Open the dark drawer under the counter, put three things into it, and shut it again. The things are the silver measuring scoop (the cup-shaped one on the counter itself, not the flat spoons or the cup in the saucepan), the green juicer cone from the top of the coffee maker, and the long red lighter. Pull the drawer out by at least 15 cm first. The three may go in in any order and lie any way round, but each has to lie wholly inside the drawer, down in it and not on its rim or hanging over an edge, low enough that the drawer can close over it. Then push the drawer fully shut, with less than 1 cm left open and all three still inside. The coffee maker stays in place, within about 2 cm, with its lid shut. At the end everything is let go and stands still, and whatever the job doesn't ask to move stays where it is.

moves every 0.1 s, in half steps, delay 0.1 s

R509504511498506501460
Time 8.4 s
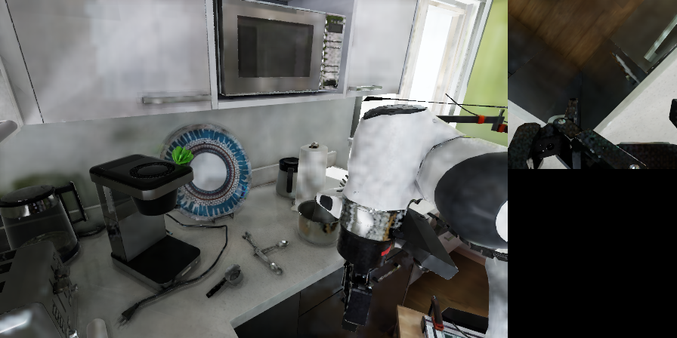C521 R542598332496600498469497405088e663520317

R519510520494510500460
R545522546486524504460
R568530569479534507460
R596540595472548513468
R615548609466558518478
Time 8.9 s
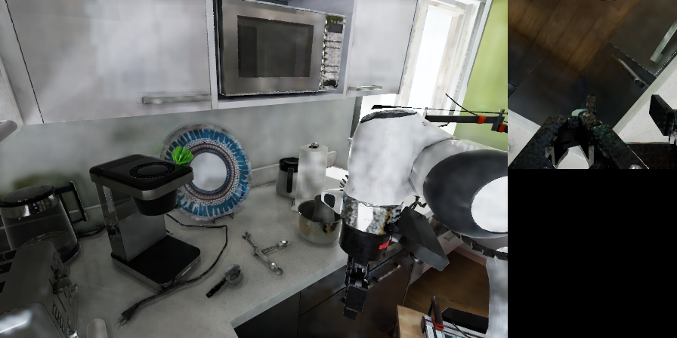C521 R547602339496600492459492409052e666522316

R628554615466562524488
R630558613467564528500
R629560611471564531500
R625560612474564532500
R623564617478566533500
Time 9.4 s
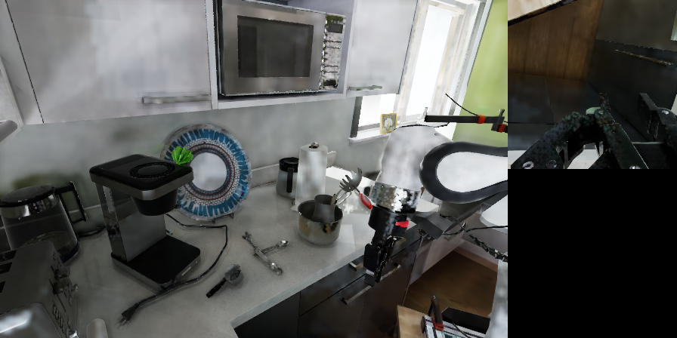C521 R572613364477594474427465442034e677532304

R622566621481566532500
R621568623485566531500
R621568625486566529500
R624572628488564530500
R628576631488564528500
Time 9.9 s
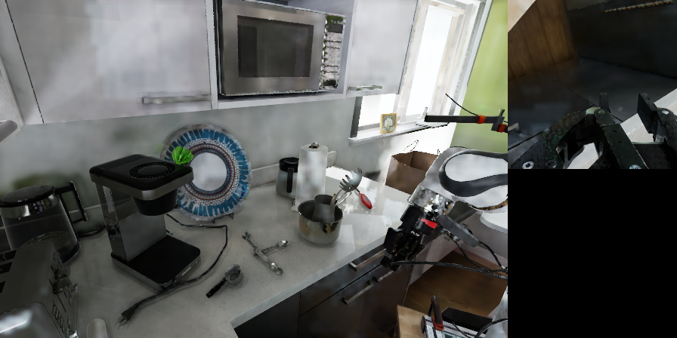C521 R592622385449583478420445478034e674536294

R633582635489564526500
R636582638489566524500
R634580639491566525500
R632580638493564525500
R625580634495562524500e527476640
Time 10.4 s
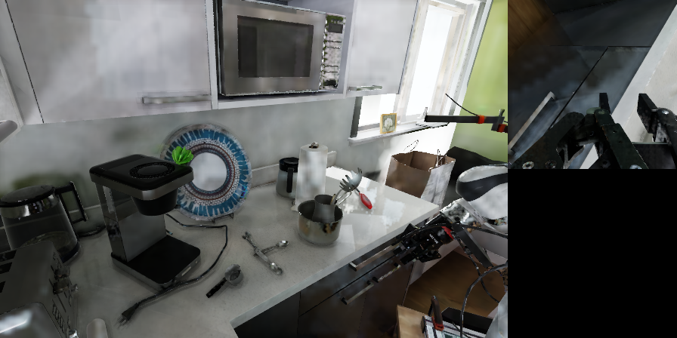C521 R617636411426567504435426518034e673529307

R621578633496560522500e546500631
R620582635498560520500
R617582638501562519500
R598576633505558520500
R575570625506552522500
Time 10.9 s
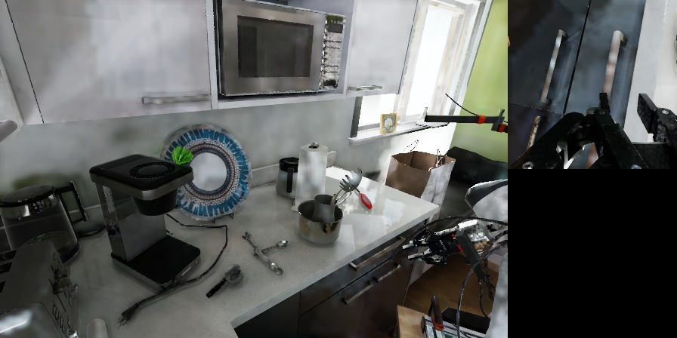C521 R639652434426558534456420541034e684533325

R538554602509538521500
R512542582508528517500
R499524556507518512500
R498512537506510508500
R504506524505506505500
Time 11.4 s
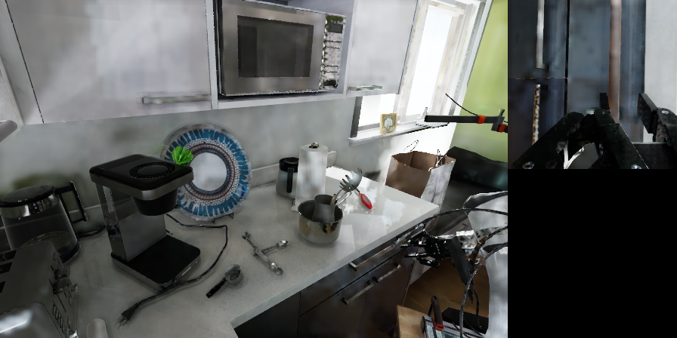C521 R642659445428551546470416546034e696545331

R510504517504506501500
R511504513
R509504513
R506504510
R502502509
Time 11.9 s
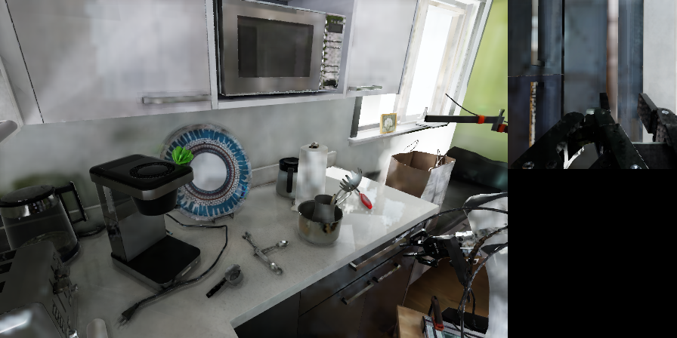C521 R643659447429550549471416545034e698548331

R501502504
hold
hold
hold
hold
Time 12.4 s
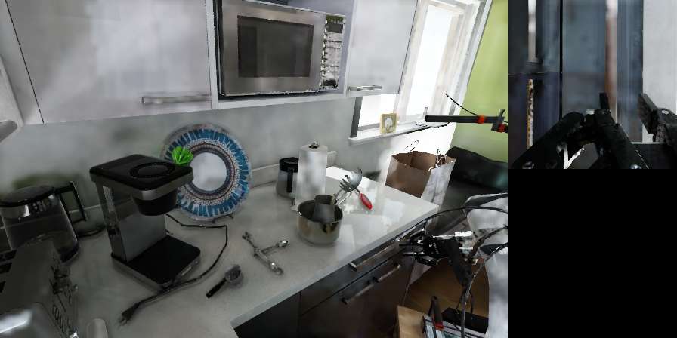C521 R643660448429550549472415545034e699549333

hold
R490510506
R478518513
R460534526
R444544538
R441542542
R445536541
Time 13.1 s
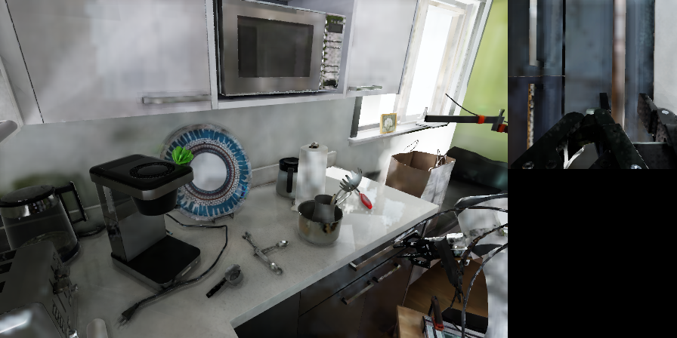C521 R637665451429552548470416546034e701554338

R459528536
R471522531
R486512521
R496504513
R502498509503500503466
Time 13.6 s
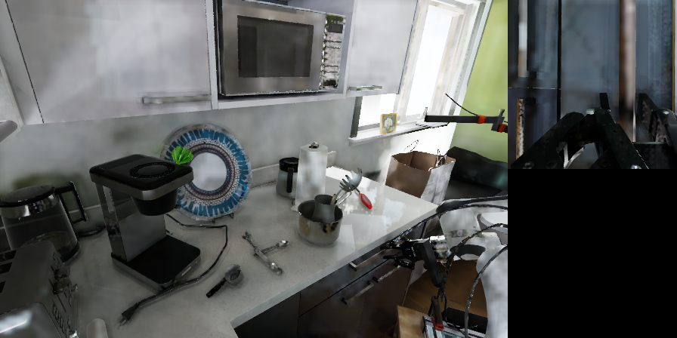C521 R630670455429551548471416546034e704561345

R505496505502500501466
R505494505502500501469
R503496503502500501479
R504498499500500500484
R504498499500500500484
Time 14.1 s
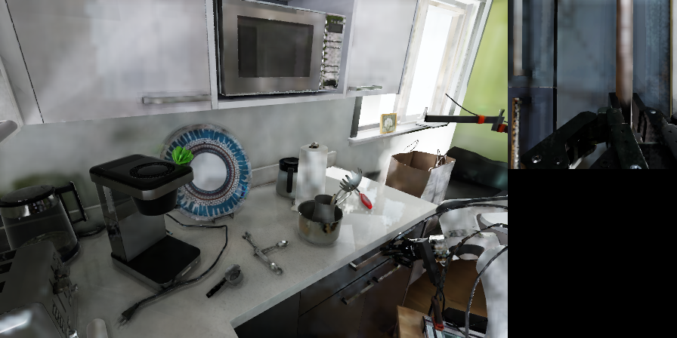C521 R630670456428550549472415545016e704562344

R504498499500500500484
R504498499
R504498499
R504498499
R504498499
R504498499
R504498499
R504498499
R504498499
R504498499
R504498499
R504498499
R504498499
R504498499
R504498499
R513498485
R522498473
R542498439
R563498409
R581498379
R593498360
R600498349
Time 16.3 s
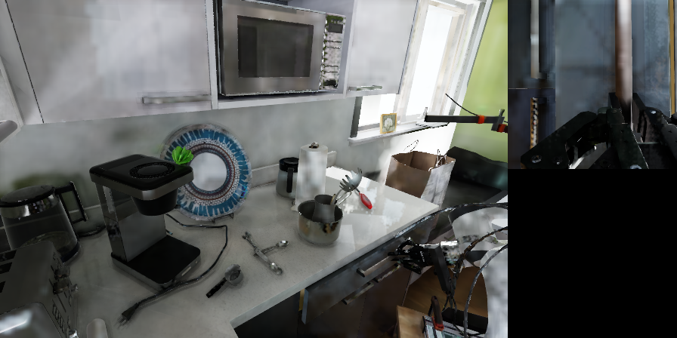C521 R637670445427547549474414544016e703558334

R600500349498500493490
R595500358498500493490
R588500369498500493490
R573500394496498493490
R558500417496498493490
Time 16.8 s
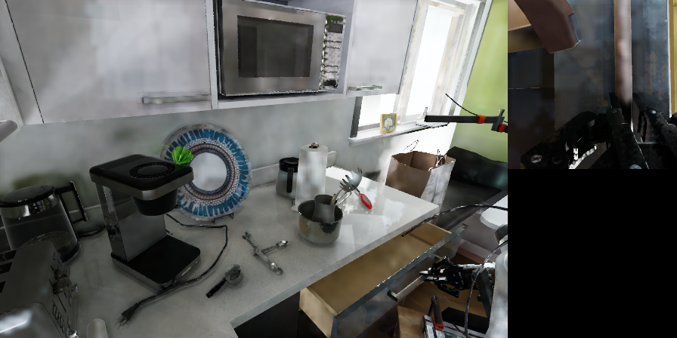C521 R651669422427547550475414544017e697548317

R544500438496498493490
R536500452498498493490
R525500470497498495490
R521500477497496495490
R521500477497496495490
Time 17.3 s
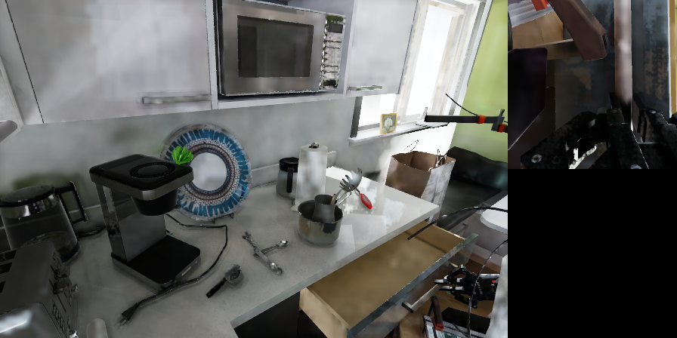C521 R657669414428547551474414544016e692543312

R521500477497496495490
R521500477497496495490
R521500477497496495490
R521500477497496495490
R521500477497496495490
R513500491497496495520
R503500503497496495520
R503500503497496495520
R495500503497496495511
R497490495
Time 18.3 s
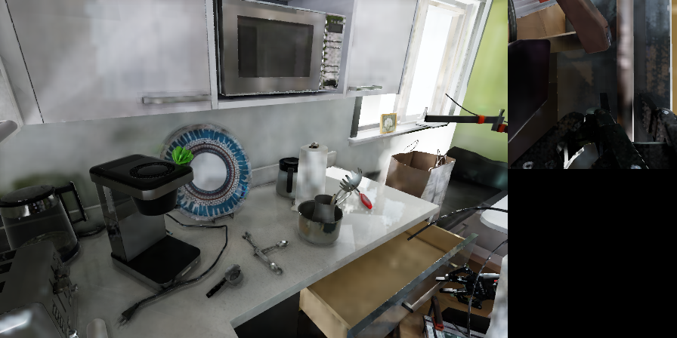C521 R659670414429548551474414544035e691543312

R505482489
R519456484495494495500
R531432479493490494500
R522412504488482482500
R510404530479474469500
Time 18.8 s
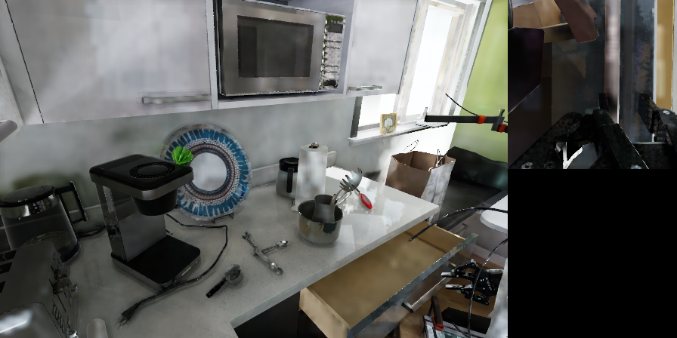C521 R664663414429549551471414543036e686538312

R482408572472464453536
R459416601465458440536
R442430619465456432533
R435442627465456426524
R435454629470460423515
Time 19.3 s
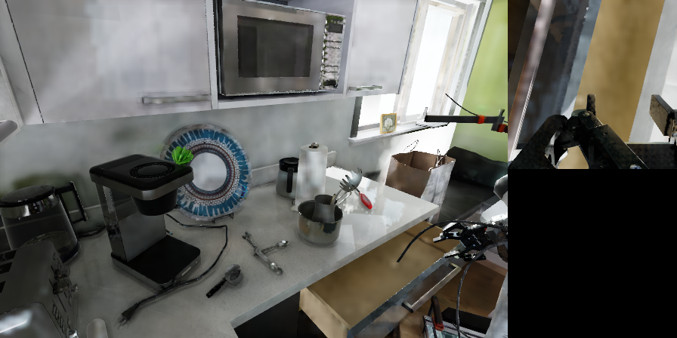C521 R661643433438571533441430541062e667522324

R438458632476464421506
R441460637484470423500
R443460644489474426500
R449462654495478434500
R453466661496478439500
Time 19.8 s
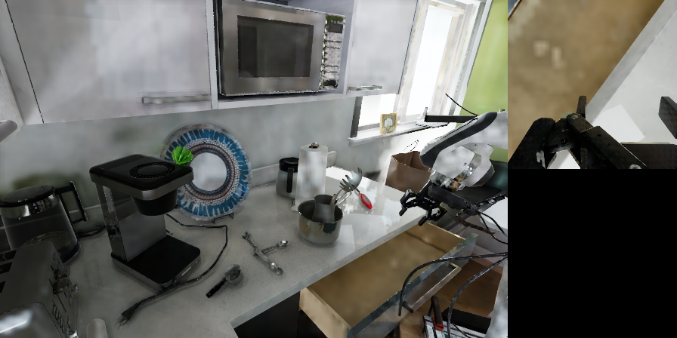C521 R647631462473595516409469528073e637516349

R456472666496480447500
R456480673496482455500
R463494679498482464500
R470506681498482470500
R481524665495484480500
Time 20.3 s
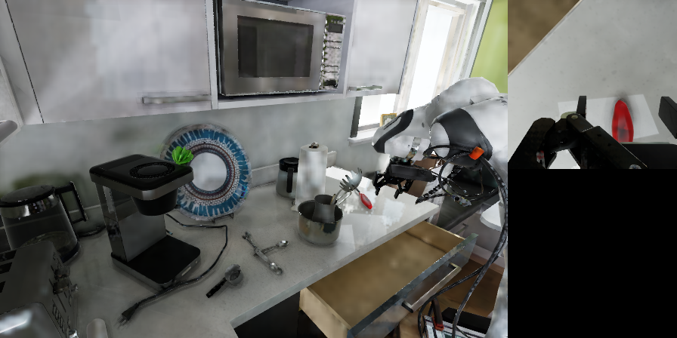C521 R639623489495599516402492518073e613524368

R485534651496486486500
R491542616496490493500
R492542587497492495500
R489530553498494499500
R485516531
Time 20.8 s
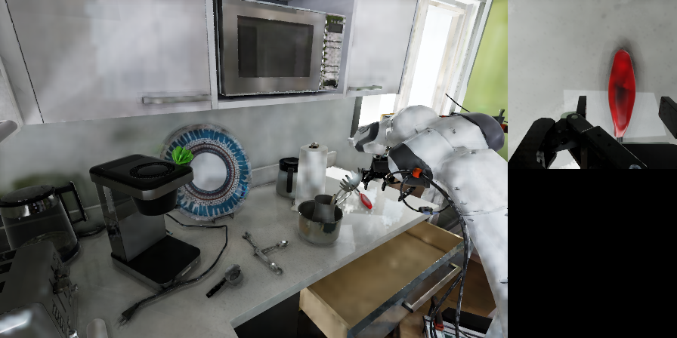C521 R639628511503599514401501512073e606540387

R481506517
R479500509498496506500
R478500506498498506500
R482502503
R489504503
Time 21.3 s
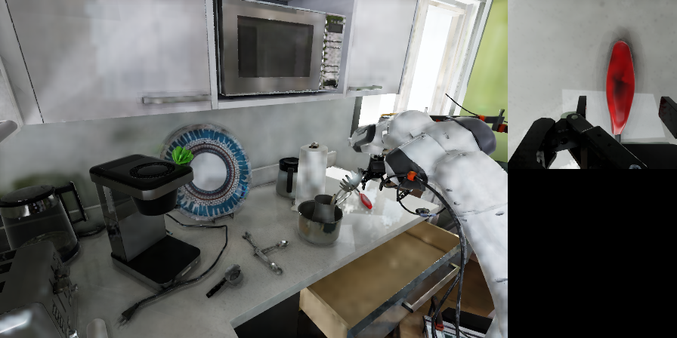C521 R637629514502599514401501511073e606544390

R496504501
Re507494498
hold
hold
R503496497
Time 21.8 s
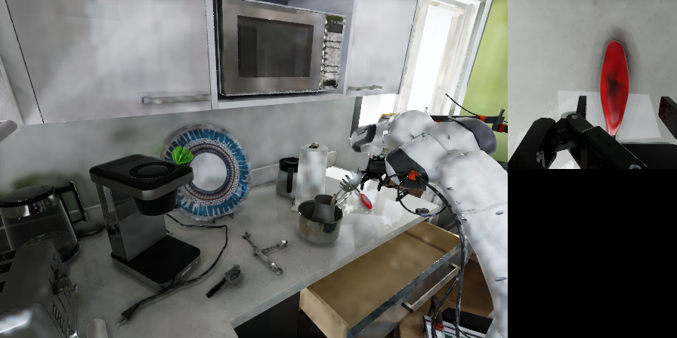C521 R636630515500599513401499511073e607544391

R503496497
R501496496
R501496496
R501496496
R501496498
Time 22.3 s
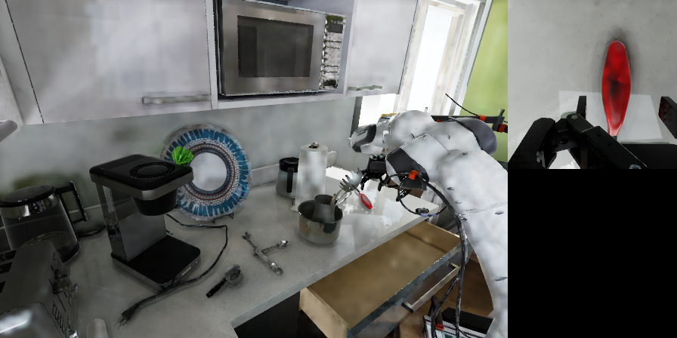C521 R637630514501599513401500511073e607544391

hold
hold
hold
R501504498
R501504498
R501504498
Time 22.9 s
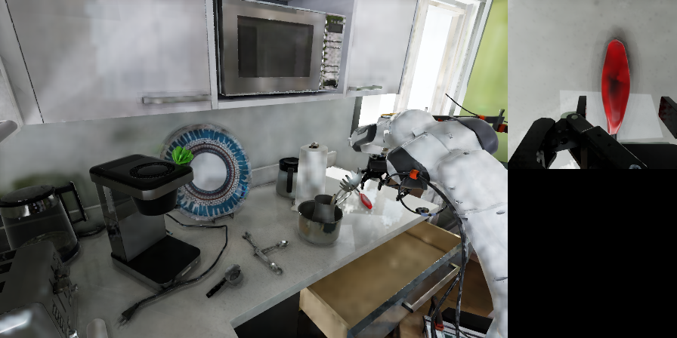C521 R637629514502599513401500511073e607543390

hold
hold
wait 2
R497506510500496500500
R497512520500494500500
R497540534498492499500
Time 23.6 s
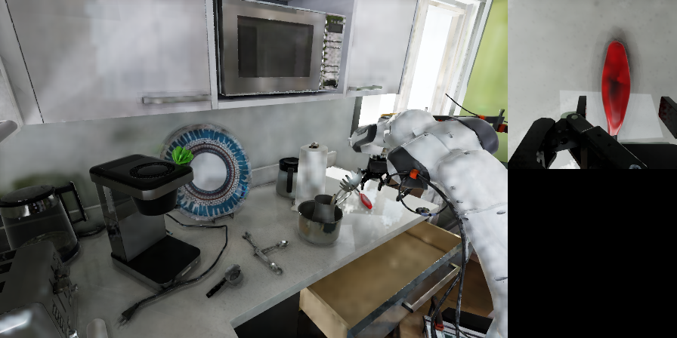C521 R636630514501599513401500511073e608544391

R501564550498488499500
R506586552499490498500
R509602550499492498500
R507592543501494498500
R502576538
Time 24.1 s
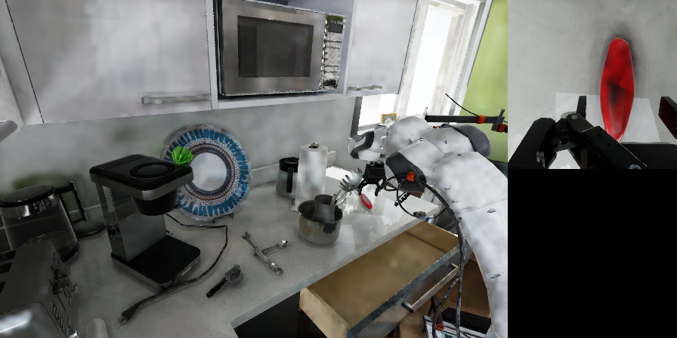C521 R636642518501599512400500508073e609549395

R499548533
R498526529
R497514524
R498510522
R498510520
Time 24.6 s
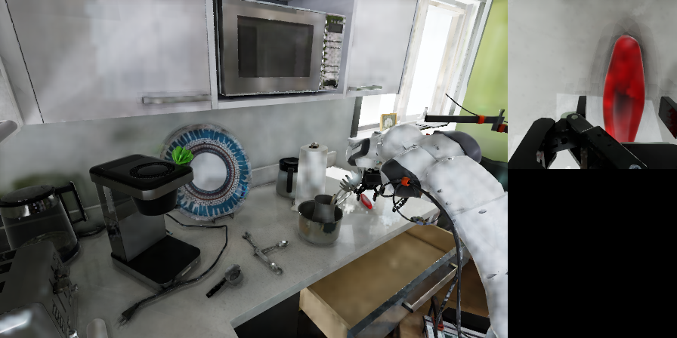C521 R636647520502599512400501508073e609553398

R501512517
R504512509
R503508505
hold
R499496496
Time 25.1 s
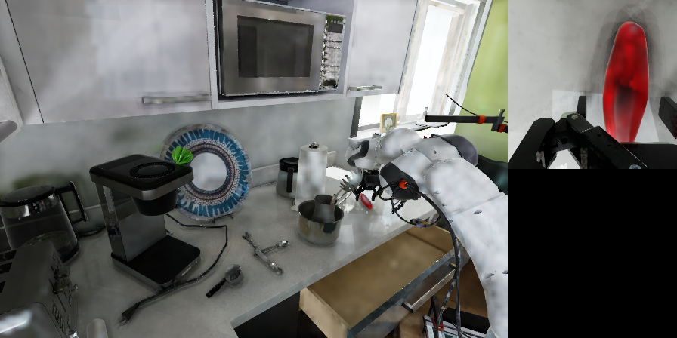C521 R636649523500599514400500506073e609556400

R500494494
R500494494
R500496494
R498498493
R497500495
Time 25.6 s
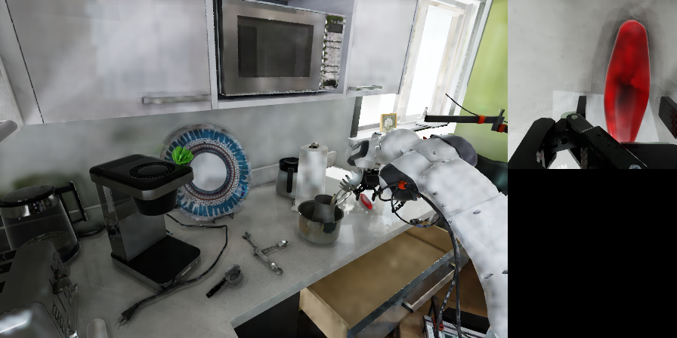C521 R637648523501599513400500506073e609556400

R497500495
R497500495
R497500495
R499500496
R499500496
R502500494
R501500496
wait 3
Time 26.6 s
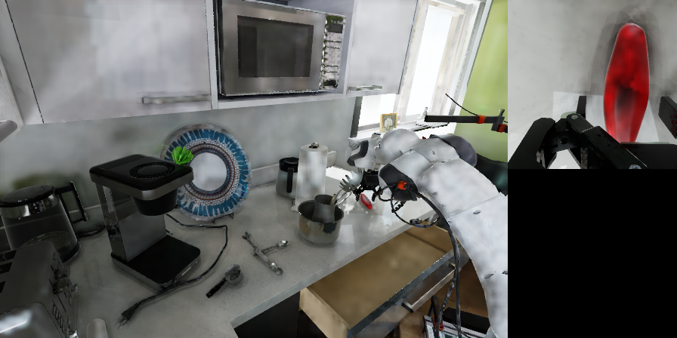C521 R636648522501599512400500506073e609556400

R498496499
R498496499500500500460
R498498499500500500460
R500500500500500500460
R501500498500500500460
R500502500500500500460
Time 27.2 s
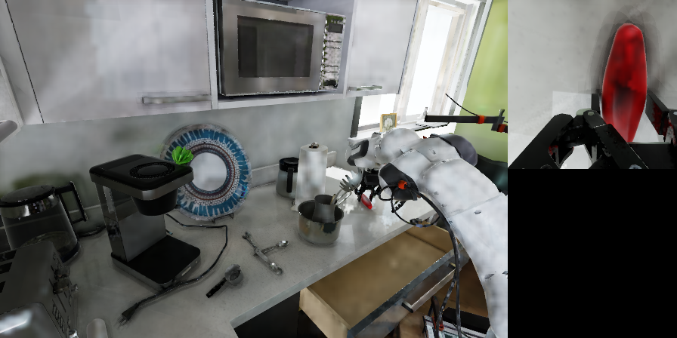C521 R636648522500599513400500506041e609556400

R500500500500500500460
R500500500500500500461
R500500500500500500461
R500500500500500500461
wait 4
R500486500
R500472500
R508450486501504498490
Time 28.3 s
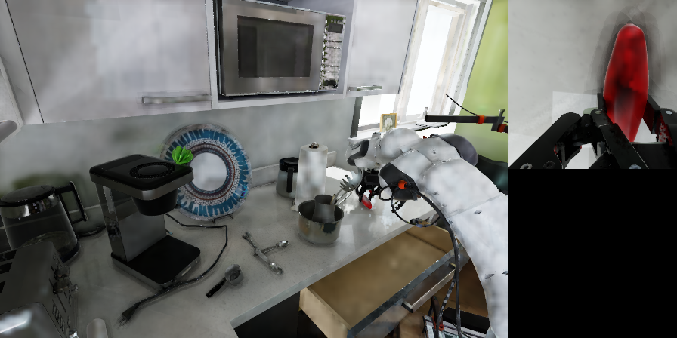C521 R636647522500599513400499506039e609554399

R516430471499508498490
R538434432499520498490
R554444397497532497490
R570464360497542497490
R580480340499548496490
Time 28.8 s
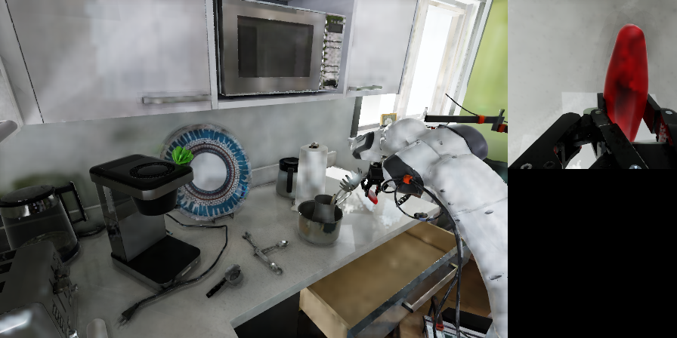C521 R643637512502599512402500519039e607545391

R581494327501552496490
R578502323501554496490e516394384
R571506320503554497490e531398382
R563506325502552499490
R546510328503550503490
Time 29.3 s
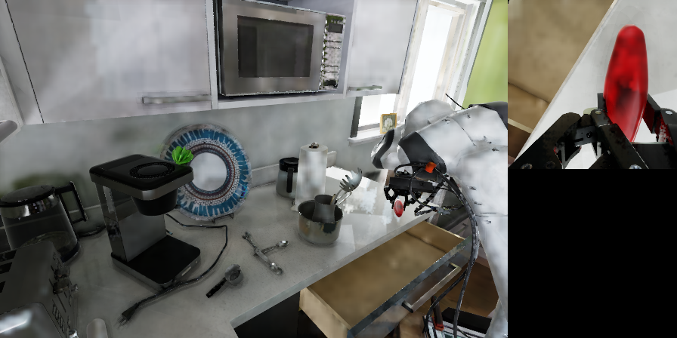C521 R658639484510599509412504548039e606531377

R532516334503550505490
R505540364504540507490
R486562394504532507490
R480592436505522505490
R490608468506516502490e505518541
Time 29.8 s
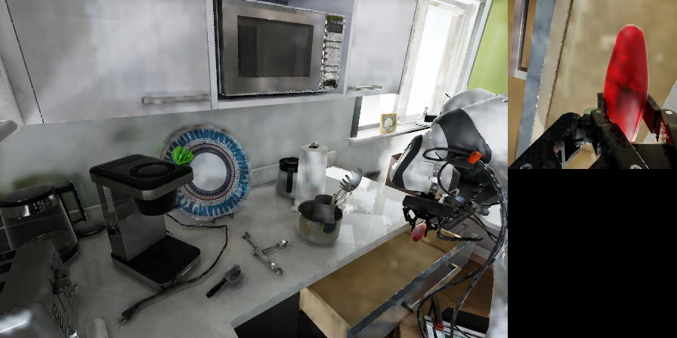C521 R660651451506600502428503570039e611522363

R501614498509512498490e490538572
R517614515509508496490
R530608525506504493490
R536604529504502493490
R536598533505502491490
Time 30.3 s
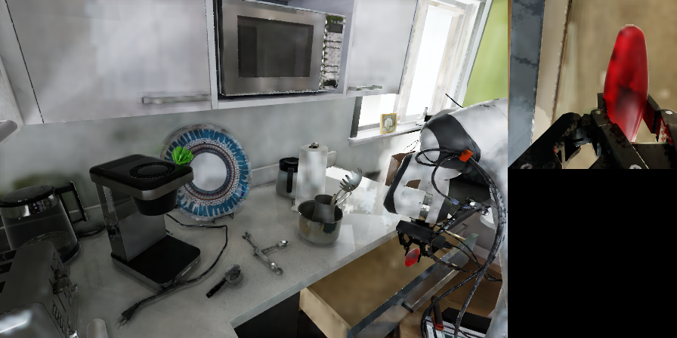C521 R656673445503600503432500573039e611527372

R534594541504500493490
R532576542506500493490
R532562542506500493490
R500500500500500500490
R500500500
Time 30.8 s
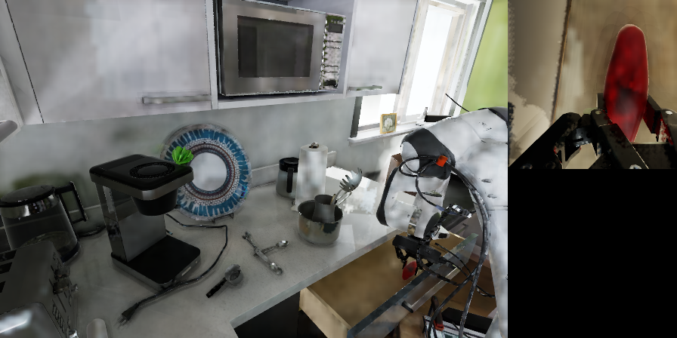C521 R655685444504600502432502573039e609533381

R502492501
R505490505
R510490509
R514490510
R514490510
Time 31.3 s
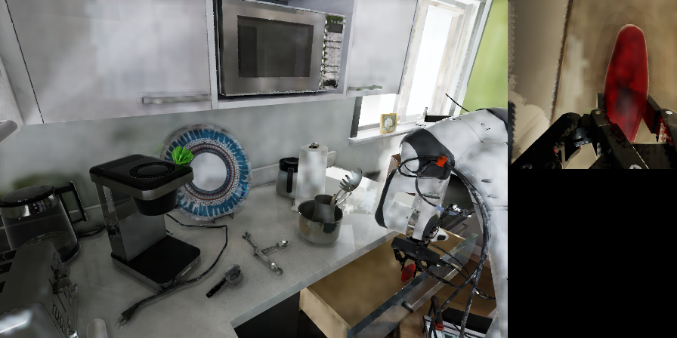C521 R654685443504600501431502573039e609534381

R514490510
R512492518
R508494523507502498490
R506504524507502496490
R503512528510504494490
R501520525510502494490
R500528521508502492490
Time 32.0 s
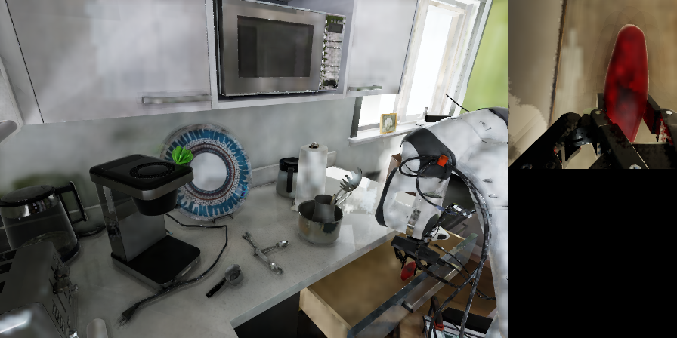C521 R654685445505600505433500574039e609534381

R506526516506500493515
R509522513504498495515
R511518513502498494515
R510514515501498496509
R508512515
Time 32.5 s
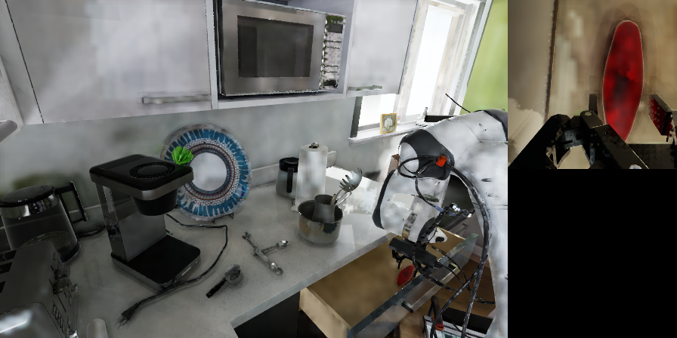C521 R654686445506600506434499575054e608534382

R508512515
R508512515
R505512512
R504508509
R501504504
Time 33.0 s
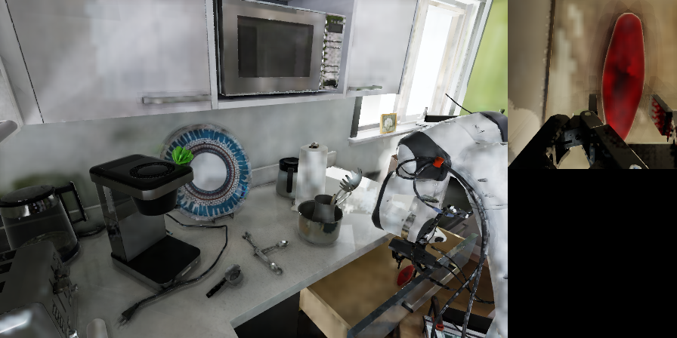C521 R655688447508599507433500574055e608536383

hold
hold
R498496499
R498496499
R498496499
R498496499
R498496499
R498496499
R498496499
R498496499
R498496499
R499496498
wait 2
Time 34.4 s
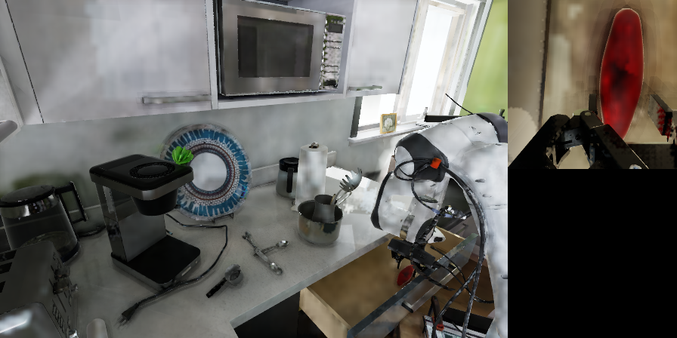C521 R655688448508599507433500574055e608537384

R501500496
R502500494
R502500494
R501500496
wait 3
R501486498
R501472498
R499444498
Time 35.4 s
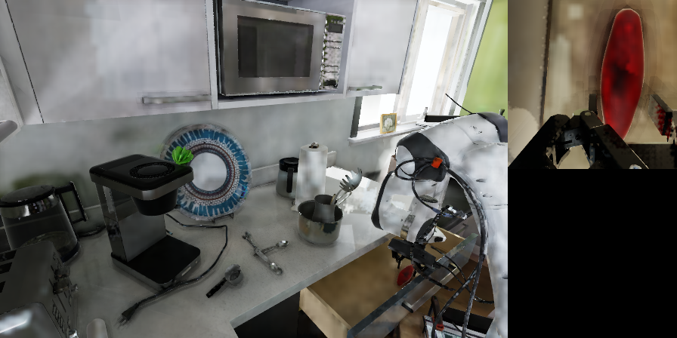C521 R655687448508599507433500575055e608536383

R493422496
R482402491
R475394487
R467392478
R462396473
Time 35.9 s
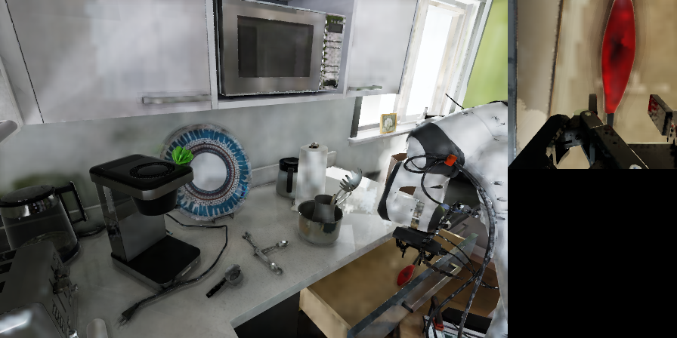C521 R657670448510599508432501573055e609527371

R455412469
R451428468
R450448470
R452458472
R452464472
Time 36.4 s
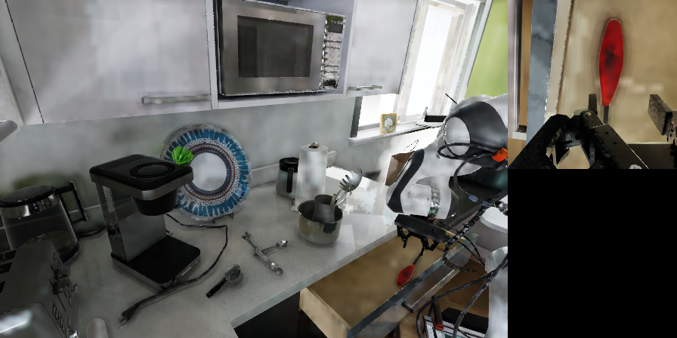C521 R651658443507599507432500573055e613518356

R451464474
R434460467504502495500
R422454460505504491500
R399450447506502487500
R383444436509500484500
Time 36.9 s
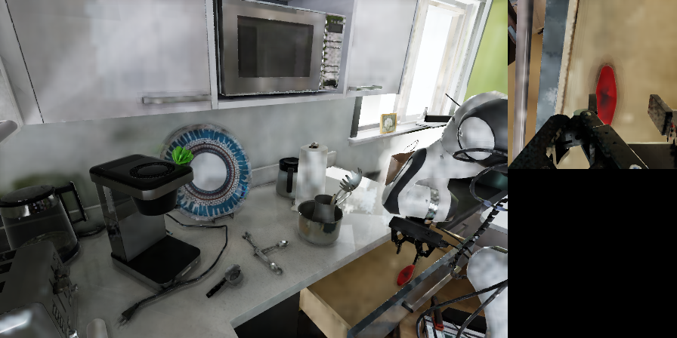C521 R635657430501600503433498574055e607518341

R369440434511498484526
R362436437513500483526
R355428447514502485523
R349424454514502487514
R342418464515502490505
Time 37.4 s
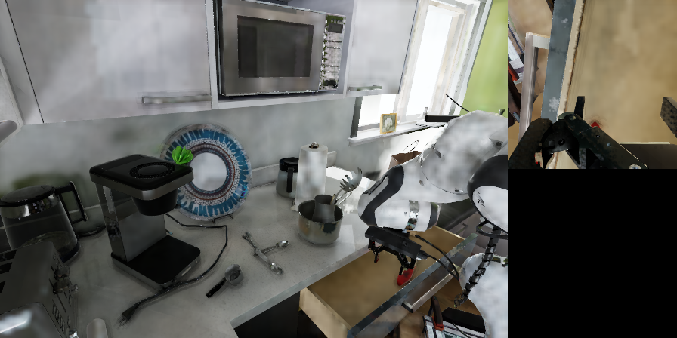C521 R611654415504600501431502573078e592524317

R334416470514502494500
R325412478514502496500
R316412484513502497500
R309412486511502499500
R305416485510502501500
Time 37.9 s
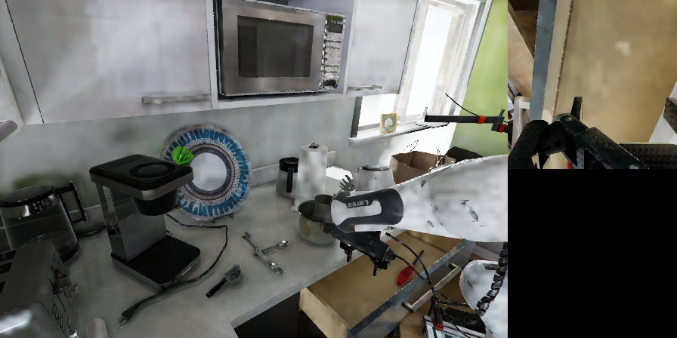C521 R583644406507600503431503572080e590534294

R301418484508502500500
R299420484508502500500
R295424482506502500500
R295426482506502500500
R297432483
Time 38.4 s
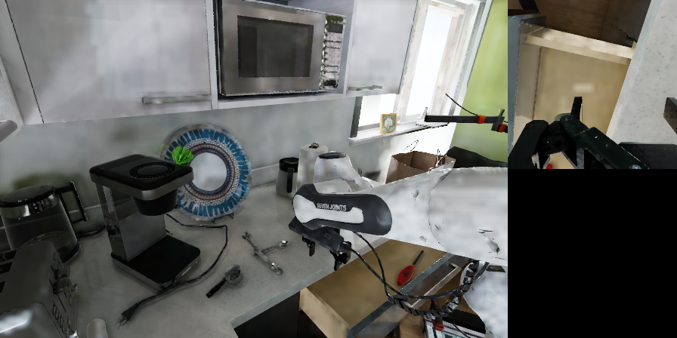C521 R546633400505600504430501571080e587538290

R299434485504500499500
R297440483
R295444482
R296452481502500499500
R296458479e435518577
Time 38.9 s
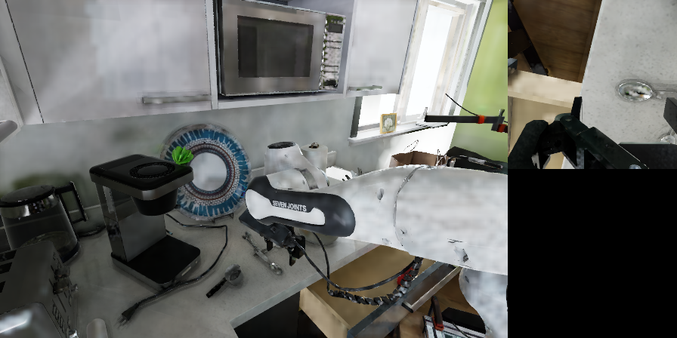C521 R517627397504600505429499571080e580541295

R318472483501500498500e437522578
R340482487
R390496494
R427508500502500494500
R459508499502500492500
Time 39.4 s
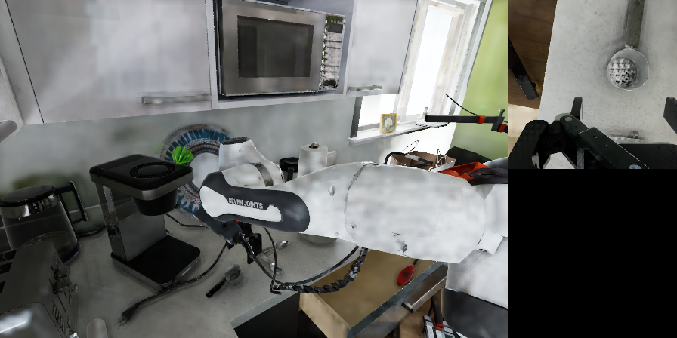C521 R489625397501600504429498570080e571544306

R474508491502500492500
R477504485504500493500
R478502481504500493500
R479502480504500493500
R480502482504500493500
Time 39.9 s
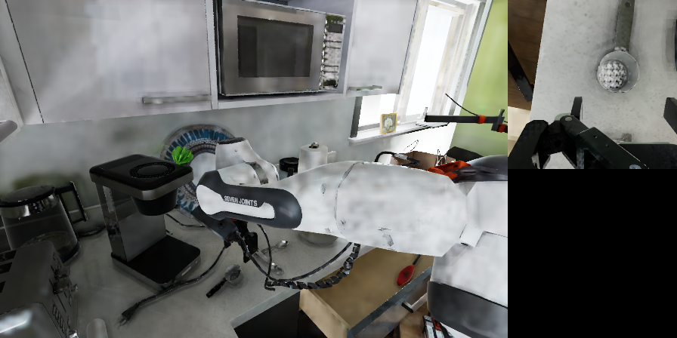C521 R488625398501600503428498570080e569545309

R485502486504500493500
R493504496504502493500
R498502501504502495500
R503502505
R503500505
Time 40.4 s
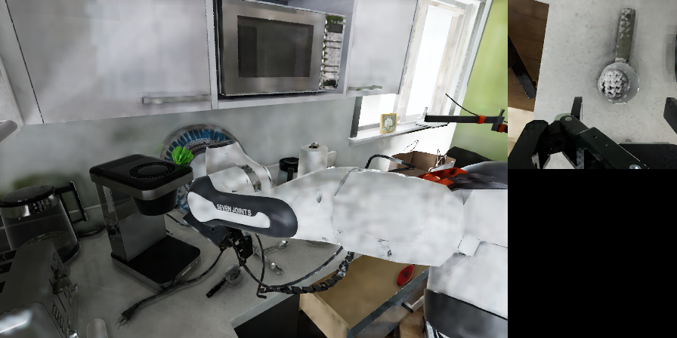C521 R485626396505600506429499570080e568547308

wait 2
R501496496
R499498496
R499498496
R501498496
R501498496
R501498496
R501498496
R501498496
R501498496
R501498496
R501500496
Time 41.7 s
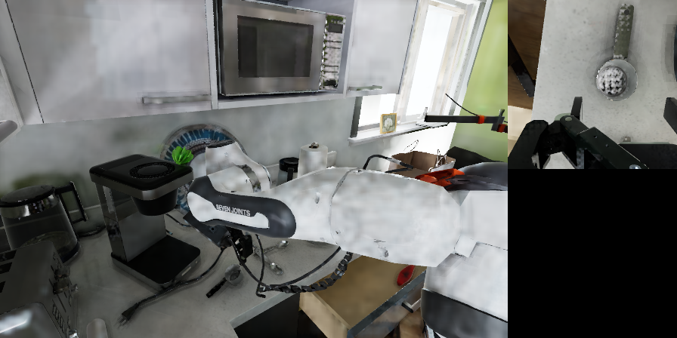C521 R485626396505600506429499570080e567547309

hold
hold
hold
hold
hold
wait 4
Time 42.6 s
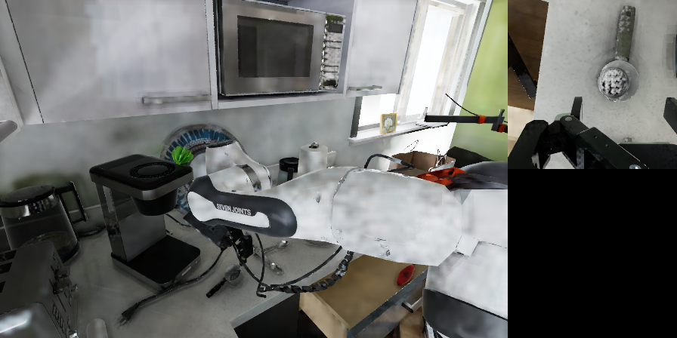C521 R486626396505600505429500570080e568547309

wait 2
R502496509
R505492518
R503504519
R501516519502504501500
R498546520
R495572519502506499500
R492590521
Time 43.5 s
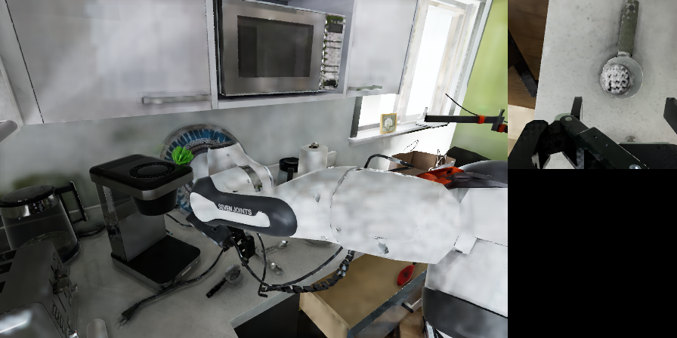C521 R487629396506600504430501571080e567547309

R492598523504506501500
R491584525503506503500
R489568524505504504500e478532506
R489544524505504505500
R486526521503504505500
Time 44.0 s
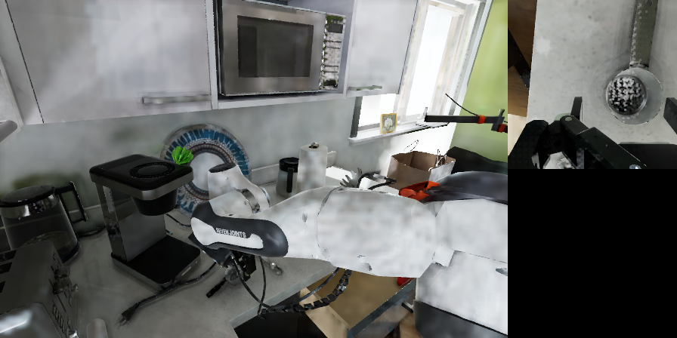C521 R488643397508600505430502571080e565550309

R488514520503504505500
R488508520503504505500
R488508520503504505500
R488508520503504505500
R489510518
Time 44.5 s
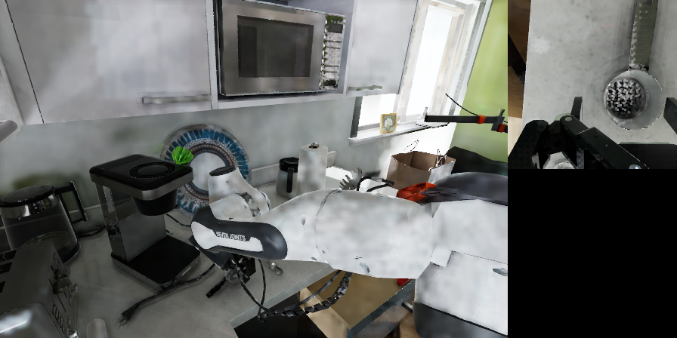C521 R488643398507600505430501572080e564551310

R492510512
R493508509
R495504503
R494500500
R494498500
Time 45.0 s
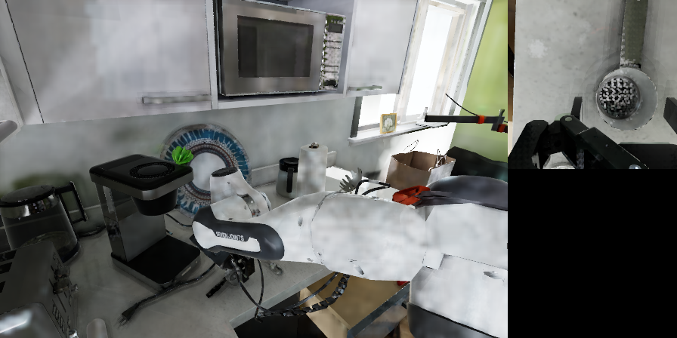C521 R487645399506600506432500573080e563552310

R496496499
hold
hold
hold
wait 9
R498498491498500499486
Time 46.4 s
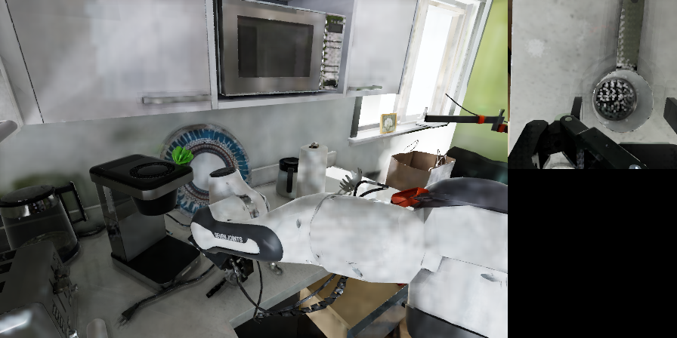C521 R486644400506600507431499573080e563553310

R492498483498500499486
R494498484498500499460
R496500486498500499460
R499502489500500500460
R500502492500502500460
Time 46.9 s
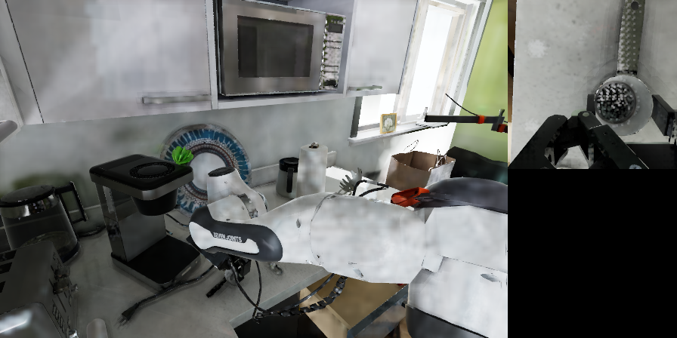C521 R485644399506600506431500572055e563553310

R500502492500502500460
R500502492500502500460
R500502492500500500460
R502502494
R503502497
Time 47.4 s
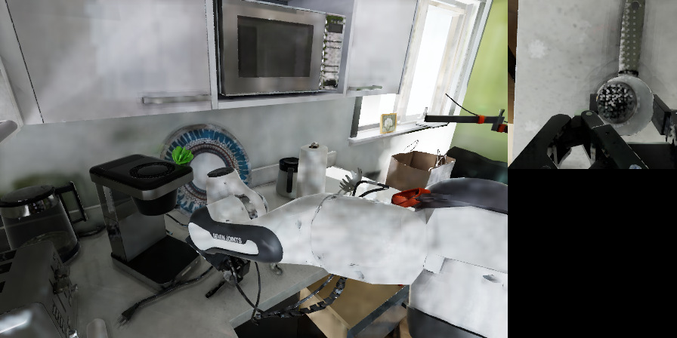C521 R485644398506600506431500572053e563552310

R504502499
R504502501
R504488501
R504472501
R510436501
R515402500498498501490
R540392505493494504490
R564396508488490507490
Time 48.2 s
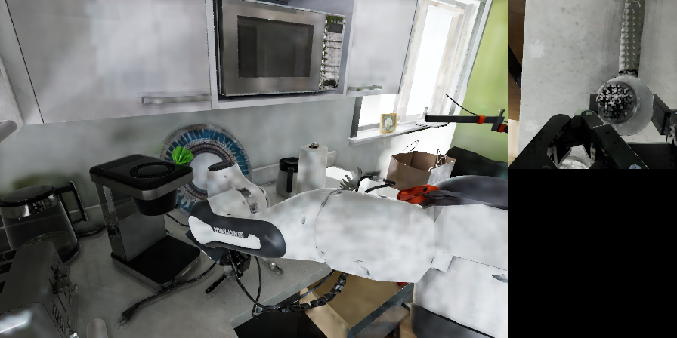C521 R486638398505600506431499573053e565550309

R610430514480482511490e587390522
R647464518475474514490e605378531
R672494510473470515490
R679510504474468520490
R679516490481468517490
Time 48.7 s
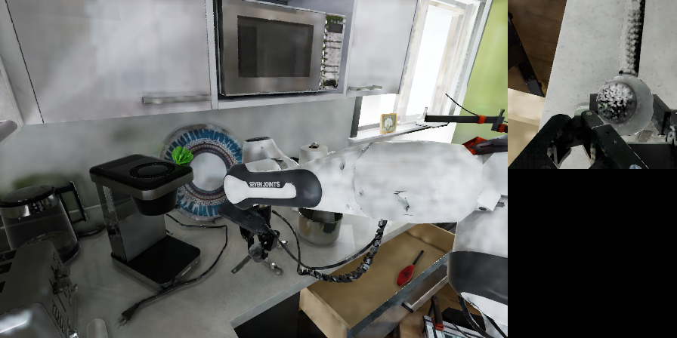C521 R507627403499600496425502567053e577536311

R674516478486468515490
R667518474495468511490
R662518479502468507490
R660520493512470501490
R658520507519472497490
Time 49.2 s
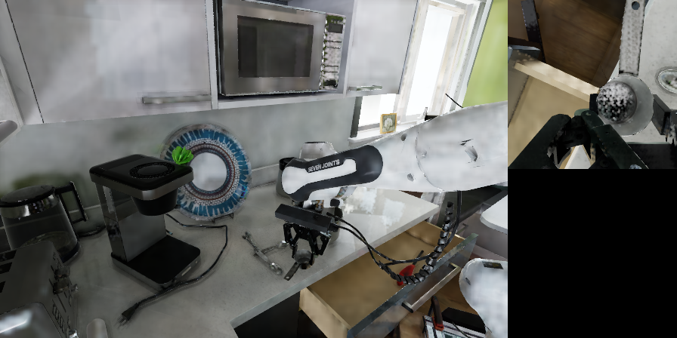C521 R540632398494599484416503554053e594524308

R654522522526474495490
R652524534529474492490
R643530540532476490490
R631534543532478490490
R611544541529480492490
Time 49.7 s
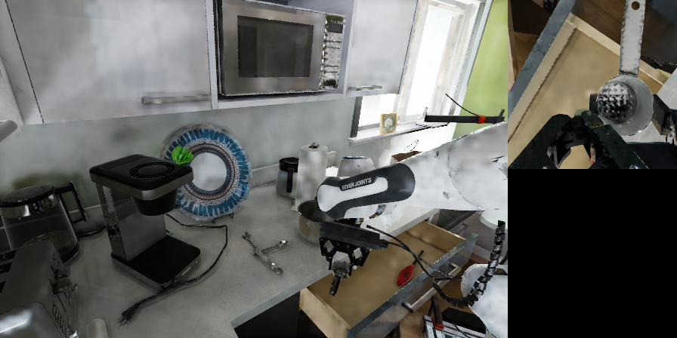C521 R570642398499600491409503542053e599525301

R593552540527482493490
R566558539521486498490
R544568537519488499490
R525574536514490502490
R513580537512492503490e485470612
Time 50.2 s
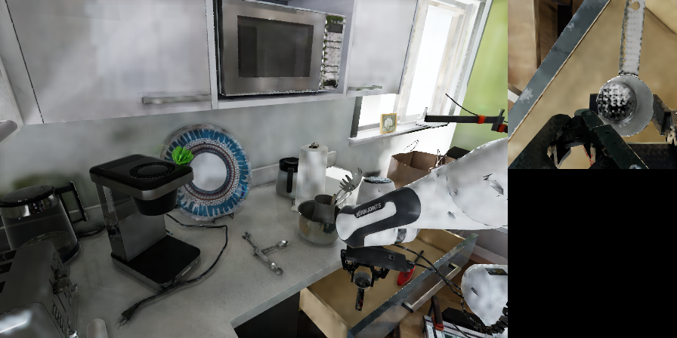C521 R586656400506600501407505535053e598524304

R502582536509494507490e489468638
R496582536509496507490
R490570535506496508490
R484560535506498510490
R480548534505498512490
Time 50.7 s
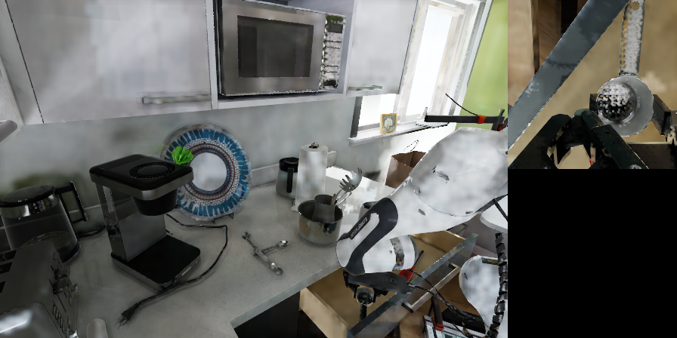C521 R589671400508600503406506534053e595521322

R480540534506496510490
R482538534506496510490
R486538536506498508490
R492538537507498506490
R498538537508498502490
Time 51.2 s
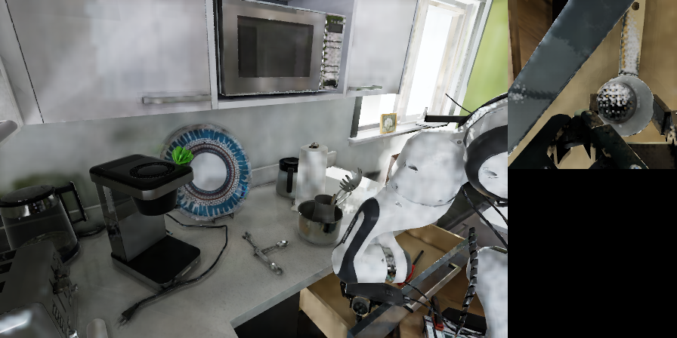C521 R587681400503600502406502534053e594522339

R506528539507496498517
R511518536507496496517
R511510534508496494517
R510504532507498496510
R510502530507498496500
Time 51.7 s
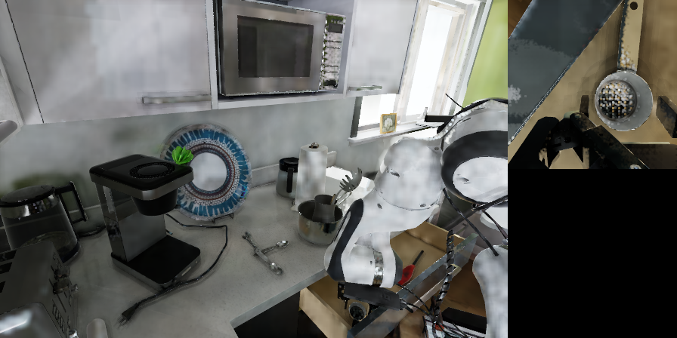C521 R586685401502600502406501534070e589525343

R510500530507498498500
R510500525505498497500
R507500519
R504500509
R501500502
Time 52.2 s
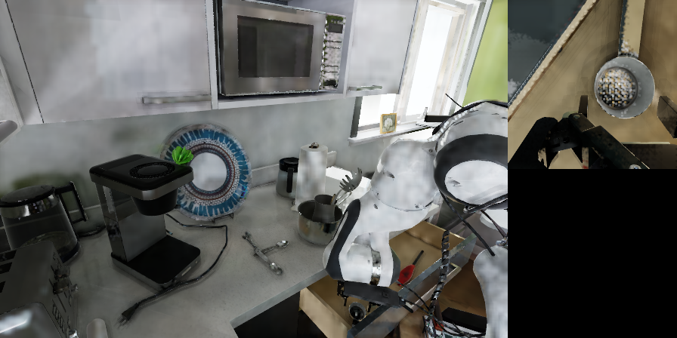C521 R587685404503600505406501533070e588526344

hold
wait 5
R499486498
R499474498
R499456498
R499442489
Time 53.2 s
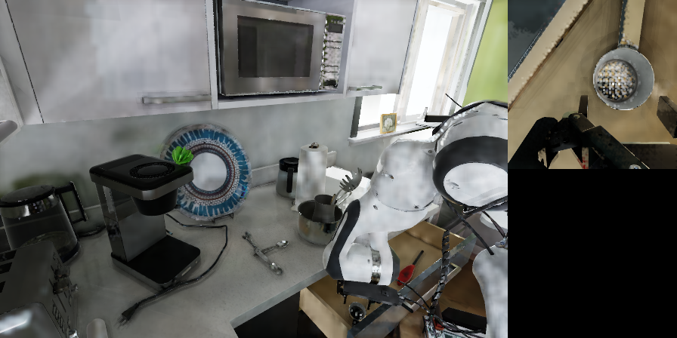C521 R587683407505600507405503531070e589525341

R498440479496504505500
R495446465492504506500
R495454459490504507500
R494460461490504506500
R494452469491504504500
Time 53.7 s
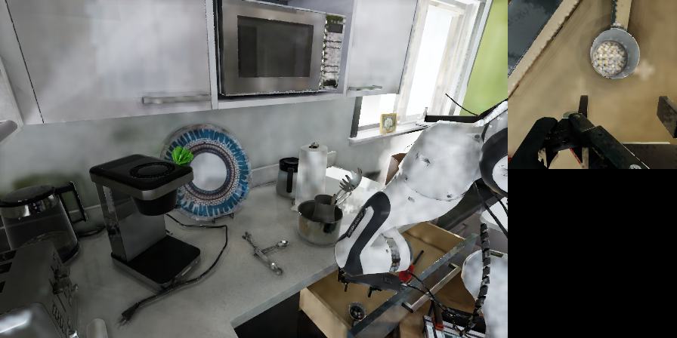C521 R587672407503600509405500531070e598519332

R496442478494502500500
R489410489499500498500
R483380495503496497500
R454352502511488497519
R428334505517480499519e496578285
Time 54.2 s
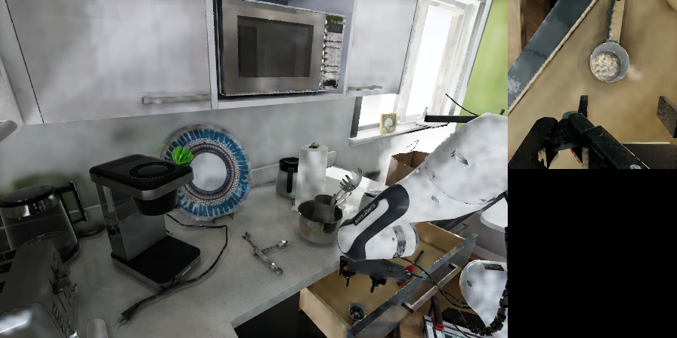C521 R585661404502600504405501530071e601520316

R397334505521472500517e504580314
R379342502522466502507
R365356502524460503500
R358366502522458504500
R356372503522458504500
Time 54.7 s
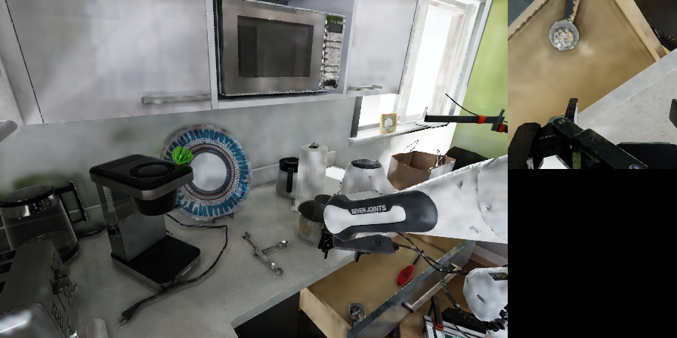C521 R562632406499598521400497508088e602530288

R355374505520458503500
R359374508520458502500
R359372508519458499500
R359370508519460499500
R359370508519462499500e484492520
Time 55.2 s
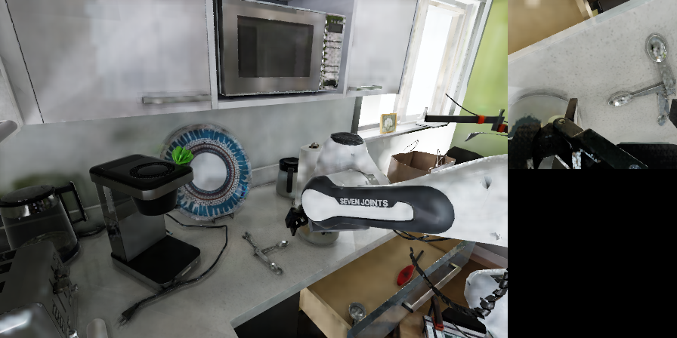C521 R537612408489593534402495483088e603532284

R358370510521462500500e479488530
R361370515520462502500
R363366516520462502500
R360362517520462503500
R358358517519462505500
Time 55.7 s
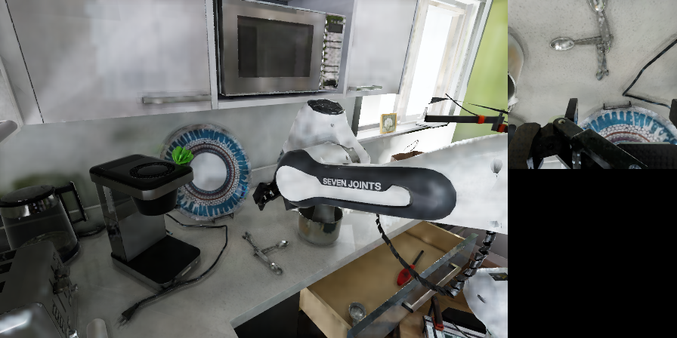C521 R510586409477586545409498458088e601532287

R356356516521462508500
R356356516520462510500
R355354516520462512500
R354356517519462514500
R352356519517462513500
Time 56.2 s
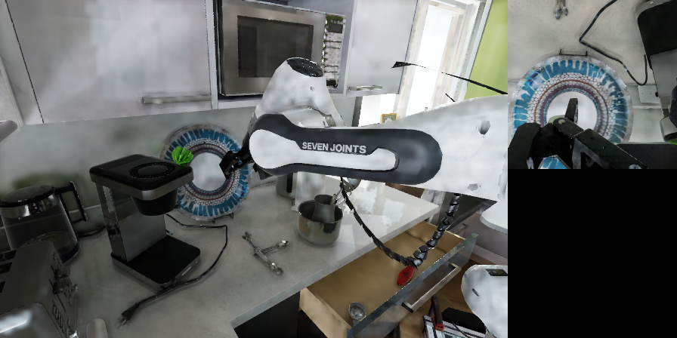C521 R485561411461577551421500439088e596528297

R361374523515466513500
R372388527511470511500
R399418528508478508500
R422442526505484505500
R453460514503488503500
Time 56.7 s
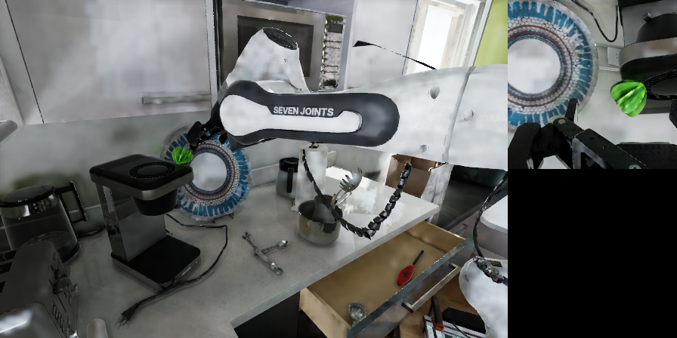C521 R465546417449570550430500428088e590526310

R470474502502492501500
R483482493500494500500
R489486489
R491490489
R493490490
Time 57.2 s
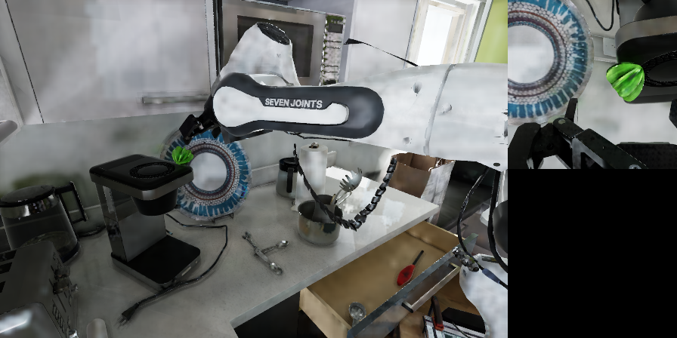C521 R461543418447569550432500427088e588526315

R496492493
R499496496
hold
R502504499
R502506499
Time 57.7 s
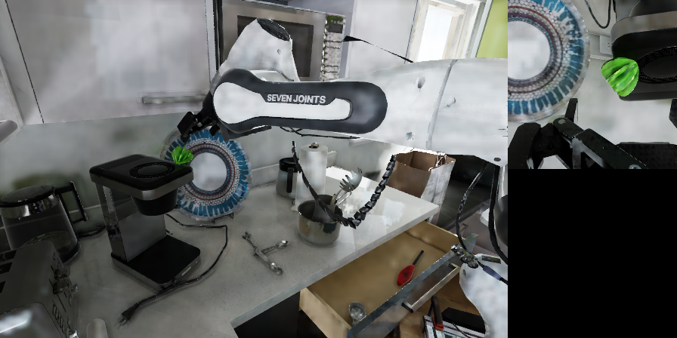C521 R461542417446569548433500425088e588526316

R501504498
hold
hold
hold
hold
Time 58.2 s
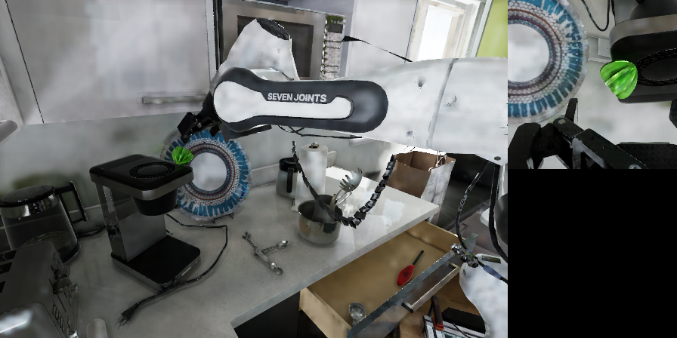C521 R461542417446570548433500425088e588526317

hold
R504498507
R507494512
R500506515502498501500
R490518514
R467544520502492501500
R448562529504490501500
R437570541503490503500
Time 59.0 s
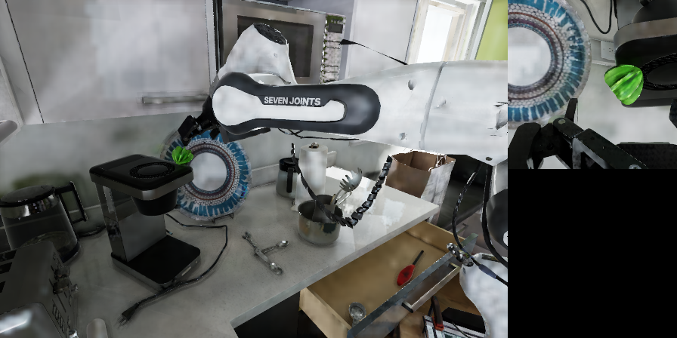C521 R459547419447571547434500425088e586527319

R435570548503492503500
R443554547505494504500
R452540539507496504500
R464522525507498504500
R473510513505498505500
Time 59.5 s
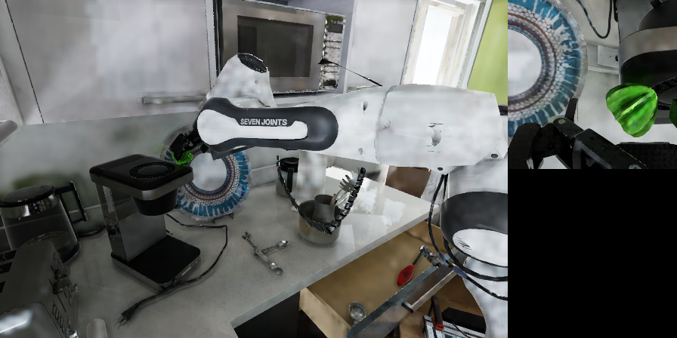C521 R451558426447571546435501424088e579531324

R481502507505496505500
R486500504505496505500
R490502506503496505500
R492504506503496505500
R494506507
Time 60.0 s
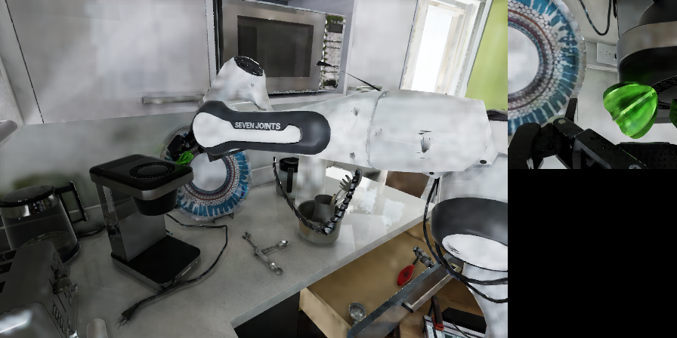C521 R449558426445570546436500423088e577533325

R496506505
R499506502
R500504500
hold
hold
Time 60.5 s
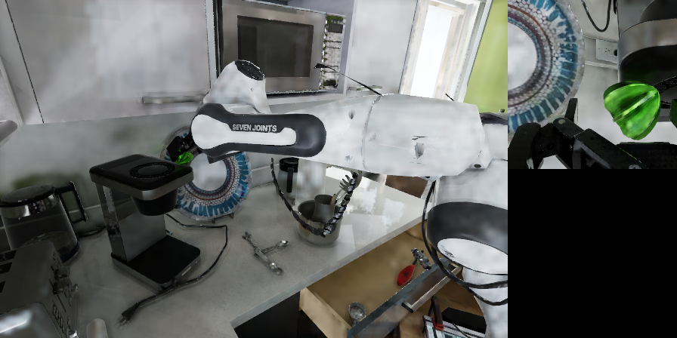C521 R448558427444569546437501423088e576533325

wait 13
R501502496
hold
hold
hold
hold
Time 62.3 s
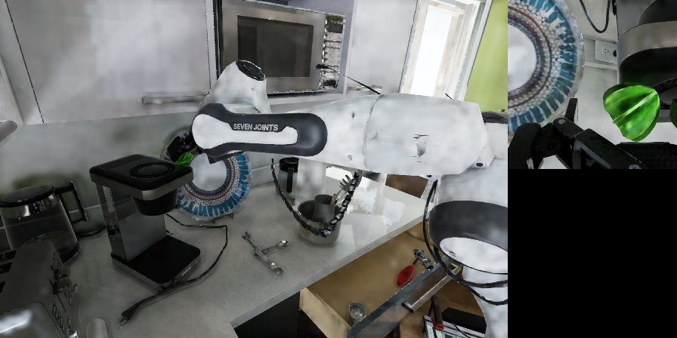C521 R449559427444569546437500422088e577533324

hold
R498504491
R497510482
R497508482502502499460
R499506489502502501460
R501502498502502501460
R503500505502504501460
R502498507500504500460
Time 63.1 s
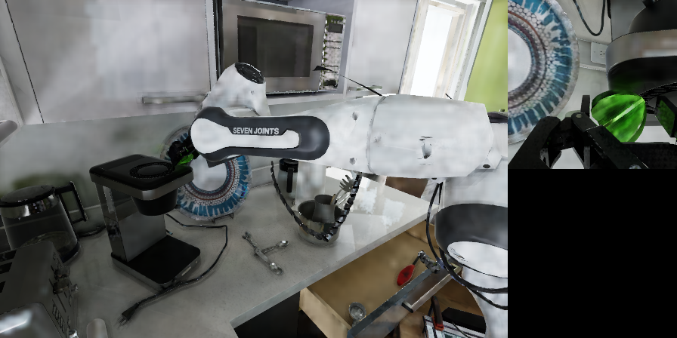C521 R448560424444569545438500422062e577533323

R501498504500504500460
R499498502500502500460
R499500502500502500460
R499500502500502500460
hold
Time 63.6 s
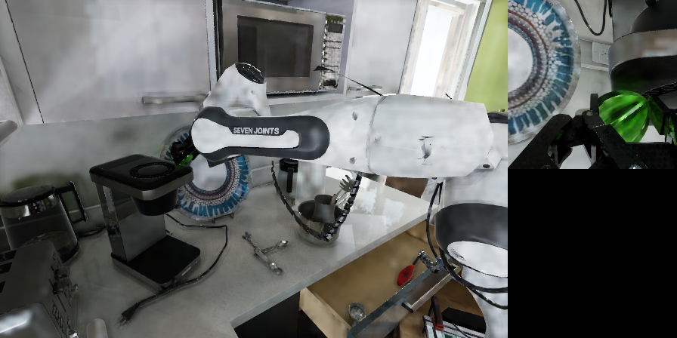C521 R448560424444569545437500422052e577533323

hold
hold
hold
R502486499
R505474495
R525454484
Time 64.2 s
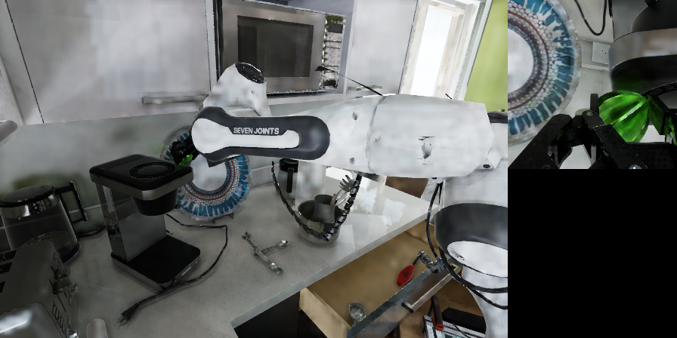C521 R449559424444569546437500423052e578532322

R543438471501502498490
R580456458497502495490
R611484450493504494490
R640532454488506492490
R655572458486506492490e626442444
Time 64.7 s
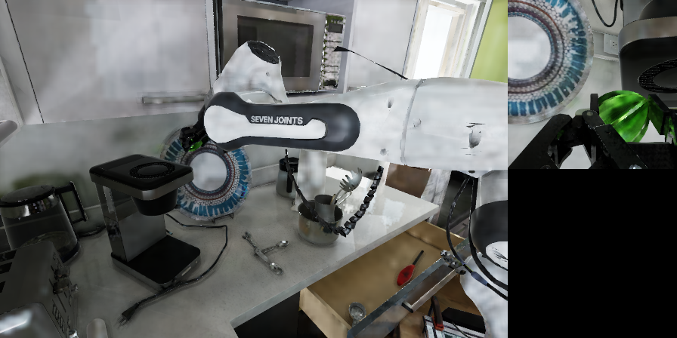C521 R462549420447568552433504426052e587527315

R665602467486508490490e619456440
R665616473488508492490
R664620479491508493490
R664614485496508493490
R667602488499508496490
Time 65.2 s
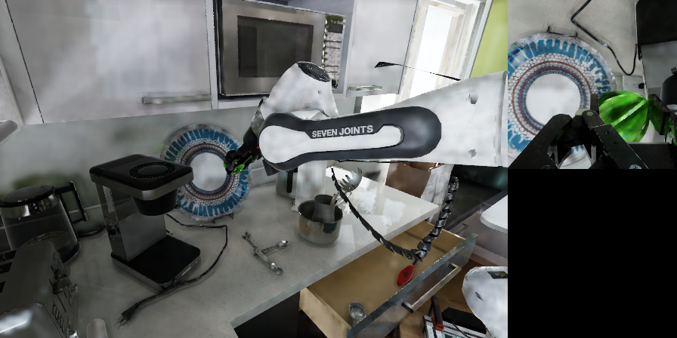C521 R493569416456576548428502431052e606522303

R669590489501510496490
R672582488501508498490
R674576486502508499490
R674574486502506499490e565536414
R674574488501504498490
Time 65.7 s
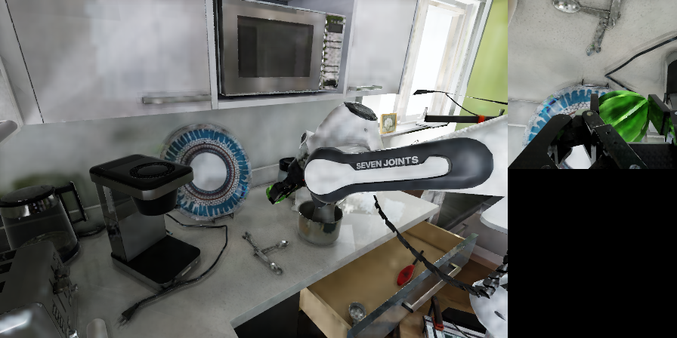C521 R524590414463581546424503435052e618524292

R673572490501504498490
R671570491498502499490
R668572495496500499490
R665574496494500498490e534532453
R661576503489498495490e507524467
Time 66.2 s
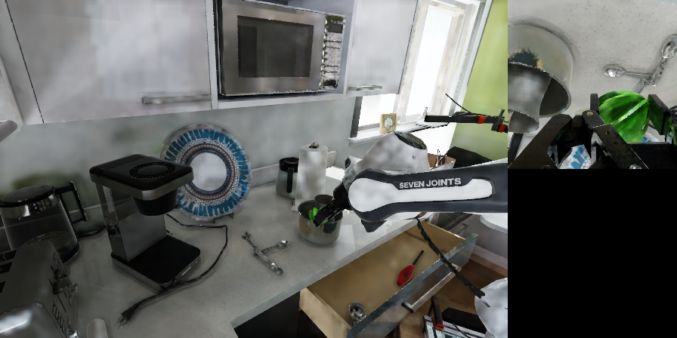C521 R554606413469585543422504437052e626527284

R657578509486496492490
R654580522480494488490
R650584536477494487490e424468558
R637592546473494484490e405448602
R624598555470494481490
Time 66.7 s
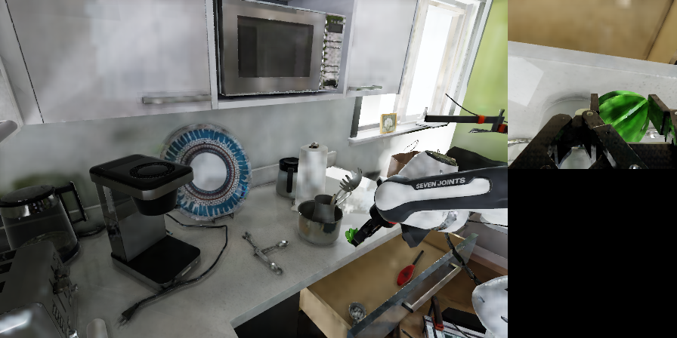C521 R589627414479593531423504436052e623526288

R596602558471492484490
R573604560471492486490
R547600561478492490490e473440708
R533600561483494493490e493454706
R520600555488494497490
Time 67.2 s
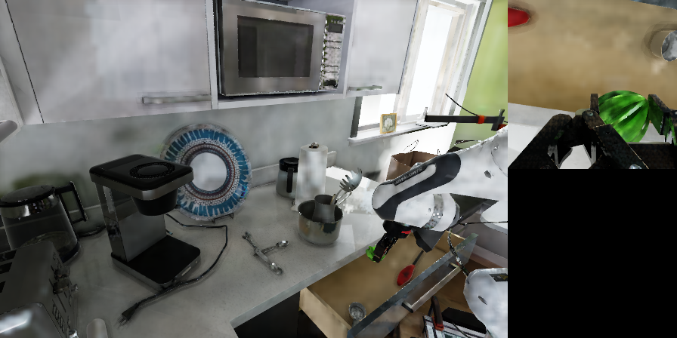C521 R606645418489598516425502434052e614517310

R513598551492494500490
R506598547496496501490
R502600544
R497600541
R491602539500502506490
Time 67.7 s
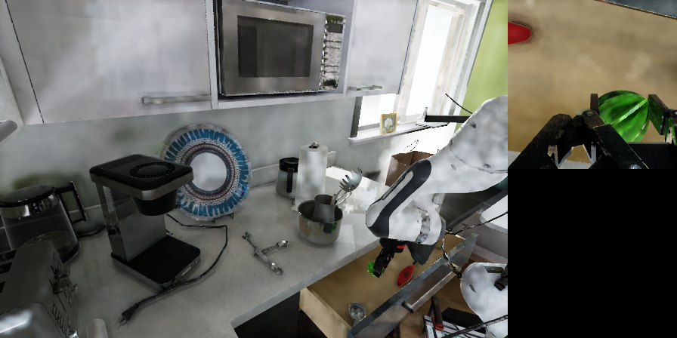C521 R610664421494599510428502431052e618514339

R490602537500504508490
R490604537502506509490e575558670
R493592533502508509490
R495578532502508509490
R497548534503506505523
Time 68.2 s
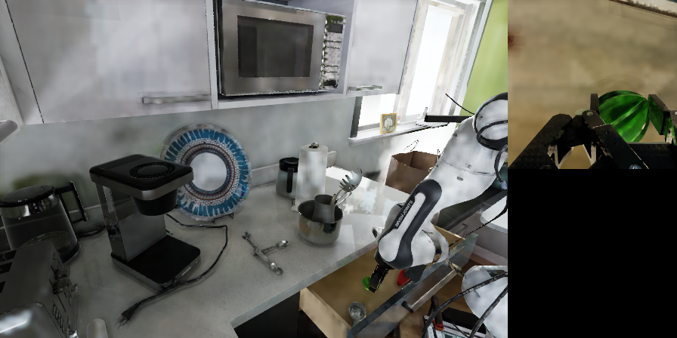C521 R609681421493599508429500430052e630520365

R500522537503506503523
R502502538506506502523
R506492539506504502515
R509490536508504500507
R509492534506504500500
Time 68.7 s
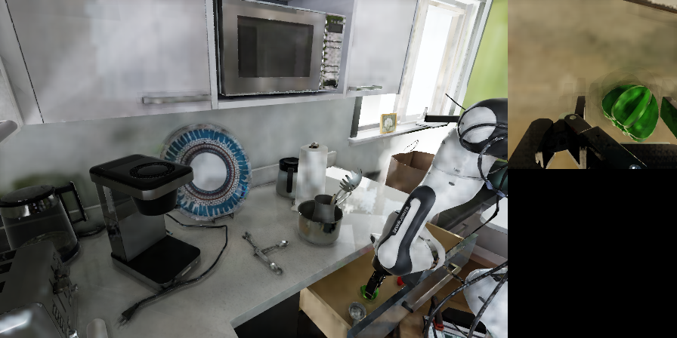C521 R608687422491599507428498431075e631524373

R509494527506504500500
R505496518
R500498508
hold
hold
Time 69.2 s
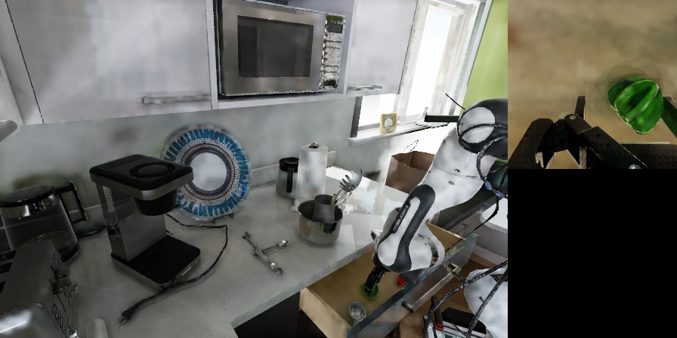C521 R609685426491599510427500432075e631524373

hold
hold
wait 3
R501488498
R500476500
R500452500
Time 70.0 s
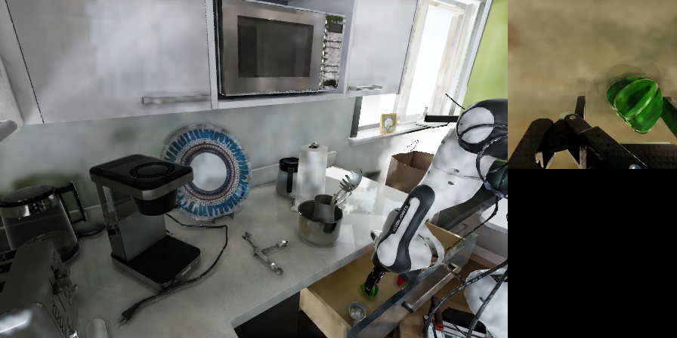C521 R609685426491599510427500432075e631524372

R504428499
R515392498
R529364493500502494500
R548354499503500488460e331448279
R556346501506498487460e301468268
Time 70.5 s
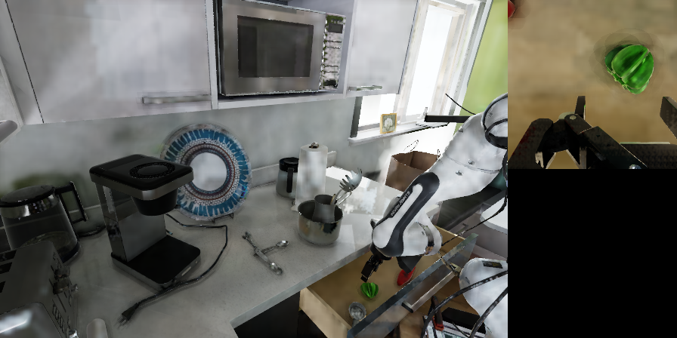C521 R607672430488598513425499434072e630518359

R572368524513496483460e328480319
R583390552523496484460e376492378
R611440572528498481460
R632494578528502483460
R639526561522500489467
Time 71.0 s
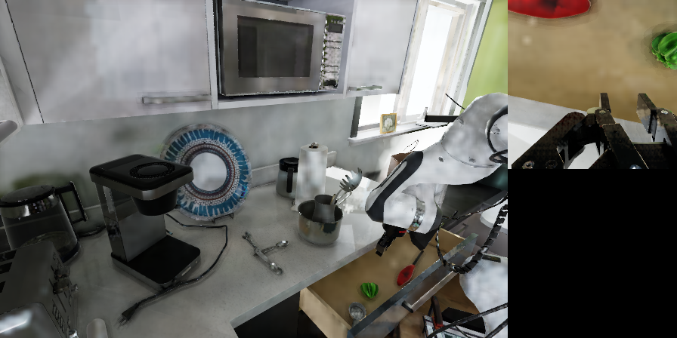C521 R621654440499597526425516436029e616515342

R633542543517500499477
R609534510509498507487
R590522482502498509500
R588498446493492509500
R595474421488488507500e373500450
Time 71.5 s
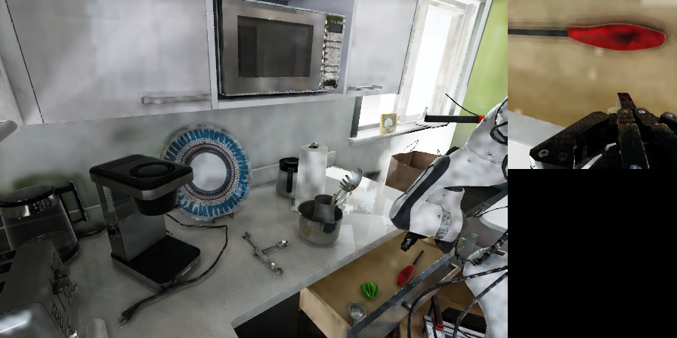C521 R646658445503594534425524439000e630515351

R600460389479484507500e328506431
R605444369478480506500e313514425
R602450366478482504500
R588468365477484502500
R559520384479488502500
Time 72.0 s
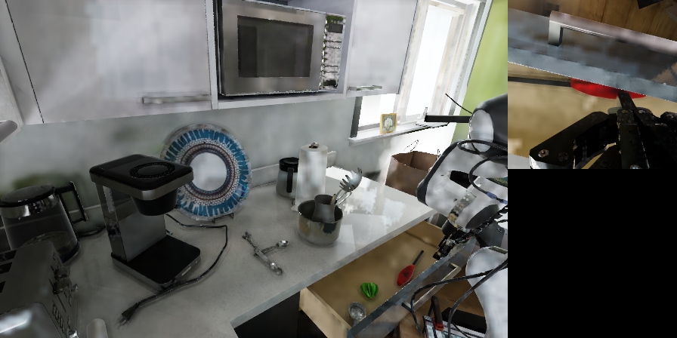C521 R665653428495597522428512432000e616515345

R539564403481490503500
R515600438486490506500
R501620467492492508500
R490610493497494510500
R479592509503498513500
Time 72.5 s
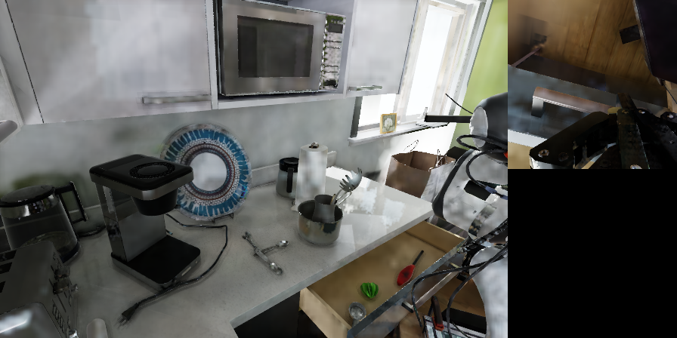C521 R674665412499599510432506427000e624515348

R477562516504500514500
R480536513505502512500
R486518506504502507500
R495508503
hold
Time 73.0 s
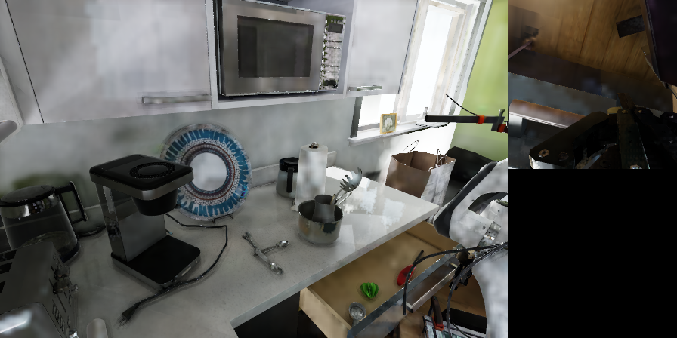C521 R672673414493599513432505427000e644516350

hold
hold
hold
R496502499
R496500499
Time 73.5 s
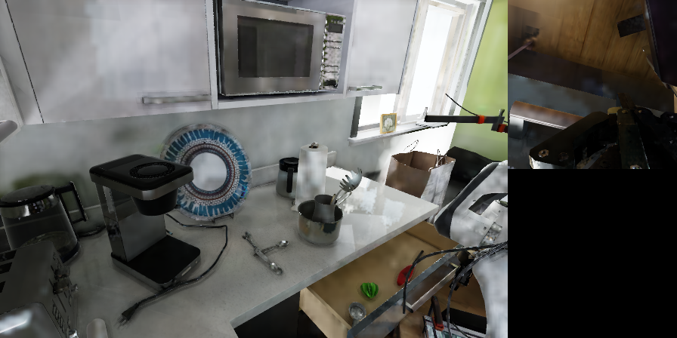C521 R672673414493599513431505427000e645516350

hold
hold
hold
hold
hold
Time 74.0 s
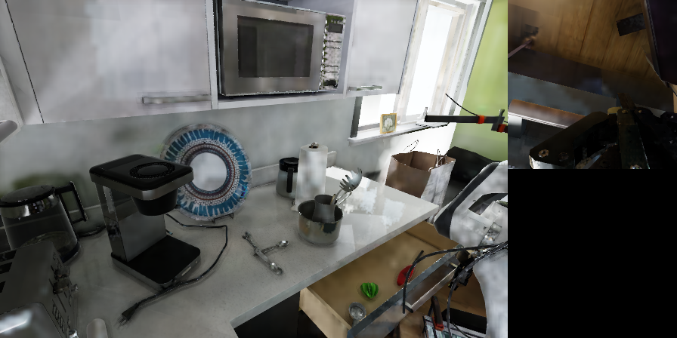C521 R671673414493599513432505427000e646516350

R495500505
R490500514
R483500524
R478500533
R467500553503500503500
R454500574507500506500
R436500605512500510500
R420500629514500510500
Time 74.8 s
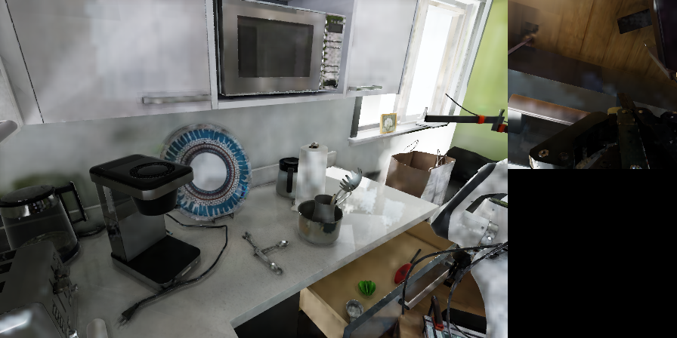C521 R669673418493599513432505427000e647517351

R410500645518500511500
R406500652517500513500
R408500653517500513500
R411502648517500513500
R422502632516500511500e540542565
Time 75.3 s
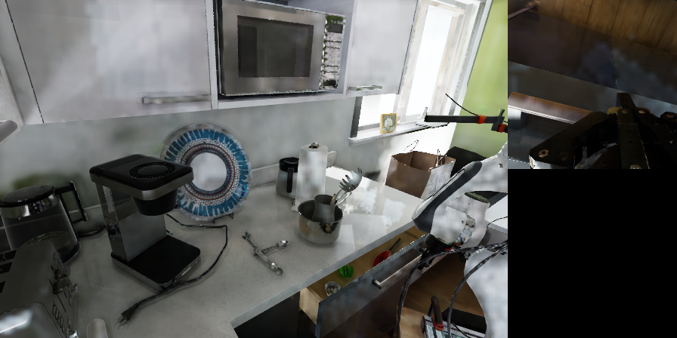C521 R653672441487597522432507427000e653521359

R432504618514500508500
R450504592510502507500
R463504573507502504500
R474504555
R479502546
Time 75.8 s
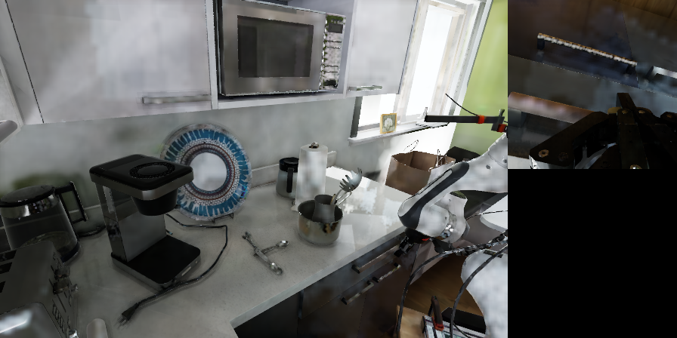C521 R644673456482595527431508428000e657526367

R484502535
R488500528
R491498525
R492498521
R492498521
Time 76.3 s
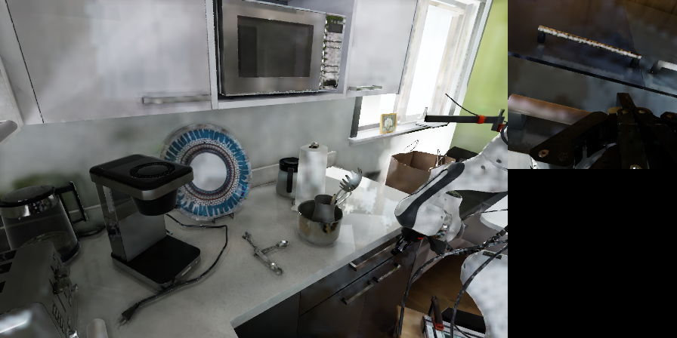C521 R643673458482595527431508428000e657527369

R492498521
R492496521
R492496521
R491494518
R491492518
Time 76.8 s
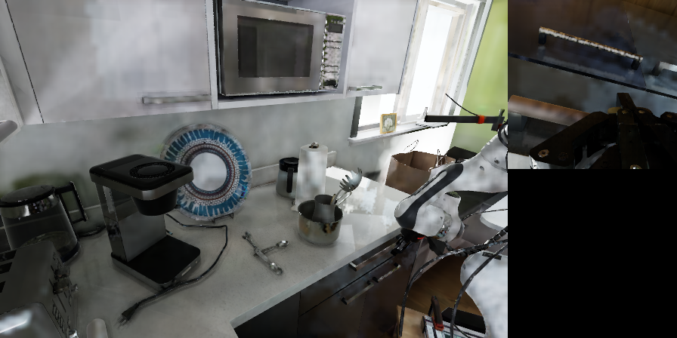C521 R644674458483595527431508428000e657527369

R491492518
R498490508
R503488497
R518480474502500501540
R532472451502498501540
R540456438502498499540
R547444430501498496540
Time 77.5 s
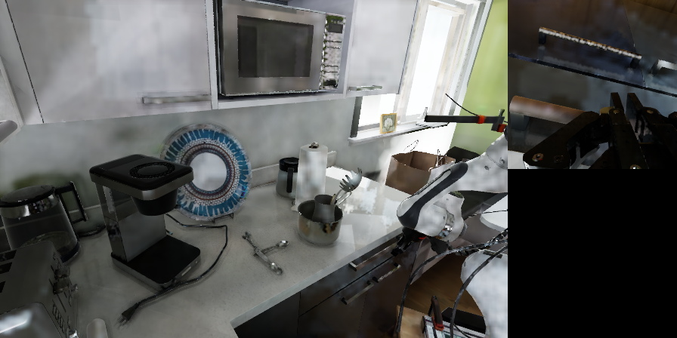C521 R645671457481594529430508429021e658525365

R542440424497498495540
R533444420493496494540
R526454420490496493540
R522466421488496492540
R521480425487496494531
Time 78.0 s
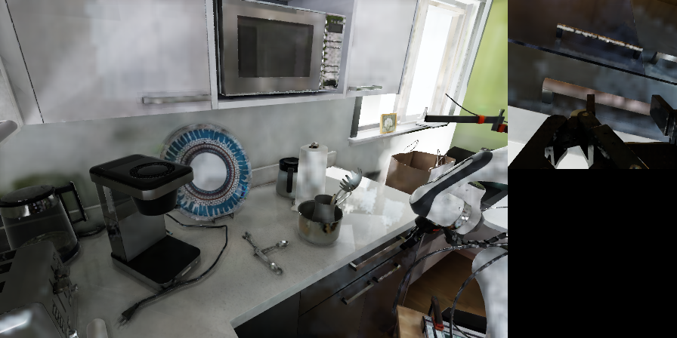C521 R650656454481592534430511430067e658520351

R518492426487496494522e453474452
R515508431487498496513
R509522438486498498500
R503530443486498498500
R500532448488496499500
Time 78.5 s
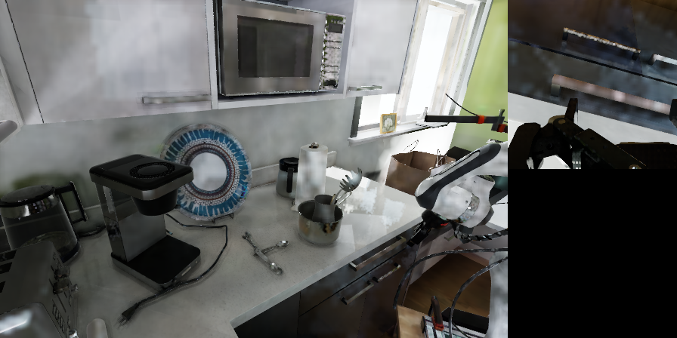C521 R653651451483593534430513430088e653517344

R500532448488496499500
R499532450488496499500
R502528457490498499500
R502518471492498500500
R501508488
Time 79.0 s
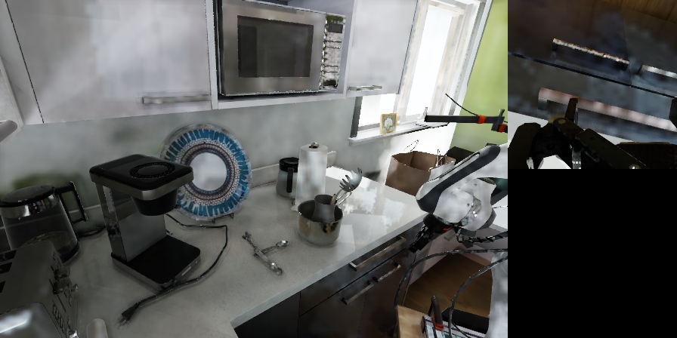C521 R652655445483594529431510428088e652516344

hold
R499498504
R498496506
R498496506
R498496506
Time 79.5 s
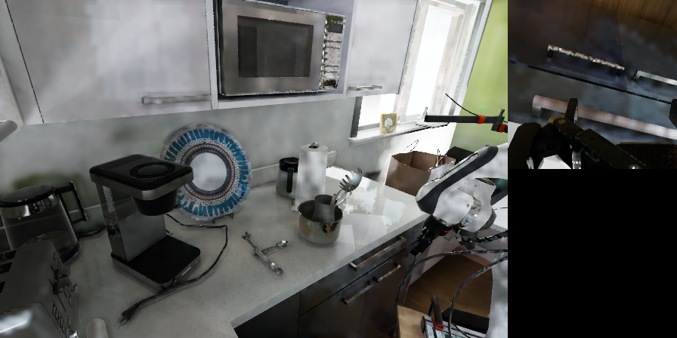C521 R653655444483595527431509428088e651516344

R498496506
R498496506
R499498504
hold
hold
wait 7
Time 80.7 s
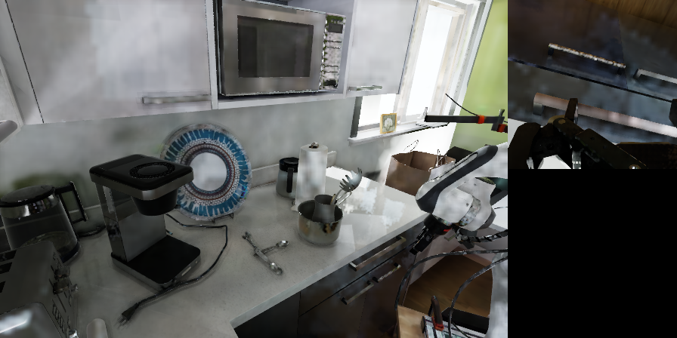C521 R652655444483595527431509428088e651516344

hold
hold
hold
hold
hold
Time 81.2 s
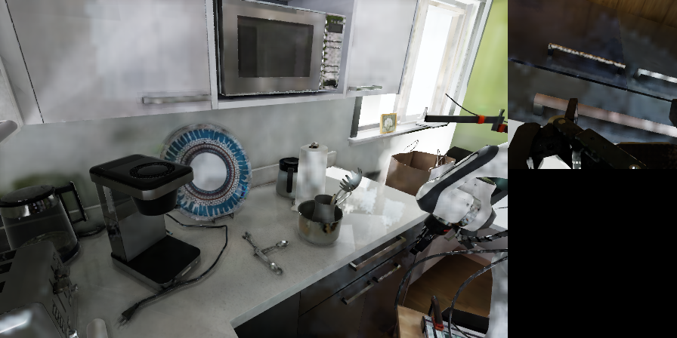C521 R652655444483595528431508428088e651516344

done
